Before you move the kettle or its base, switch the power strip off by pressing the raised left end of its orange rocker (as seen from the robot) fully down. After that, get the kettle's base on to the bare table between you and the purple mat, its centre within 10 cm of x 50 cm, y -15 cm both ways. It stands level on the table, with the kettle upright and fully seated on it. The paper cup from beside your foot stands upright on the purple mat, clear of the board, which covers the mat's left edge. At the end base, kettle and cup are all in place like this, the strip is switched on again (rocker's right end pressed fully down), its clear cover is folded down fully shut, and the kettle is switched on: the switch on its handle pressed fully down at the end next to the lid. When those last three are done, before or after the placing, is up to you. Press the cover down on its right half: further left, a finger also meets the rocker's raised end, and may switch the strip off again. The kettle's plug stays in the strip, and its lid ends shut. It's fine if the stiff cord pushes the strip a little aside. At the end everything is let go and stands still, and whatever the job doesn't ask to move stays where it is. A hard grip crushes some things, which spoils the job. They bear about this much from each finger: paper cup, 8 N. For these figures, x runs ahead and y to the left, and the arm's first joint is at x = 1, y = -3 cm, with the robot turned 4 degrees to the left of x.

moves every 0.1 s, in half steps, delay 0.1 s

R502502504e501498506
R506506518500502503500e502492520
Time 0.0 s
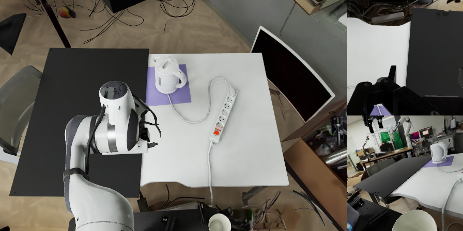C564 R461741336499600495400498496088e471657221

R512514541499506507500e504486545
R525526567497510510500e507478576
R537540593497514513500e509472611
R551554617496518515500e510470644
R569574636494522513500e511476671
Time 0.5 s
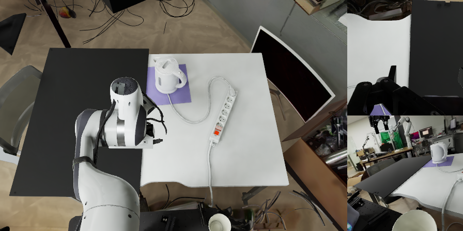C564 R466745344495600496400495502088e472656229

R590594645494524511500e511486694
R615616650492526506500e511500709
R637636648493528502500e510518719
R662650640492530494500e509538724
R683662624493530486500e509558718
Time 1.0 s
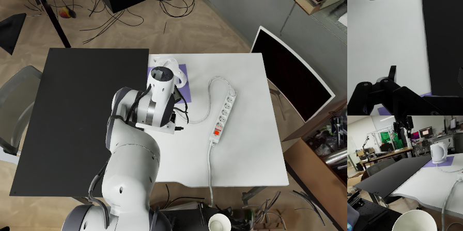C564 R485764366490599495403491521088e474654259

R700666604494528479500e508576709
R708662585495524475500e505592694
R708652566493520471500e502602679
R702636551493516468500e500608659
R688618539494510466500e500610638
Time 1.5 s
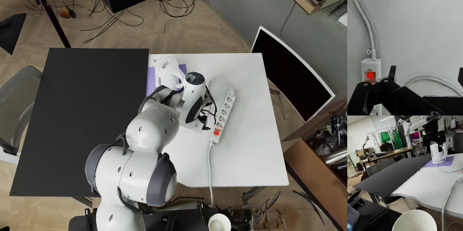C564 R523794379502600493408505539088e476666292

R669598531494506466500e498604615
R644576524494502469500e496594593
R613554521496500476500e496578570
R576532519498498483500e494556547
R543514517499496492500e495534527
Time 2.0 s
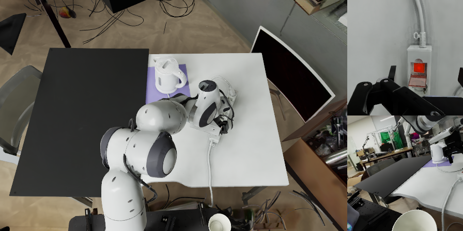C564 R551811381520597488413523544088e477681310

R520500517
R508494515
R505492512
R505494509
R505496507
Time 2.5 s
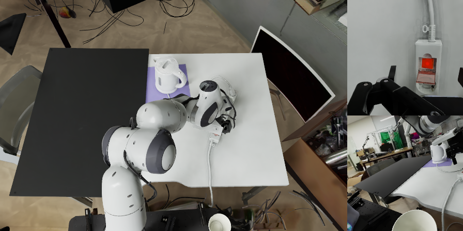C564 R555813382523597489414526543088e476685313

R505498504
hold
hold
hold
hold
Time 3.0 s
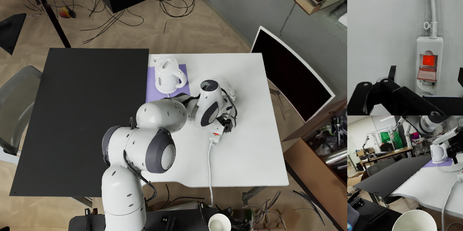C564 R556812383523597489413526542088e476685314

hold
hold
hold
R496510507500496500460
R496524515500490500460
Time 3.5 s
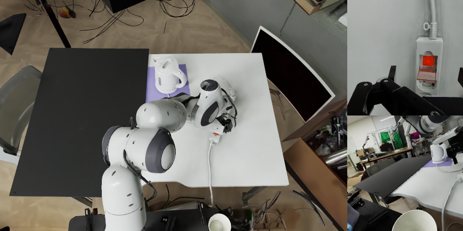C564 R555812383523597489413526542087e476686314

R496530517500490500460
R497534516501492498460
R500534516503496500460
R501530514504498498460
R503528513506498499460
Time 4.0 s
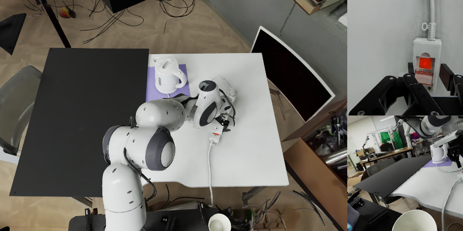C564 R555817384524596487411527538038e476688316

R504528511506498499467
R504528511504498501478
R504526511504498501488
R504526511
R503526513506500499500
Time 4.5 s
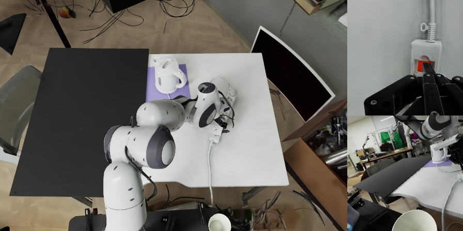C564 R555821384524596487411527537000e476691317

R503526513506500499500
R503526513507500501500
R503526513507500501500
R504526511507500501500
R504522508
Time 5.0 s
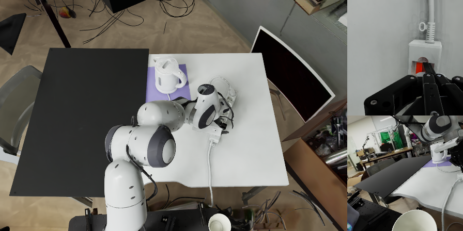C564 R555824384524596487411527538000e476693319

R502520507
R501516506
R499516507
R499516507
R499516507
R501516506
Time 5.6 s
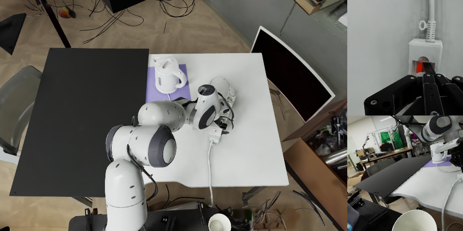C564 R555824385524596488411527538000e477693319

R497514503
R497514500
R497514500
R497514500
R497514500
R497514500
R497492500
R497468500
R493426505
R491384511
R483374520503486505540
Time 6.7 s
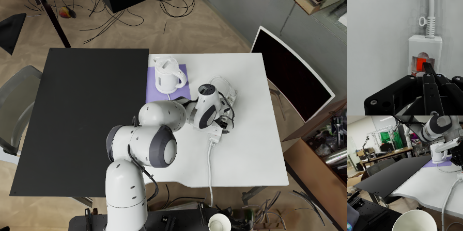C564 R555822387524596490411526538000e477692318

R473380527505472509540
R463406535508462512540
R458430538510456513540
R453446544511454515540
R453452550514452517533
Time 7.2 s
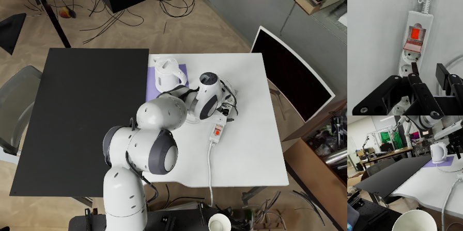C564 R552806396521598500405520522037e478684312

R456452559517452517524
R459450562517452517514
R459450565518452515500
R458450566518450515500
R458450566517450514500
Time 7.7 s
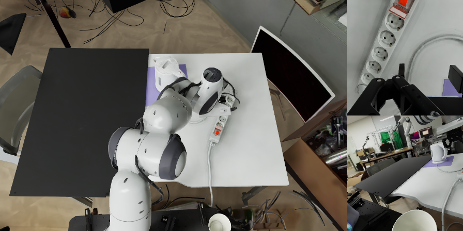C564 R544800408508599514401509493066e483681309

R459450565517450514500
R458450564516452516500
R458452564514450517500
R458456566513450516500
R461460569514450514500
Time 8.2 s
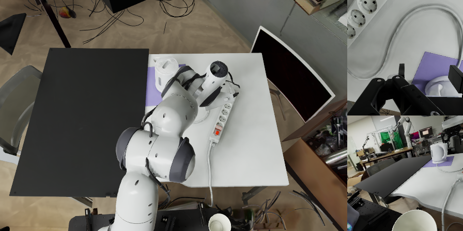C564 R536792421493596526407503464066e489682308

R461468572514450514500
R460472573514450514500
R458478572514450514500
R456480572514450514500
R451486568513460513500
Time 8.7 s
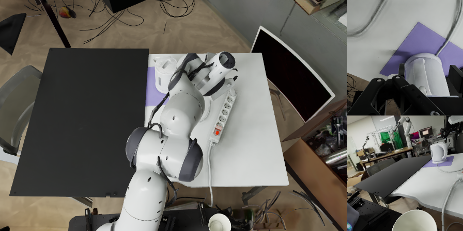C564 R528786433476592530423500437066e495688311

R450492563509472510500
R452496554508480509500
R457498545505484507500
R465498536503488505500
R471498528502490504500
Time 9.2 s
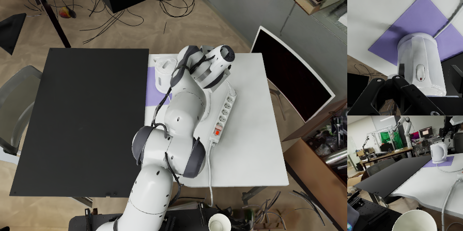C564 R520784443465588532433501425066e497696315

R475498521502492504500
R476500516500492503500
R476500514499494504500
R477500512497494503500
R477502512499494502500
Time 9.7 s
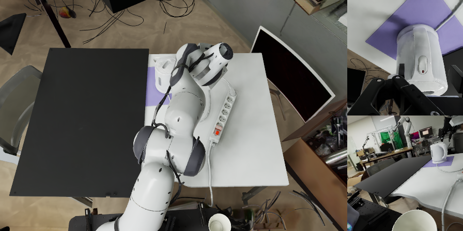C564 R517784447462587532436501423066e498699317

R480502509
R483502504
R486500501
R489500501
R490500499
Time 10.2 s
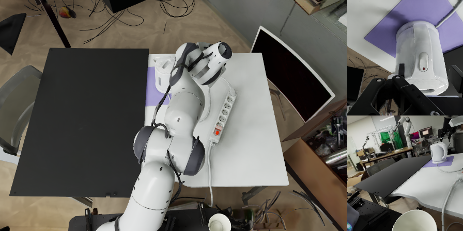C564 R515784448461586532437501423066e498701318

R490500499
R491500498
R496500499
hold
R504502498
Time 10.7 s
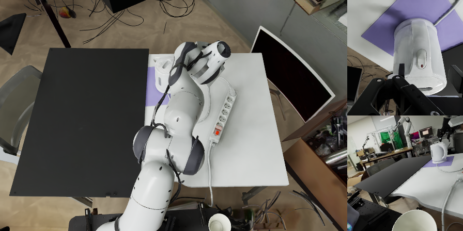C564 R513784448460586531438500422066e497701318

R505502497
R505502497
hold
hold
hold
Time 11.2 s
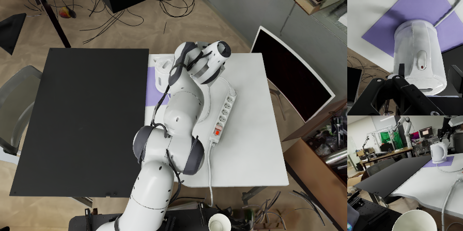C564 R514784448461587531438500422066e497702318

hold
R491516508500494500500
R480532517500488500500
R471548525500486500500
R468562533502488501500
R469566534503492500500
R472566534504494501500
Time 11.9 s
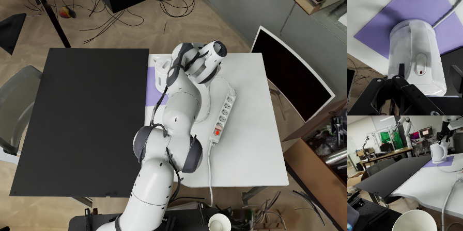C564 R509791450459587527442499418066e496708321

R479550529
R487538528
R492528525
R494522523
R496514520
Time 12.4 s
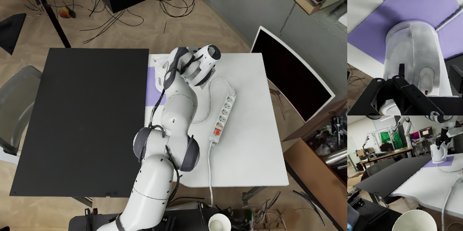C564 R505800453458587526444498417066e495717324

R499508517
R500502516
R501498514
R503498513506502499460
R503498513504502501460
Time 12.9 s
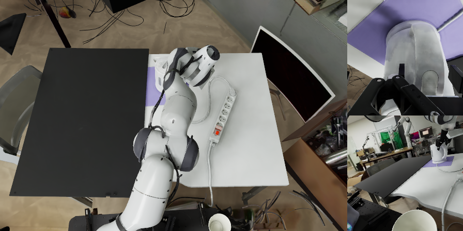C564 R504802454458587526444499417065e495719325

R502500510503502500460
R501502506502500501460
R497502503502500501460
R496500502500500503468
R496500502502500501479
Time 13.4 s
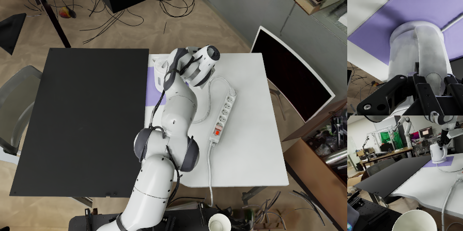C564 R505802455459587528444500417021e495720325

R494500501500500503479
R494500501499500502479
R497500500
R497500500
hold
hold
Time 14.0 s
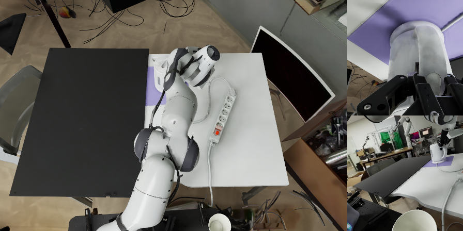C564 R505802455459587528444500417021e495720325

R498486496
R498474496
R498450496
R498426496
R500410497
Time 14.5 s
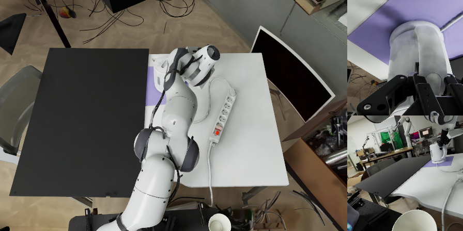C564 R504801455458587528445500417021e495721325

R503398497
R502414494
R504434493
R505456491
R505466491
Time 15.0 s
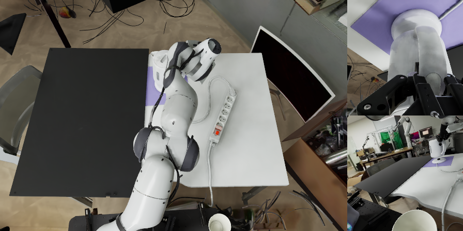C564 R504792456458586528445500417021e495718324

R505470491
R506470492
R505470491
R505476491e499468492
R505486491
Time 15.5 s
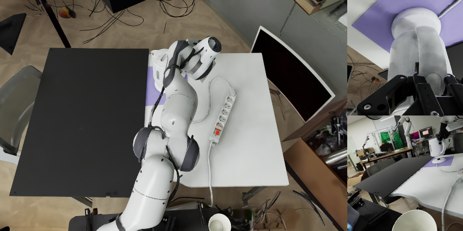C564 R504789456458586528444500417021e495717324

R502498491
R501506493
R500508497
R500506500
R502500504
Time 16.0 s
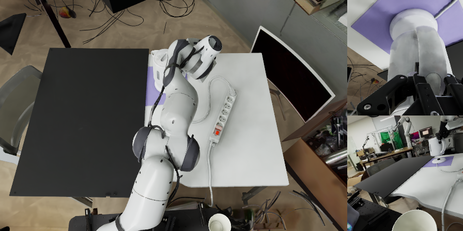C564 R504788455458587527444499417021e495714324

R501498506
R502496507
R502498507
R501498506
R501500506e498496499
R501500506
R500500503
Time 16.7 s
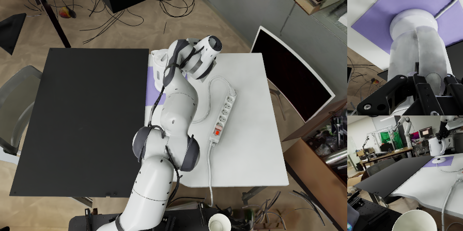C564 R504788455458587527444499417021e495713323

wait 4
R483502483503502500490
R467504465
R443502440502504501490
R426498417497504503490
R419494404497506503490
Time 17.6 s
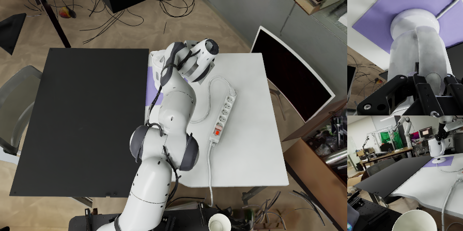C564 R502790453460587530442502419021e493707321

R438492415
R442492410
R442494407497504503490
R436496405500506503490
R446496421500506503490
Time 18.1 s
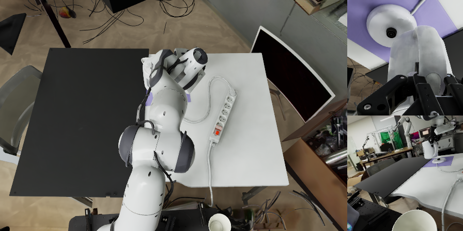C564 R491790442461587530440500420021e489690314

R443494419
R441492417500506500490
R437492414502508501490
R448490428502506501490
R446490424502506501490
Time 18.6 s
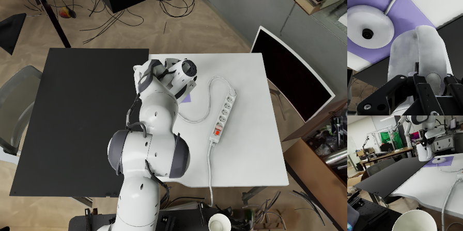C564 R480791430462587531437500423021e484679307

R445488423500506500490
R440490419502506501490
R450488432
R448486431502506501490
R447486430503506500490
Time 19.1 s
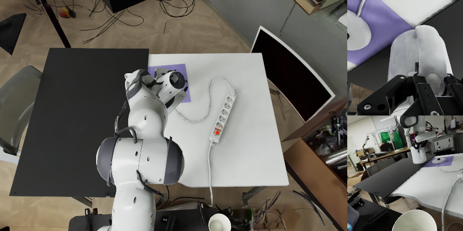C564 R470792418462587532434499425021e480672300

R442486423503508500490
R452486436
R450486435501506498490
R448484434503506500490
R448484434503506500490
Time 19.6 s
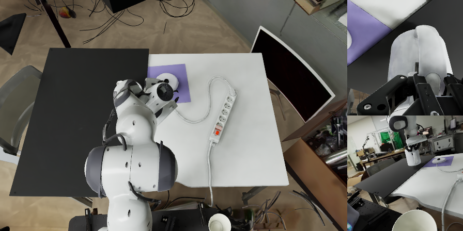C564 R460793406464587534431499427021e476666293

R453494440
R461502450503504500490
R474512468
R486520483
R494524495
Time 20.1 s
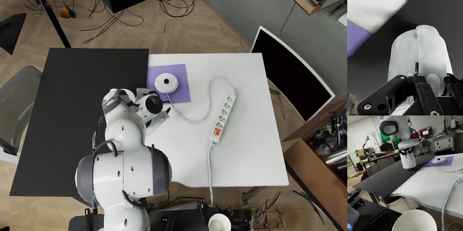C564 R452796396465587534429500429020e472664289

R498528506
R497524513
R497522516
R495518519
R495510522
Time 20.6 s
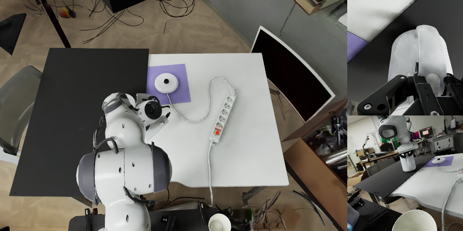C564 R452801393466588534429500429020e473665291

R495508525
R495508525
R495506527
R494508526
R494514526
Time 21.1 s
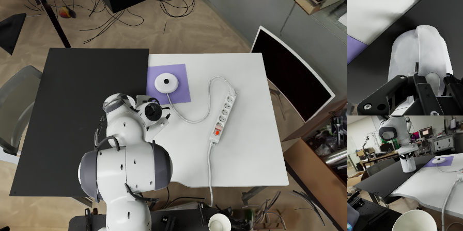C564 R452803393466588534429501429020e473666293

R495512525
R494512523
R495512522
R493510520
R495510519
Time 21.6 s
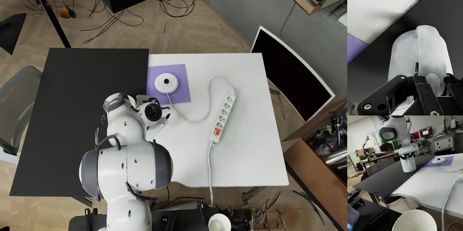C564 R452804394466587535429501429020e473666294

R495510519
R496510517
R497508513
R498508506
R499508502
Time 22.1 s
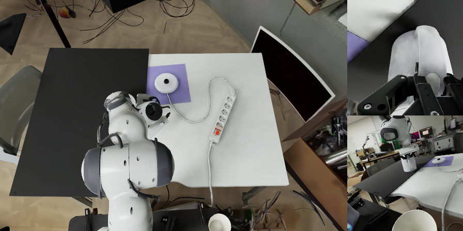C564 R452804396465587536429501430020e474667295

R500500500
hold
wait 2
R501500498500500500540
R501500498500500500540
R501500498500500500540
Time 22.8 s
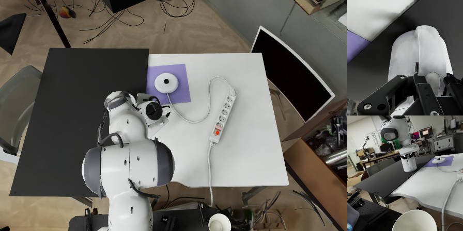C564 R452804397465586536429501430025e474668295

R500502497500500500536
R499502494500500500526
R499502494500500500516
R499502494500500500507
R501500496
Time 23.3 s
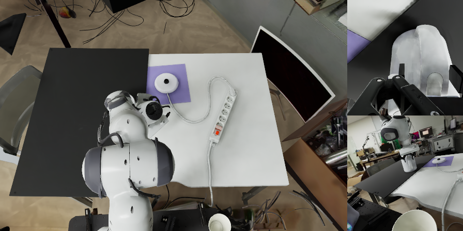C564 R452804397465586537429501430066e474668296

R501500496
hold
hold
hold
hold
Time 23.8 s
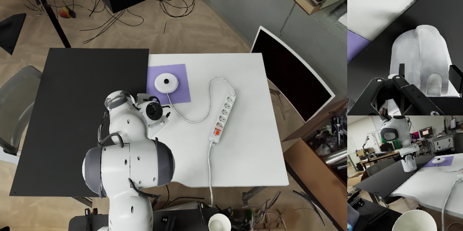C564 R452804397465586536429501430066e474667295

hold
R509480489
R517460483
R528428469
R536400457
R548394470
R561396486
R561430517
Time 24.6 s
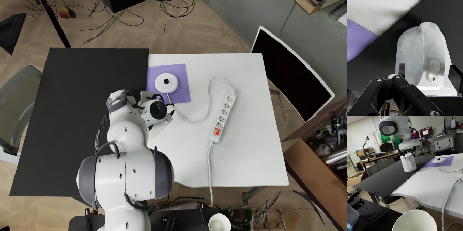C564 R458793395465586538429503429066e474663288

R558464540493502502500
R551492561493502502500
R546510580493502502500
R544520591493504502500
R543528598493504502500
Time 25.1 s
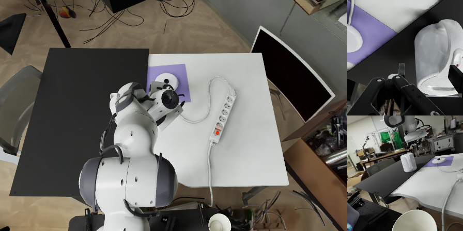C564 R469786402466586538429504429066e476662286

R541536601492514504500
R536540603492522504500
R532544602490528502500
R528548604492530501500
R525550607491532498500
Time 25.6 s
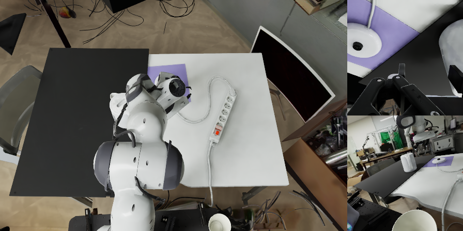C564 R476791417469586539423501436066e480670298

R527552608493532496500
R529554610493534496500
R529554610494534495500
R531554609494534495500
R531554609494534495489
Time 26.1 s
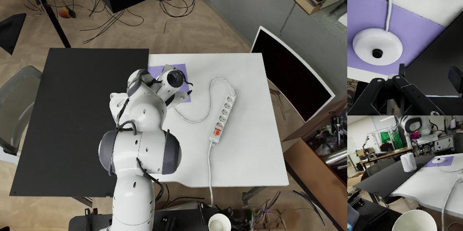C564 R481799433476588541412498452066e478682310

R530552611495534493489
R530552611495534493491
R525550604494530495500
R521546593495526496500
R518540582495522496500
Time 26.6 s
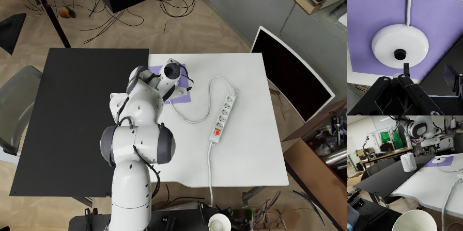C564 R486807449485589543404499471054e475696320

R515532570494518495500
R511526559494516495500
R505518544495510496500
R503514537495510496500
R503514531494508495500
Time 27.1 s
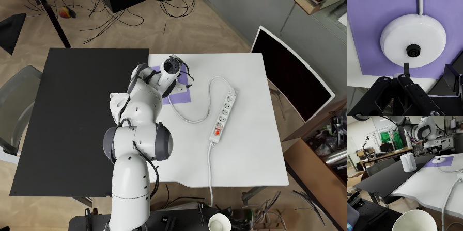C564 R489812458489589544402498480054e473708326

R503512528494508495500
R500514528495508493500
R500514528495508493500
R500516526495508493500
R498512522494506495500
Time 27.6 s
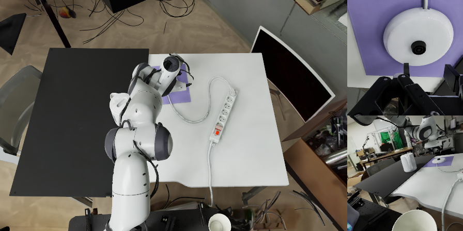C564 R490813462491590544401498484054e473713327

R497510516494504495500
R495506512494502495500
R496504507495502493500
R495504506497502495500
R496504505495502493500
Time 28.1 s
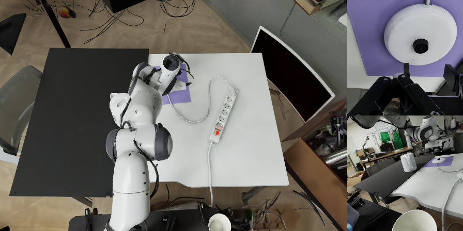C564 R491814464492590543401498485054e473716328

R495504503495502496500
R496502505
hold
hold
R504500498
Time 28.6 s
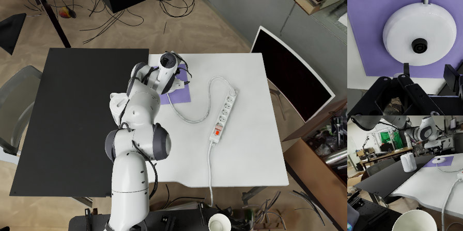C564 R490815465494591542401500486054e472718328

hold
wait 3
R499516507
R500532516
R502530517
R502538517
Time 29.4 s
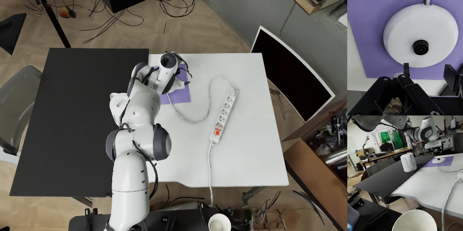C564 R490817465494591541401500486054e472720329

R503538515
R501534514
R501530511
R499526510
R499522507
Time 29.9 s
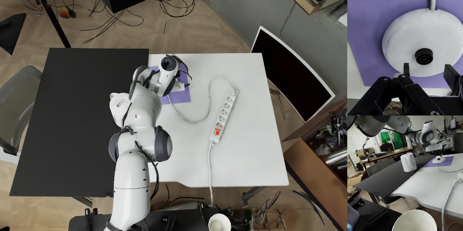C564 R490823466495591541401500486054e473727330

R499516507
R499516507
R499516507
R501516506
R499512507
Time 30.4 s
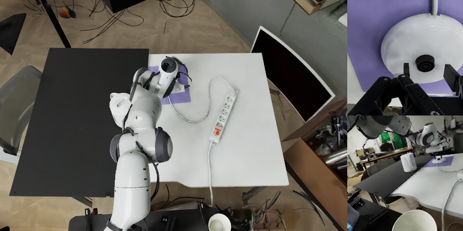C564 R490827466495591540401500486054e473730330

R499508507
R499502507
R499500507
R499500507
R499500507
R498500506
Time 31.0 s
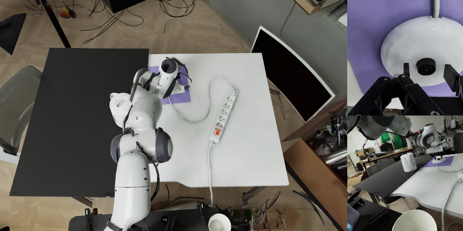C564 R491828466495591540401500486054e473731330

R498500506
R499500504
hold
hold
hold
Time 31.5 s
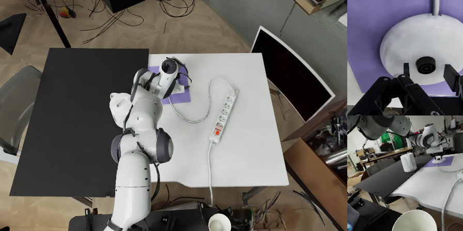C564 R490828467494591541401500486054e474732330

R500500500501500498460
R500500500500500500460
R500500500500500500460
R500500497500500500460
R500500497500500500470
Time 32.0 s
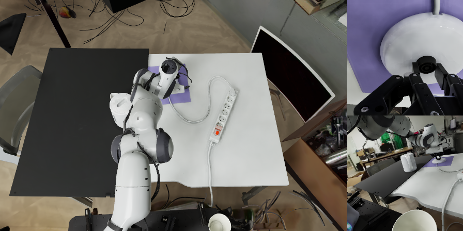C564 R490828467494591542401500487029e474732330

R500500497500500500472
R500500497500500500472
R500500497500500500472
hold
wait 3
R500476497
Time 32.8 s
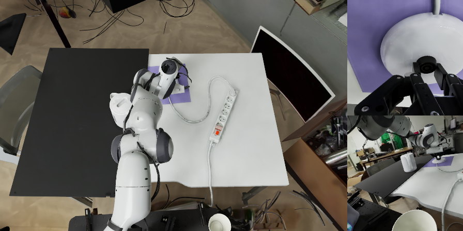C564 R490828467495590542401500487028e474731330

R500452497
R498432477498496499490
R498416459497490500490
R495430428497484500490
R492448403496478502490
R491468383496476502490
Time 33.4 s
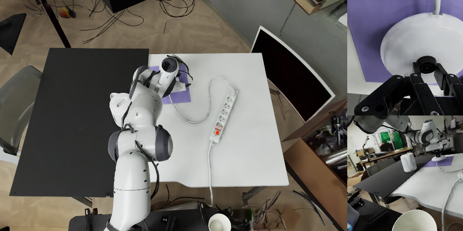C564 R491820464494590543401501483028e473721329

R493478396496480502490
R493478393497480503490
R494476391497480503490
R497474385500478503490
R500472403499482502490
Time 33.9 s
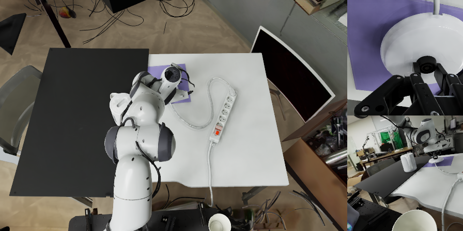C564 R490820448489591540404501471028e475704324

R501472402499482502490
R501472399500480503490
R501472392502478501490
R504474407502482501490
R506472406502482501490
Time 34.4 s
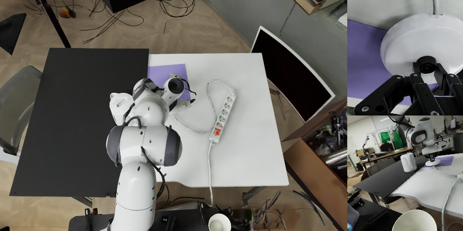C564 R489820432483591538409500459028e480693318

R504472404502482501490
R505474397502480501490
R508474413502484501490
R509474411502484501490
R510472410503482500490
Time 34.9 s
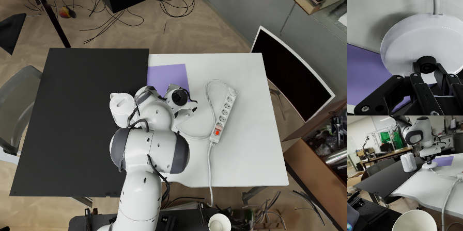C564 R488820416478591535414500448028e485684311

R509474401503480500490
R511474418503484500490
R512476417503484500490
R512476414503482500490
R511478418503484500490
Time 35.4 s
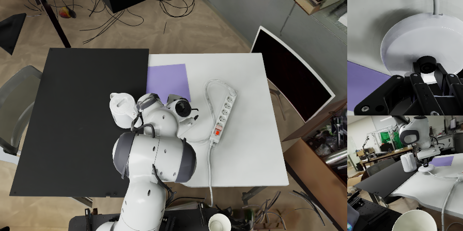C564 R487819400474591532422499438028e489678304

R512488432503488500490
R512498448503492500490
R513510469504496501490
R513516485
R514512499
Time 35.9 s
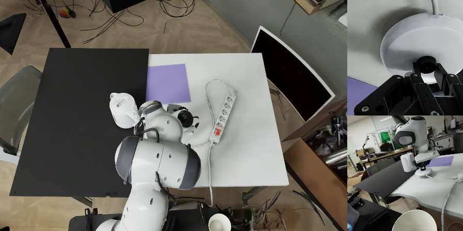C564 R487821388472591529427499432028e491675300

R515516507
R514518512
R514516514
R514516517
R516514518
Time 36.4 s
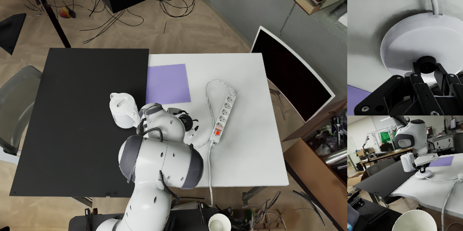C564 R487825386472591529428499431028e493676301

R516510521
R516510524
R516512524
R516510524
R516506524
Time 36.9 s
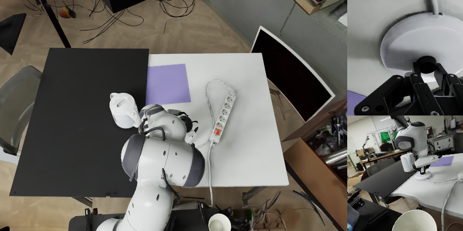C564 R487828386472591529428499431028e494678302

R516502524
R516502524
R516502521
R515500520
R511500515
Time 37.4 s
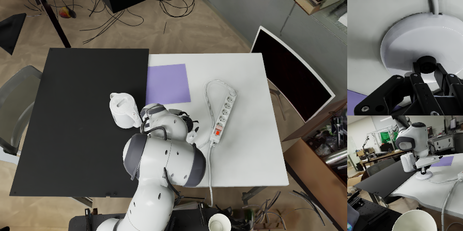C564 R488828387472591530427500432028e495679303

R506500508
R502502504
hold
hold
hold
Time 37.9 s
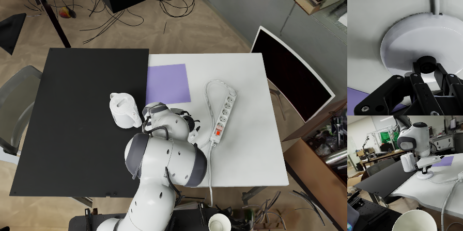C564 R489828389472590532426500433028e496680303

hold
R498500496500498500538
R498500496500498500538
R498500496499498502538
R497500497499500502529
R497498497499500502519
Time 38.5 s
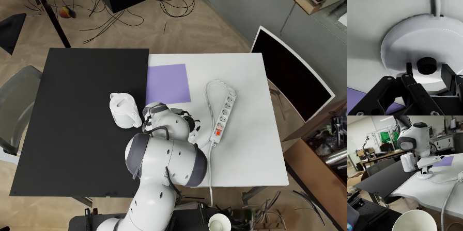C564 R489829389471590532427501432052e496680303

R497498497497500500509
hold
hold
hold
hold
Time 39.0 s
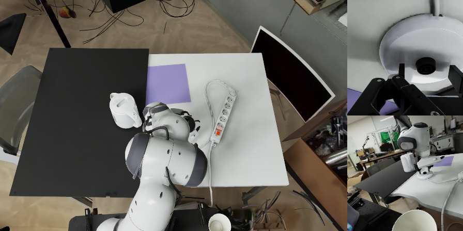C564 R489829389471590531427500432066e496680304

hold
R500496500
R500494500
R506474492
R513454485
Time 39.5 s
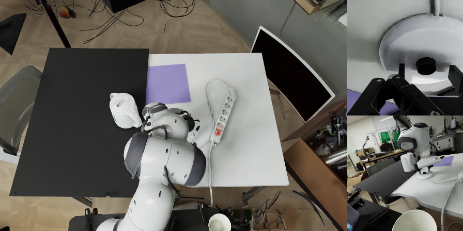C564 R489829389471591530427500432066e495679303

R512424473
R506400461
R475382458
R446374455
R422374456
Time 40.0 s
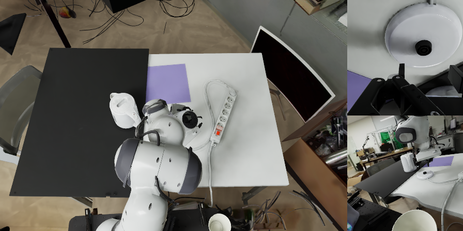C564 R489815388470590531426499432066e490671296

R409376456
R408380457
R410382461
R423412477503500500500
R437442492506498502500
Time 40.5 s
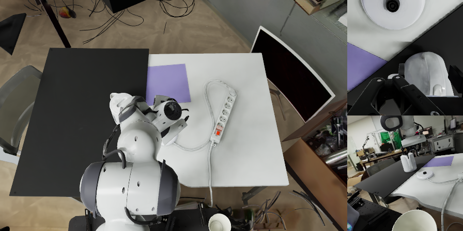C564 R472793385470590531427499432066e477659280

R452470502506496502500
R464488509506498505500
R470496511506498505500
R473498517506498505500
R478498521507496504500
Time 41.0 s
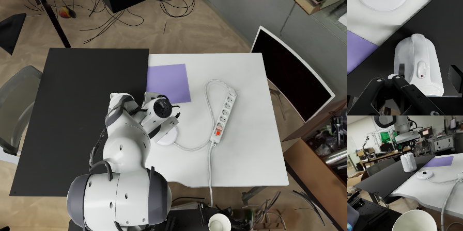C564 R463786385468589532428499431066e472657275

R480500525507496504500
R481502526507496504500
R483506527507496504500
R483510527507496504500
R487512525507496504500
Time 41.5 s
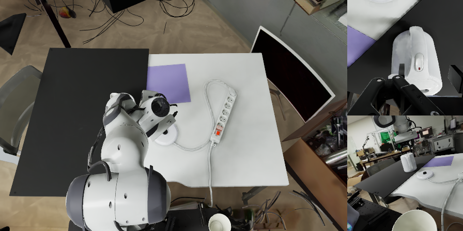C564 R460785387466588533428499431066e472657275

R492512522506496502500
R496510520507496501500
R499510517507496501500
R497510516507496501500
R498510514506498499500
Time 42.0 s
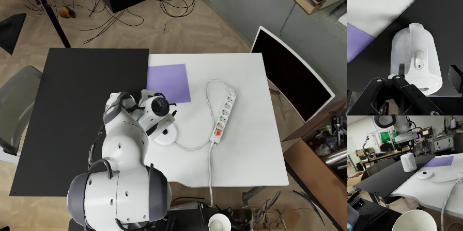C564 R459785388465587534429498430066e472658276

R501510514
R504508511
R504504508
R503500503
hold
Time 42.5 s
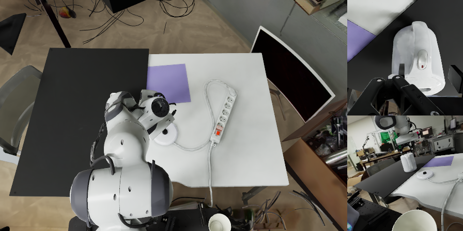C564 R458787390465587535429500429066e473658278

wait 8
R491514505500498500500
R481530513
R474550522500496500500
R469568528
R468576536
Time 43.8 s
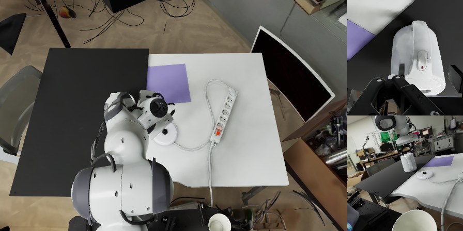C564 R457789391465587535430501429066e474659281

R468580538
R475568536
R478558533
R483548530
R483542527
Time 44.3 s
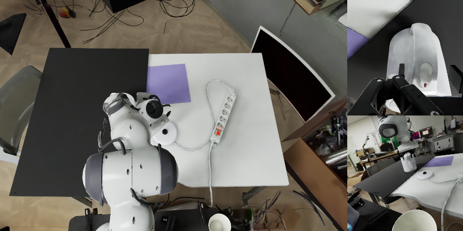C564 R452800394465587535430500428066e476665291

R486530523
R489522517
R494516513
R494512511
R495512509500498500460
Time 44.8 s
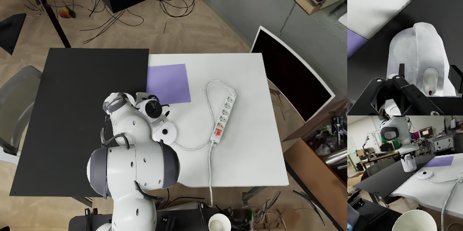C564 R451803396464587535430500428066e477667294

R495512509500498500460
R496512507500498500460
R499510504500498500460
R500508503500498500460
R499504502500500500468
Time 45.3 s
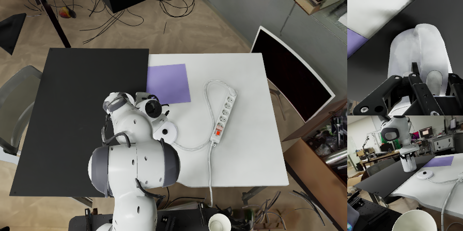C564 R451804397464587535431500428026e478668296

R499500502500500500479
R498500499499500502480
R498500499499500502480
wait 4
R498488499
R498474499
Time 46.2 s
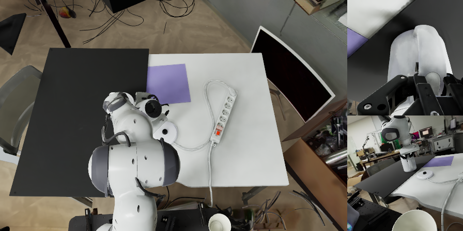C564 R451804398464587535431501428020e478668296

R498452499
R500428497
R500410497
R500396497
R502410494
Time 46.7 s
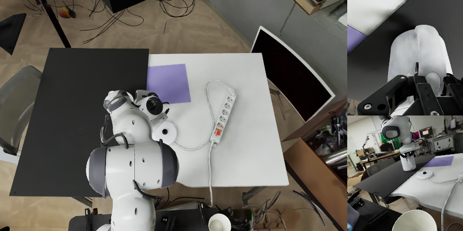C564 R450800398462586533432498427020e477667294

R503432490
R506454484
R507468482
R508472484
R507470485
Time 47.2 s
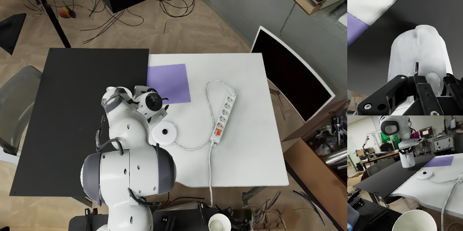C564 R450794399462586534432499427020e475664290

R506468489
R504472493
R504480495
R503492497
hold
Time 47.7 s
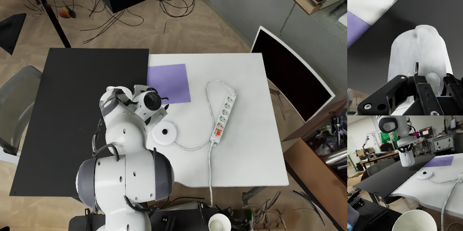C564 R450790397464587534431500428020e474662286

R500506503
R501506506
R499504507
R501504508
R501504508
R501504508
R499504507
R499504507
R498502509
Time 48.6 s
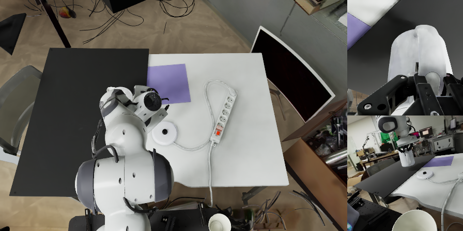C564 R451790396464587534431500428020e474662286

R499502507
R498500506
hold
hold
hold
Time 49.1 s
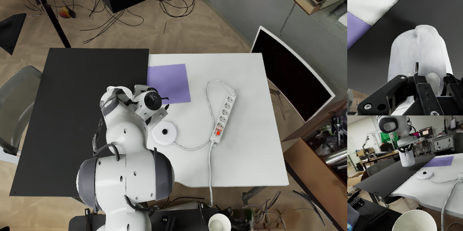C564 R451790397464587534431499428020e474662287

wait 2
R520500488
R541500479501502498490
R567500467
R584500455500504500490
R585496448500504500490
R586490444502504501490
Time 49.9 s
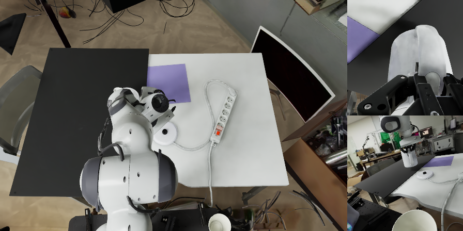C564 R460792396465587535429500429020e476662286

R584486440502504501490
R582484438502504501490
R584484437502504501490
R582484438502504501490
R582484438502504501490
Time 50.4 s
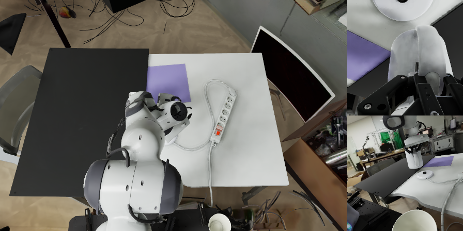C564 R477793389466587536427500432020e479660282

R581484440502504501490
R581484440502504501490
R575484441502504501490
R550484453
R541488456502502501490
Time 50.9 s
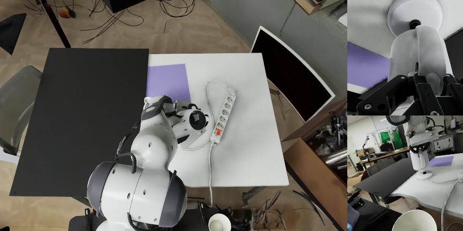C564 R494792381468587537424500435020e481659278

R533490460
R532492462502500501490
R524492465
R517498470
R509504474
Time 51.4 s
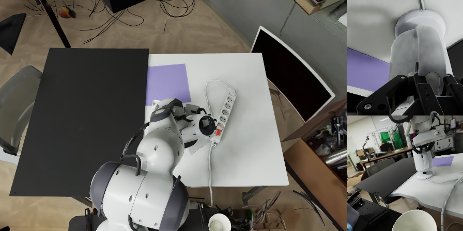C564 R502793378469587538423500436020e483659276

R502508476
R498508480
R498510483
R497514487
R499518489
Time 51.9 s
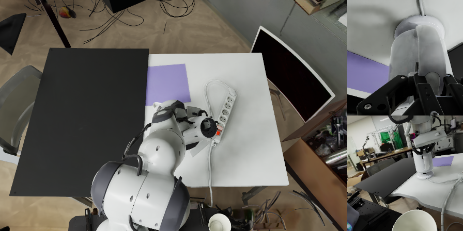C564 R503794376469587537423500436020e483659276

R501520490
R502516491
R502510494
R504506495
R505502497
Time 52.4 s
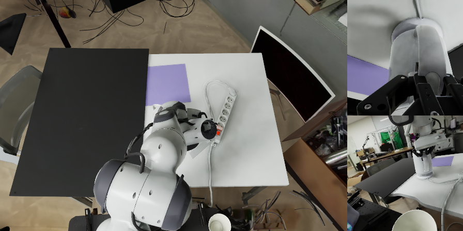C564 R502797375467587536424498435020e484659278

R505500497
R505500497
R504502495
R501502496
R499502494
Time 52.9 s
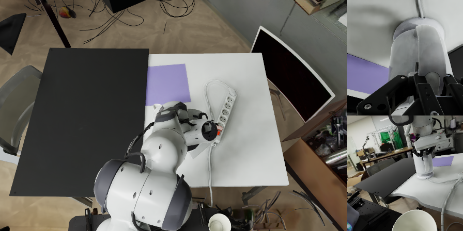C564 R503797375467587538423500436020e484659278

R497502495
R497500497
hold
hold
hold
hold
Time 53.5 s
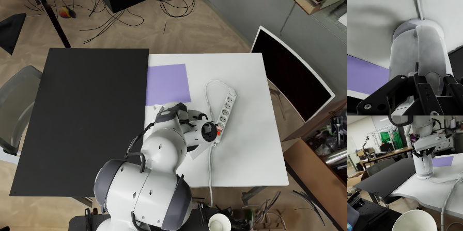C564 R503797375468587538424500436020e484659278

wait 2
R500500497
R500504497
R500510497
R498516499
R498520499
R500524500
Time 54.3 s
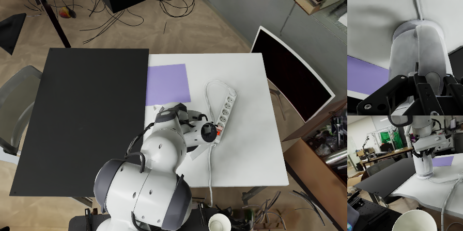C564 R503798374468587538423500436020e484660278

R499528502
R500530503
R499524504
R499522504
R499522504
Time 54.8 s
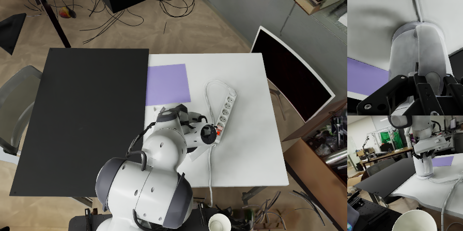C564 R503800374468586539423500436020e485660279

R499522504
R499520504
R500520503
R500516503
R502502504
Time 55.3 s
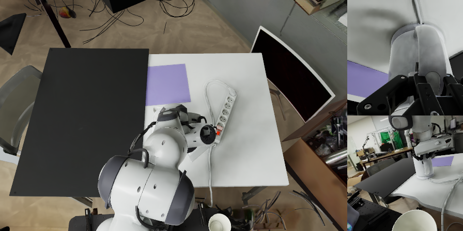C564 R502802374468587538423500436020e486661281

hold
hold
hold
R500502500500502500535
R501502498500502500535
R501502498500502500535
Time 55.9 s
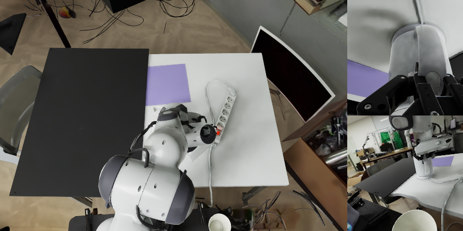C564 R502802375468587538423500436025e486661281

R503500497500500500525
R503494497502500501515
R501492498502500501505
R498490499
R497492497
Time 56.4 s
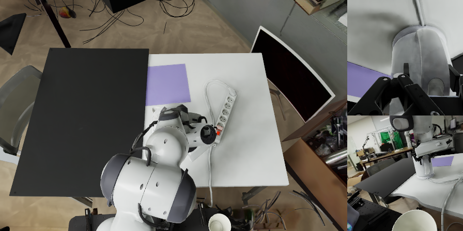C564 R503803375468587538423500436055e487662282

R494492498
R495492496
R495492496
R495494496
R497494495
R506474484
R516454474
R520428470
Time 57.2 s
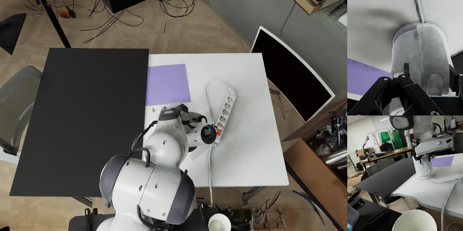C564 R503801375467586539423500436054e486661280

R521408465
R509408474
R498416483494502498500
R493448486494504498500
R493476486494504498500
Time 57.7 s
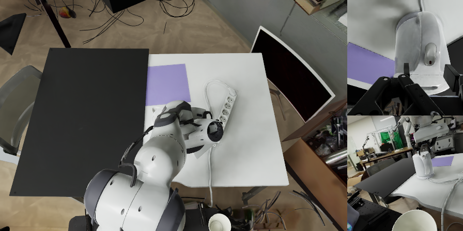C564 R505786373467585541424502435054e480656270

R496498486493504499460
R497508487493502499460
R498510490493502499460
R499508492493502499467
R499506494493502499477
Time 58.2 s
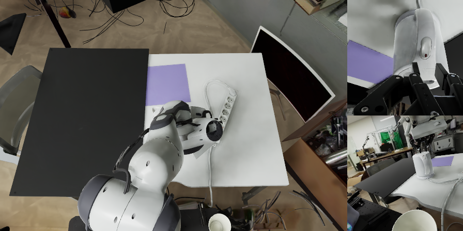C564 R505783372467586540424501435025e478655267

R501502498496502499488
hold
hold
R503500503
hold
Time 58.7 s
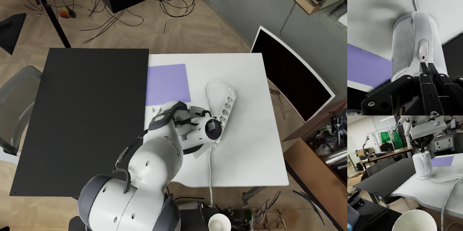C564 R505784371468587538423500436007e478655267

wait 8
R503508503
R502518501
R500522503
R498528506
R495528506
R492526509
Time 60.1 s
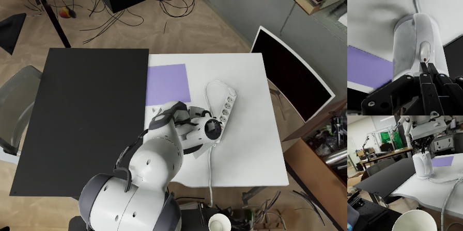C564 R505785371469587538423500436007e478656268

R493524512
R493522515
R492520516
R493520518
R494518516
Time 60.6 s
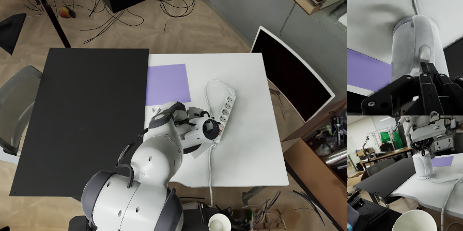C564 R504788372469588537423500436007e479656270

R494514513
R495512512
R497512510
R495512509
R495512509
R496512507
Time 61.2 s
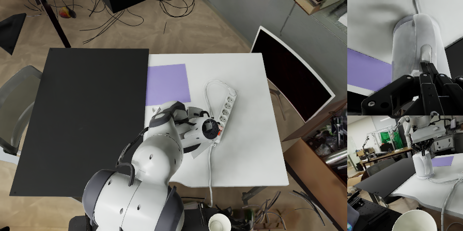C564 R504789373469587538423500436007e480656271

R499510504
R502506501
R500506500
R500506500
R500506500
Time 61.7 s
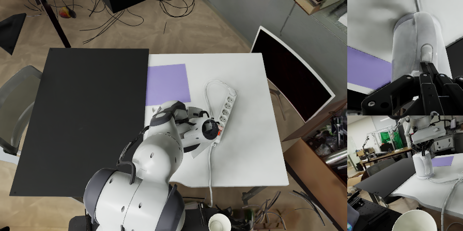C564 R503789374468587539423501436007e480657272

R500506500
R500506500
R501506498
R501506498
R501506498
R501506498
R509486489
R518466481
R546462486
R570456491
R579458493
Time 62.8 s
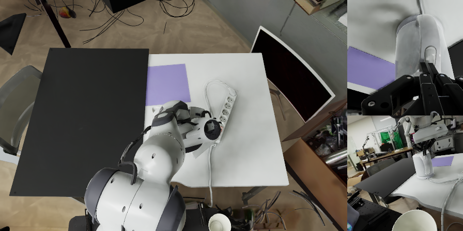C564 R507788374469587539423501436007e481657272

R585472501497500503493
R587490508497500503493
R588506513496498505495
R564510511496496505500
R556514510488508505500
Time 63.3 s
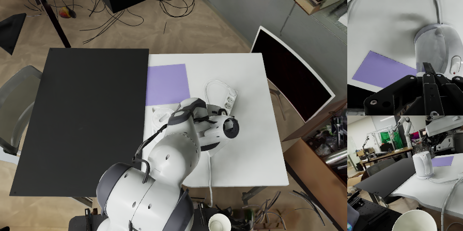C564 R523786376470586540422502437000e486658274

R552516509481520507500
R550518508474534510500
R552520509471542510500
R553526508470544511500
R554530511468546510500
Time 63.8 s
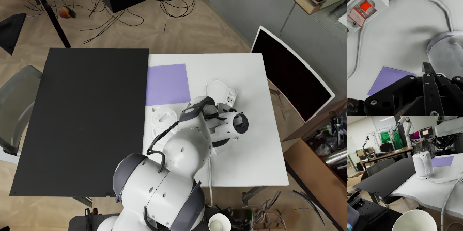C564 R533791378472589536414493450000e493663280

R554534511468548510500
R554534511467548509500
R554534511467548509500
R556534510467548509500
R555532509467548509500
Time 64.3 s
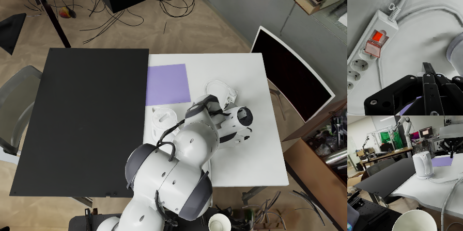C564 R542800380476593528404481479000e498669288

R558532509467548509500
R555530509467546509500
R552526509470544508500
R542518506474534507500
R537512502475530505500
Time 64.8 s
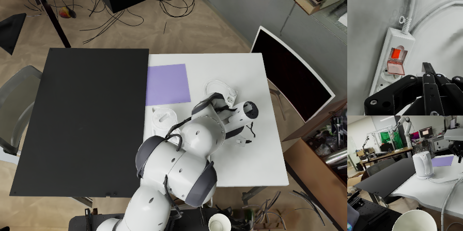C564 R551808383477595520404474509000e502677296

R531506500478526505500
R530500499479524503500
R527498496480520502500
R522494495482518500500
R521494494483516502500
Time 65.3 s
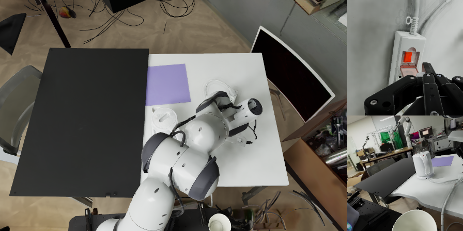C564 R555813384476596516407472524000e505683301

R521492494483516502500
R522494492483516502500
R518490491484514500500
R513486490486510498500
R509482489488506498500
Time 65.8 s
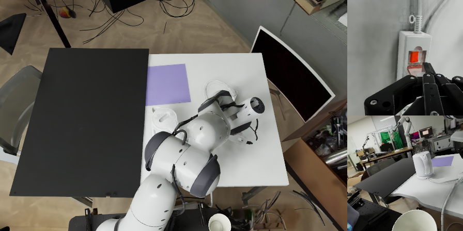C564 R558815385475596514410472532000e506686303

R507480488488504498500
R506478487488504498500
R507478485488504498500
R506480489491504498500
R501484493
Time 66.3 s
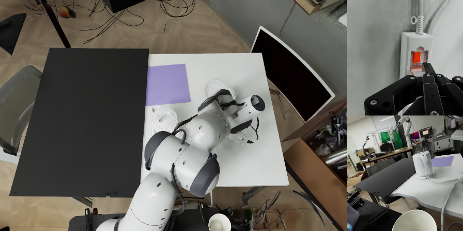C564 R559814385476596510410474534000e506686304

R498488493
R497492495
R497494495
R497496495
R495498496
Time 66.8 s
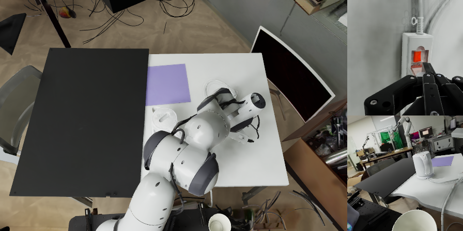C564 R559813384476597509410475536000e505686304

R495498496
R495500496
R495500496
hold
hold
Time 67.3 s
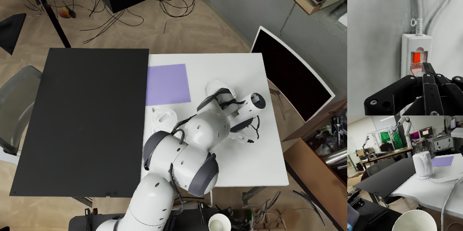C564 R559813384476597509410475536000e505686304

hold
hold
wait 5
R499514504
R496526507503502500500
R496534505
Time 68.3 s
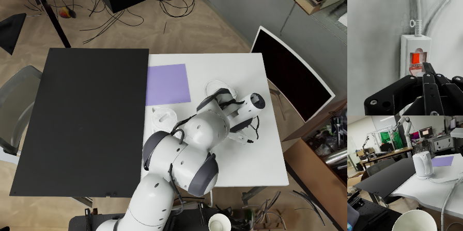C564 R558813384476597509410475536000e505685304

R498540506
R502542507
R504544508
R505542509
R507538511
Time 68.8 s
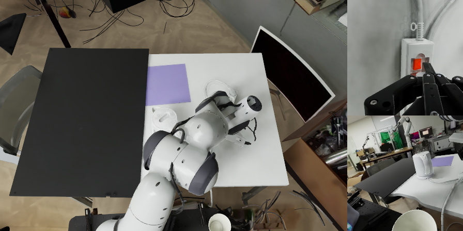C564 R557818383477597508410476536000e505687305

R507534511
R508532512
R507530514
R508532515
R508532515
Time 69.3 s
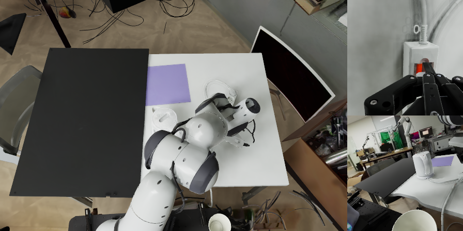C564 R557821383477597508410476537000e506688306

R508532515
R510528516
R510522516
R510516516
R510516516
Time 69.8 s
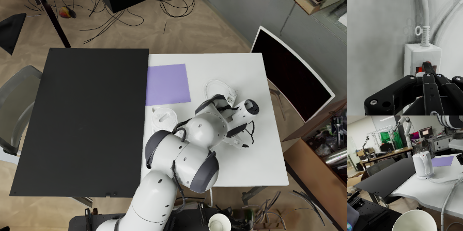C564 R556824382477597508410476537000e506690306

R510516516
R510516516
R510516513
R508516509
R505514507
R500510503
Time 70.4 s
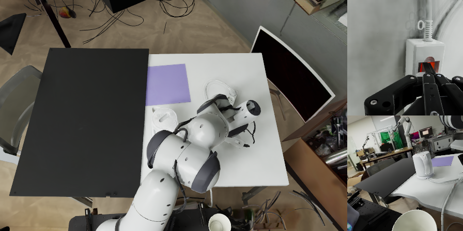C564 R558824384476597510411474537000e507691307

R497510500
R496510499
R494510498
R494510498
R494510498
R494510498
R494510498
R494510498
R494510498
R495486496
R495462496
R495434493
R495404491
R502400504
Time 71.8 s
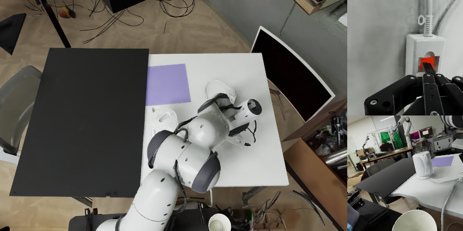C564 R559823386477597511410474536000e507691307

R509404518
R516434531493502499500
R519462534490502499500
R518484531490504499500
R516508518490504499500
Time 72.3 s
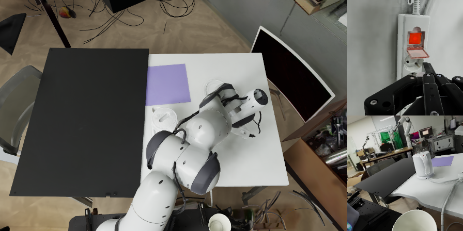C564 R561811393475596514410472534000e507690306

R512522505488504498500
R508524496488502498500
R506512492490502499500
R503504490491504498500
R503498487491504498500
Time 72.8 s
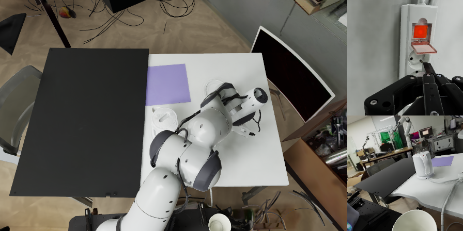C564 R563816396475596513410472535000e509695309

R502498486491504498500
R502500486493504496500
R503502487494504498500
R502498488494504498500
R503494490495504496500
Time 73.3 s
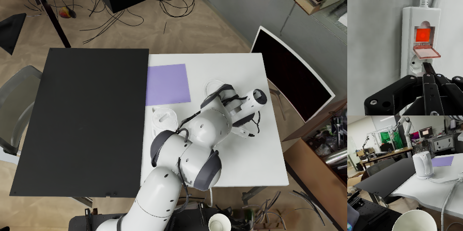C564 R562819395474596511411472535000e509697309

R504488493495504496500
R504486493495504496500
R504484493495502496500
R504484493495502496500
R504486493495502496500
R501486493495502496500
R498488493
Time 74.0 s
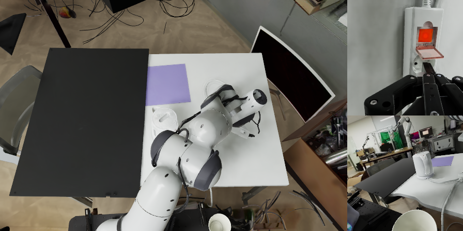C564 R563819395475596511411473536000e509697310

R495490493
R494494492
R494498492
R495500491
R496500492
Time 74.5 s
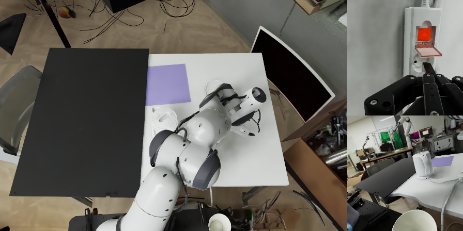C564 R563818395477597510410475537000e508696310

R497500495
hold
hold
hold
hold
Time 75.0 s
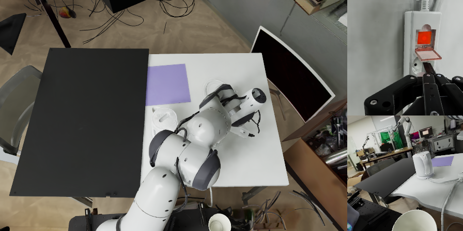C564 R563818393477597509411475537000e508695309

hold
R495500493
R493500484
R491500477
R489500473
R490500471
R492500470
R492502472
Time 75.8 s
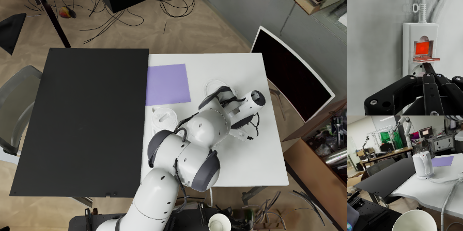C564 R560818389476597508411474538000e507693308

R493506474
R495510481
R496516483
R499518492
R500520497
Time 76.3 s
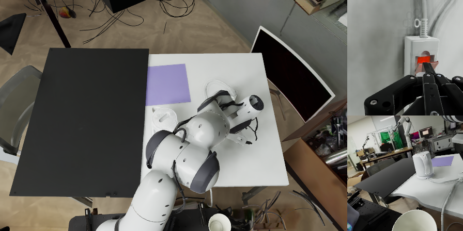C564 R559820384476597507411475538000e507690306

R500520503506498499500
R502520507506498499500
R504522511508500499500
R505524512508500499500
R506522515508500499500
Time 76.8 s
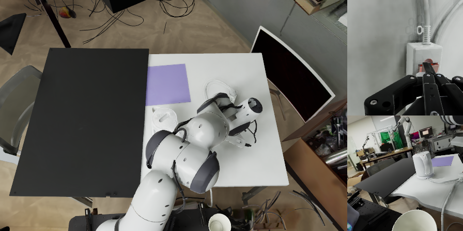C564 R558822382476597507411475538000e507690306

R506520515507498501500
R506516518507498501500
R506516518507500501500
R506516518507500501500
R506516518507500501500
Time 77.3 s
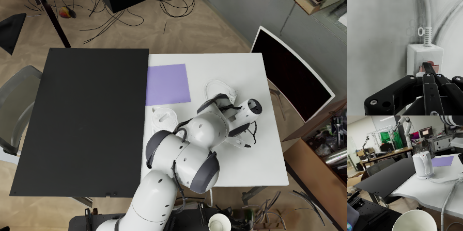C564 R558823382476597507411475538000e507690306

R507514516
R507512514
R507510511
R505510509
R503508505
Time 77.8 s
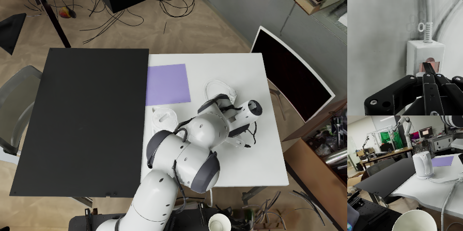C564 R558824383476597510411474537000e507691307

R503506503
R503506503
R502506501
R502506501
R501506498
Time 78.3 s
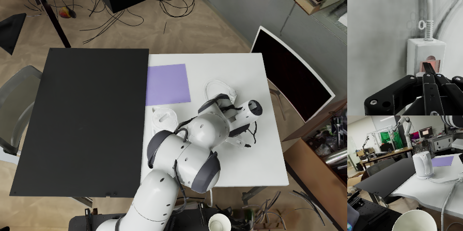C564 R559824384476597510411474537000e507691307

R501506498
R501506498
R500506497
R500506497
R500506497
R501482493
R499456489
R502416470498500499540
R501374452498500499540
R499368426482498503540
R493380406467496509540
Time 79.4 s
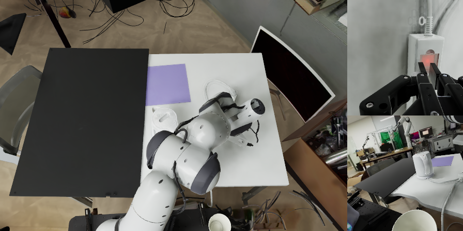C564 R561817383476597511411474537018e507689305

R490410390453496510540
R494440388445498509540
R500460388441498508540
R506470390440498507535
R514476392438498506526
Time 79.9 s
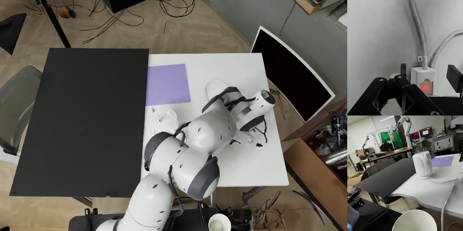C564 R560805365468593485411476538067e506685302

R519478393438498506516
R522476396436498504506
R523474397438498503500
R523472397438498503500
R523470400438498503500
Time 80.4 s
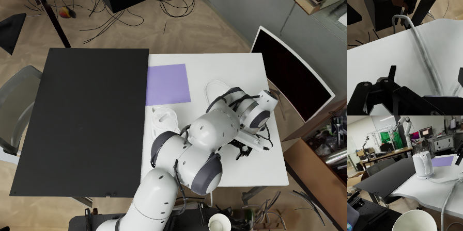C564 R561805345462580453411481541088e510693307

R523468400436498502500
R523468400436496502500
R519468402438496500500
R517468405438496500500
R510468404443496500500
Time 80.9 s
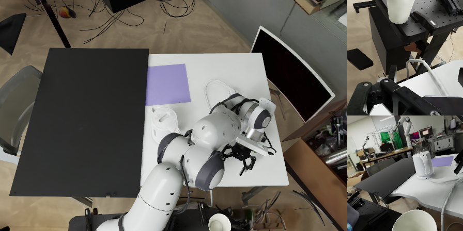C564 R563804326458555428410489543088e513706311

R507470404449494499500
R505468426461496496500
R496466429475496495500
R489464431484498494500
R485460430489498494500
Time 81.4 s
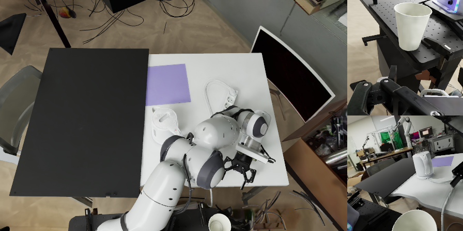C564 R563806311458536417410496543088e515713314

R484460435494496492500
R483458442495496493500
R486456457498496493500
R487456463498496493500
R487458466498498493500
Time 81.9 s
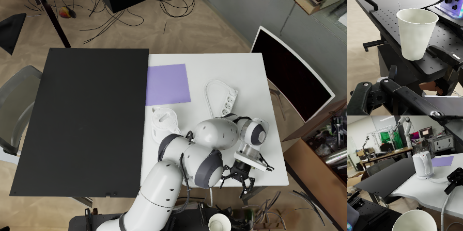C564 R561807303458534416410497543088e513709313

R488460467498498493500
R488462467498498493500
R491462467498496493500
R490462468496496492500
R492462472496496492500
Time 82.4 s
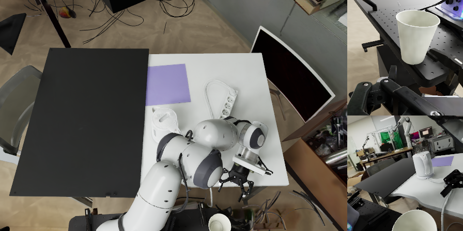C564 R559808299458534416410496544088e512706313

R494460476496496492500
R497460482496498492500
R500460484499498492500
R500460487499498492500
R500460487499498492500
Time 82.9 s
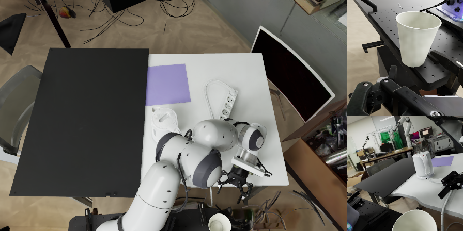C564 R558808298458533416410497543088e512705312

R499460489496498492500
R498464490498498493500
R495474493499500494500
R495484496
R497494497
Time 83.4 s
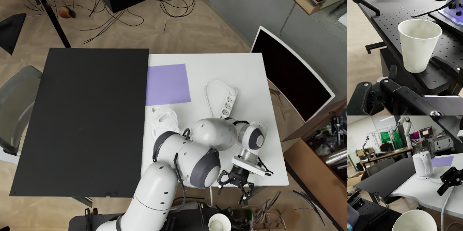C564 R558803296460534415409499542088e510701312

hold
R501506498
R503506500
R503504503
R503504503
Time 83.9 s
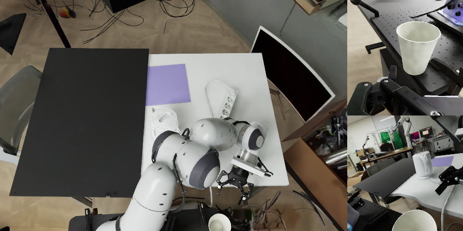C564 R558802296460535415410500543088e509699311

R503504503
R505504504
R505504504
R505504504
R499516489
R493528474
R489540457
R482546443
R479546438
R478542435
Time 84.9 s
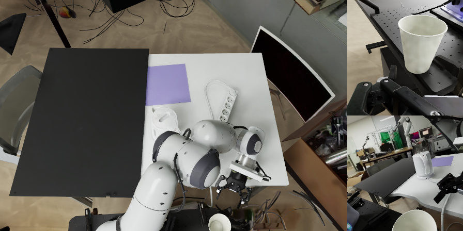C564 R557808291460535415409500542088e510700311

R477534440
R476524444
R477514450
R477506455
R478498458
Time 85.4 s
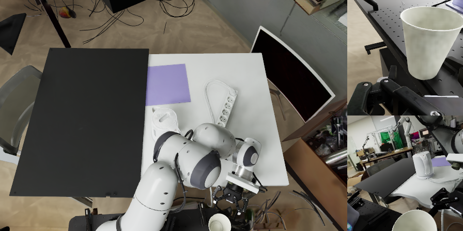C564 R554816281460534415409500542088e510701311

R476494460
R475488461
R474486463
R478482474
R476482475
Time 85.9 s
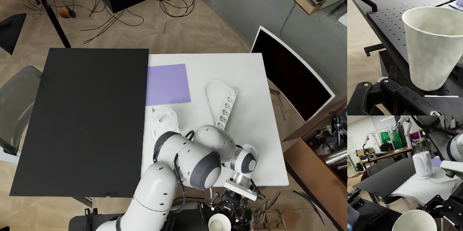C564 R551817275460533414409500542088e510700311

R478482476
R478484476
R481484482
R481484482
R483484480
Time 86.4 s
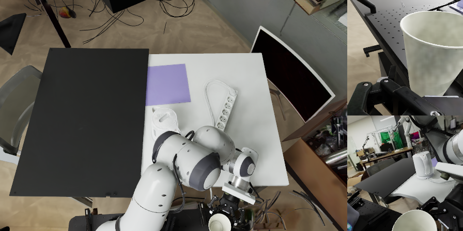C564 R549817272460533415409500542088e510697310

R481484479
R481486479
R484484484
R486484488
R489484494
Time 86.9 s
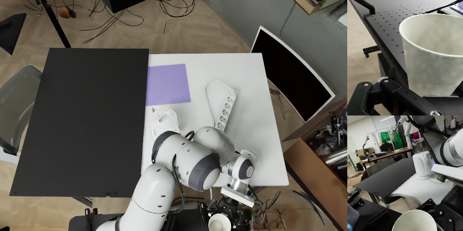C564 R548817269460533415409500542088e509696309

R491484495
R491484495
R491486495
R491486495
R494490498
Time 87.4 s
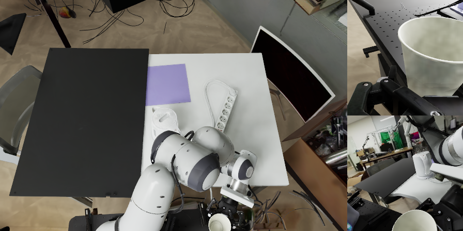C564 R547816269460534415409500542088e509695309

R496494499
hold
hold
hold
R503504500
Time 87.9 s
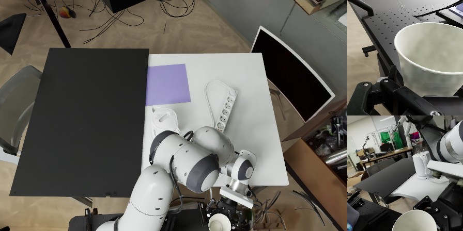C564 R546815268460535415410500543088e508693308

R503504500
R503504500
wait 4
R498504499497500500493
R494502498497500500493
R493502499498500499495
R494502501
R494492501
R496484499
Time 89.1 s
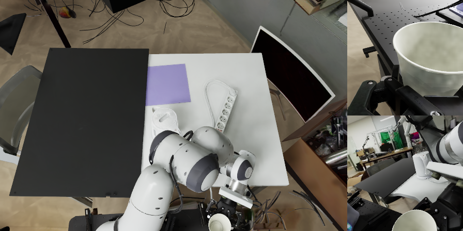C564 R546815268460534415410501543081e508693308

R496476499
R496470499
R493464499
R492458501
R489454501
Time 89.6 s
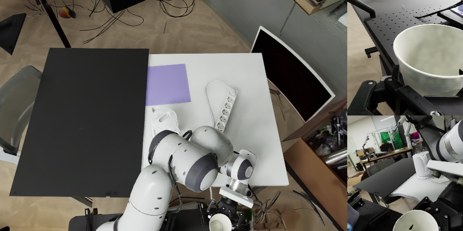C564 R547814268461534414409502542081e507692308

R487452503
R489440504
R489430507
R496420520
R502414535
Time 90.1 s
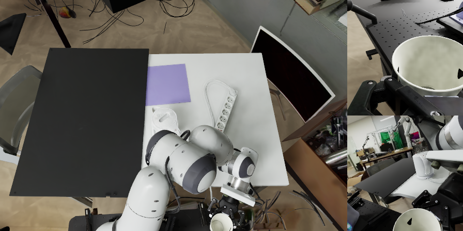C564 R548807269461534414409503542081e505688306

R505418541
R508426543
R506446531502500507500
R502464517502500507500
R499476507502500507500
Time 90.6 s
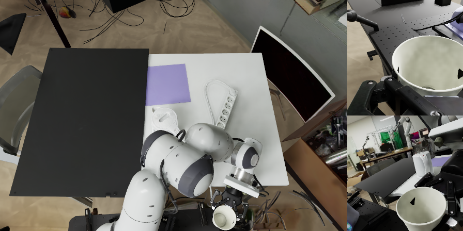C564 R549797275461535415409503542081e503684304

R497482503501500508500
R496482502501500508500
R496482502501500508500
R497484503
R500488503
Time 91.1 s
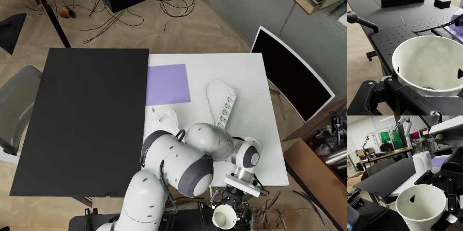C564 R549795275461534414409501542081e503683303

R500492503
hold
hold
hold
hold
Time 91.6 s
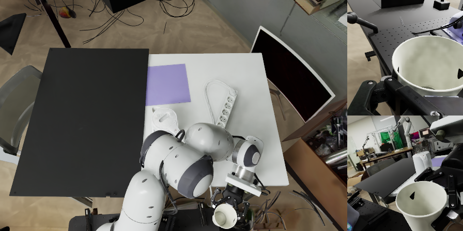C564 R549794276460534415409500542081e502683303

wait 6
R496498523500510500500
R493492546500518500500
R491488576501528498500
R495488597500534497500
R497490607498538496500
R497496610497538497500
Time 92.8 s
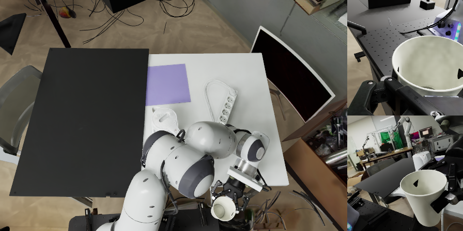C564 R547789284451535420415498552081e504684303

R496500611496540499500
R498502612496540499500
R501508587496530499500
R501508587496528499500
R497506594496532499500
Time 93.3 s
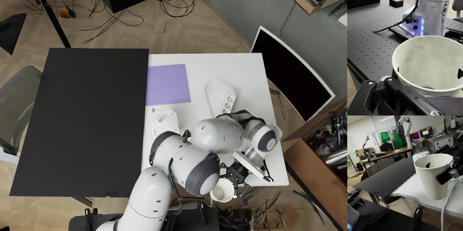C564 R546785301435535433428498569081e508690306

R494502607496536499500
R499506585494528498500
R501506587496528499500
R499508592494530501500
R496508606494536501500
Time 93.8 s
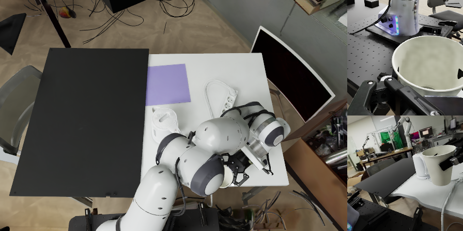C564 R544783315424535445441498581081e513696306

R499510582494526501500
R499512585494526501500
R496512593494530501500
R493510606494534501500
R498512581494526501500
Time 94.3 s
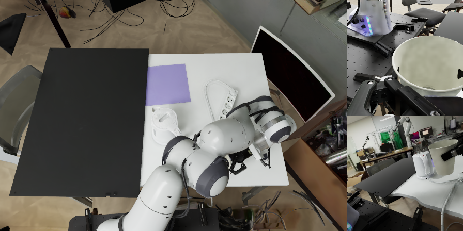C564 R543781330415535460457498590081e517701306

R496512583494524501500
R493514590494524501500
R491514604496528502500
R492514585496522502500
R494518586495522503500
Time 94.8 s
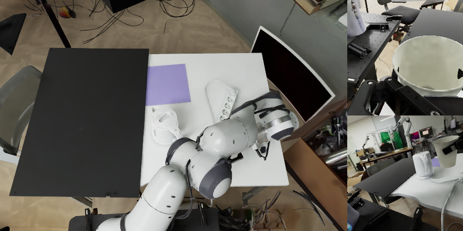C564 R541780345410536474472498596081e519704306

R493520593493524502500
R491522604494528501500
R494524586494522501500
R494526589496522499500
R493528599496526499500
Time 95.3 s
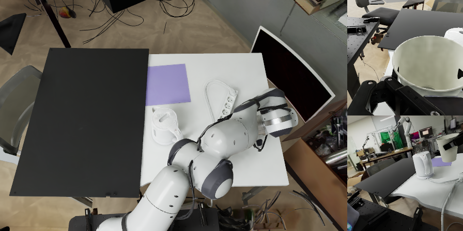C564 R539779359407534486485499599081e521707307

R492530610497530500500
R494530589496524502500
R493530590496524502500
R493532596494526501500
R491532607494530501500
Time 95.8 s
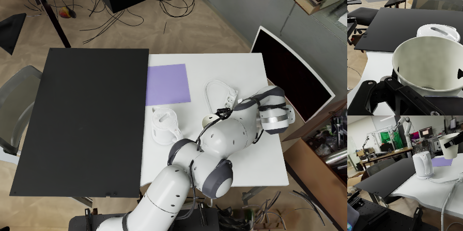C564 R537780374406535499498498600081e521709307

R492530587496524502500
R488530589496524502500
R486534595496526502500
R483536608493530502500
R483534590493524502500
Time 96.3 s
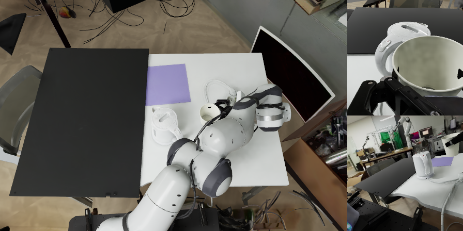C564 R535782389407535513512497599081e520710309

R478536589493524502500
R474540593493526502500
R471542601495530503500
R473540582495524503500
R468542580493524505500
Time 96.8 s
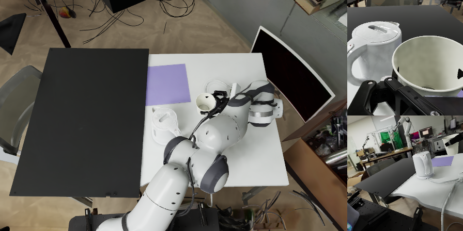C564 R532785405410535524525497597081e517712311

R466544581493524505500
R461548590493526505500
R466544573493522505500
R463548573493520505500
R460550576493522505500
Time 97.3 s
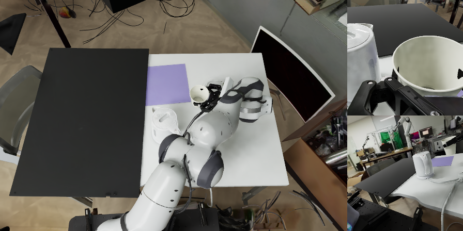C564 R525788418413535534535497594081e514713314

R457554584493524505500
R462550567493522505500
R459552568493522505500
R460552570493522505500
R456556578493524505500
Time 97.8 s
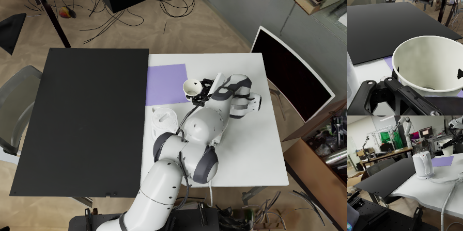C564 R518793430416535542543497590081e509715317

R463550563493520505500
R461554566493522505500
R461556572493524505500
R460556576493524505500
R461562569493522505500
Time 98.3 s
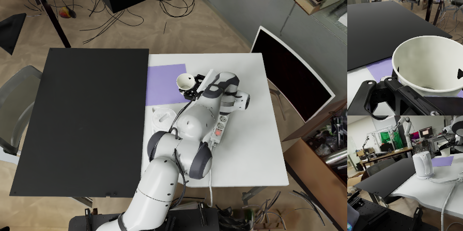C564 R511798442421535550552496585081e505717320

R464566561493518505500
R475566549493514505500
R482568540493512505500
R487568534495510506500
R489570529495508506500
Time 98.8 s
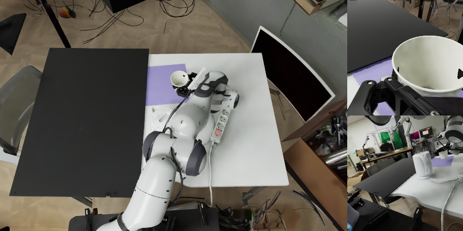C564 R504804450424535555557497582081e502723323

R492566525495508506500
R495564522495508506500
R497558519493508505500
R499554517493508505500
R498552514495508506500
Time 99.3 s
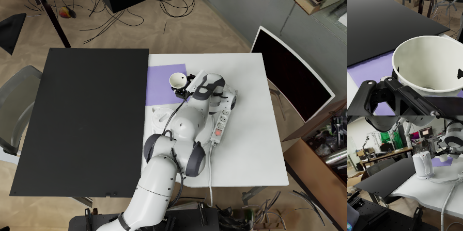C564 R503811452424535555557497582081e502730324

R500550513496508505500
R501546511496508505500
R501546511496508505500
R501544511496508505500
R501542511495508506500
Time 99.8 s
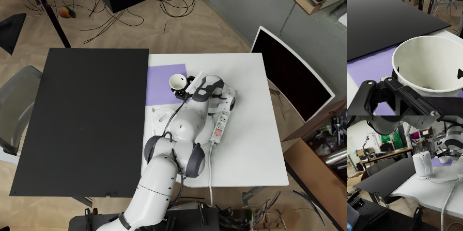C564 R502815452424535555558497582081e502733324

R502538510495508506500
R501534508495508506500
R501530508495508506500
R501528508495508506500
R501528508495508506500
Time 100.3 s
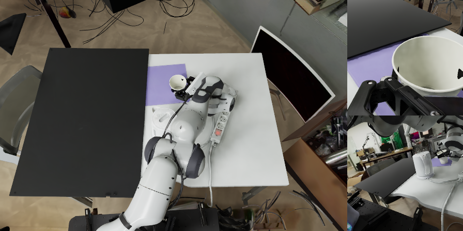C564 R503816452424535555558497582081e502736324

R501528508495508506500
R501526506496506505500
R499520504
R500508503
hold
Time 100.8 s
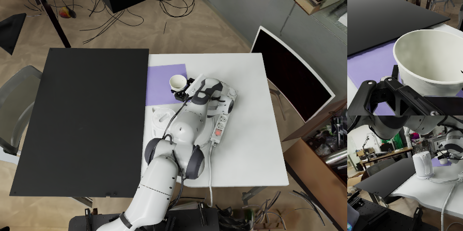C564 R502820453425535556560500580081e502739324

R502494501
R502494501
hold
hold
R498502496
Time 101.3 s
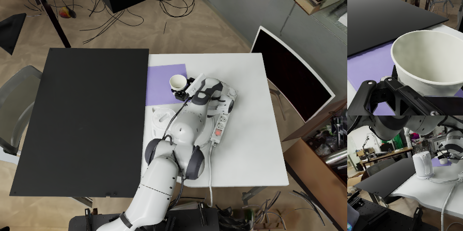C564 R503820454425534557560500580081e502740324

R498502496
R498502496
R498502496
R498502496
R498502496500500500507
R498502496500500500507
R500500497500500500505
R498498499
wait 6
R510496491
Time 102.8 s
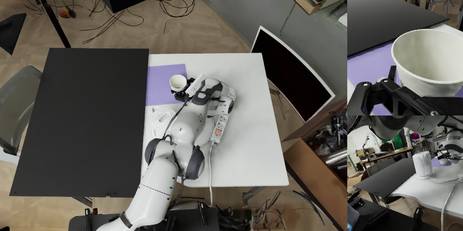C564 R503820454425534557561501580088e502739324

R523496482
R533496476
R538494469
R539494465
R538492461
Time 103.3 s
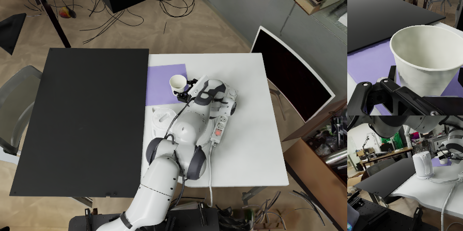C564 R507820452426535558562500579088e503737323

R535486461
R533480460500494500500
R533458460500494500500
R533436460498494499500
R529430462498494499500
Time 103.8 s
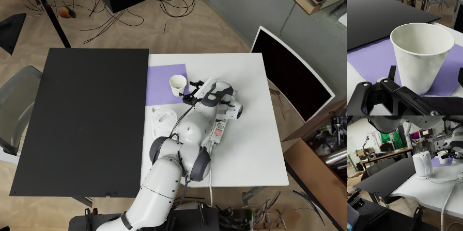C564 R514816447426533559563500578088e506732321

R524430465498494499500
R513454469498494499500
R503478474496494499500
R499498479496494499500
R500506482497494500500
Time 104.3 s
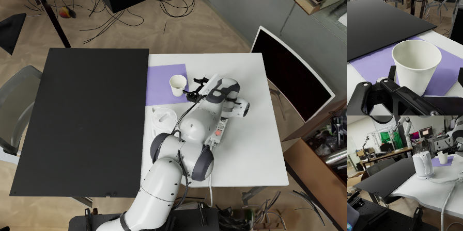C564 R518805444426533559562500578088e508722320

R500508484498494499500
R500504487498494499500
R502502491
R502500494
hold
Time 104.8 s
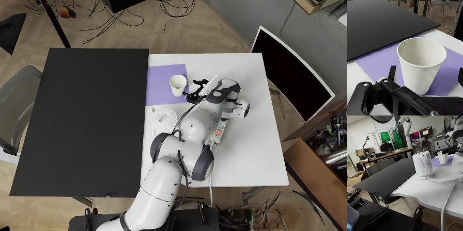C564 R517806442425534557561500579088e508722320

hold
hold
R500500503
R500500503
hold
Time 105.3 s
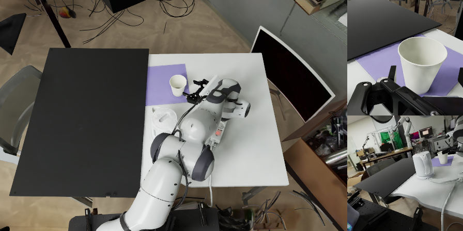C564 R517806442425534557560500580088e508721320

hold
hold
hold
hold
hold
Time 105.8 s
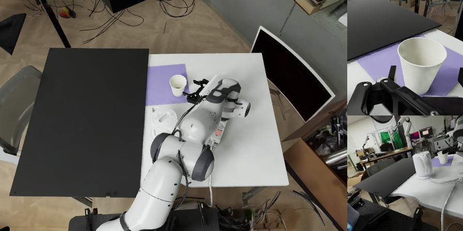C564 R517806442425534557560500580088e508721320

hold
hold
hold
hold
hold
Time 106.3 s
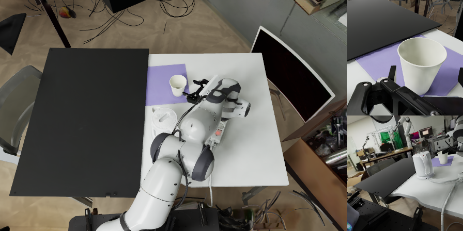C564 R517806442425534556560500580088e508721320

done
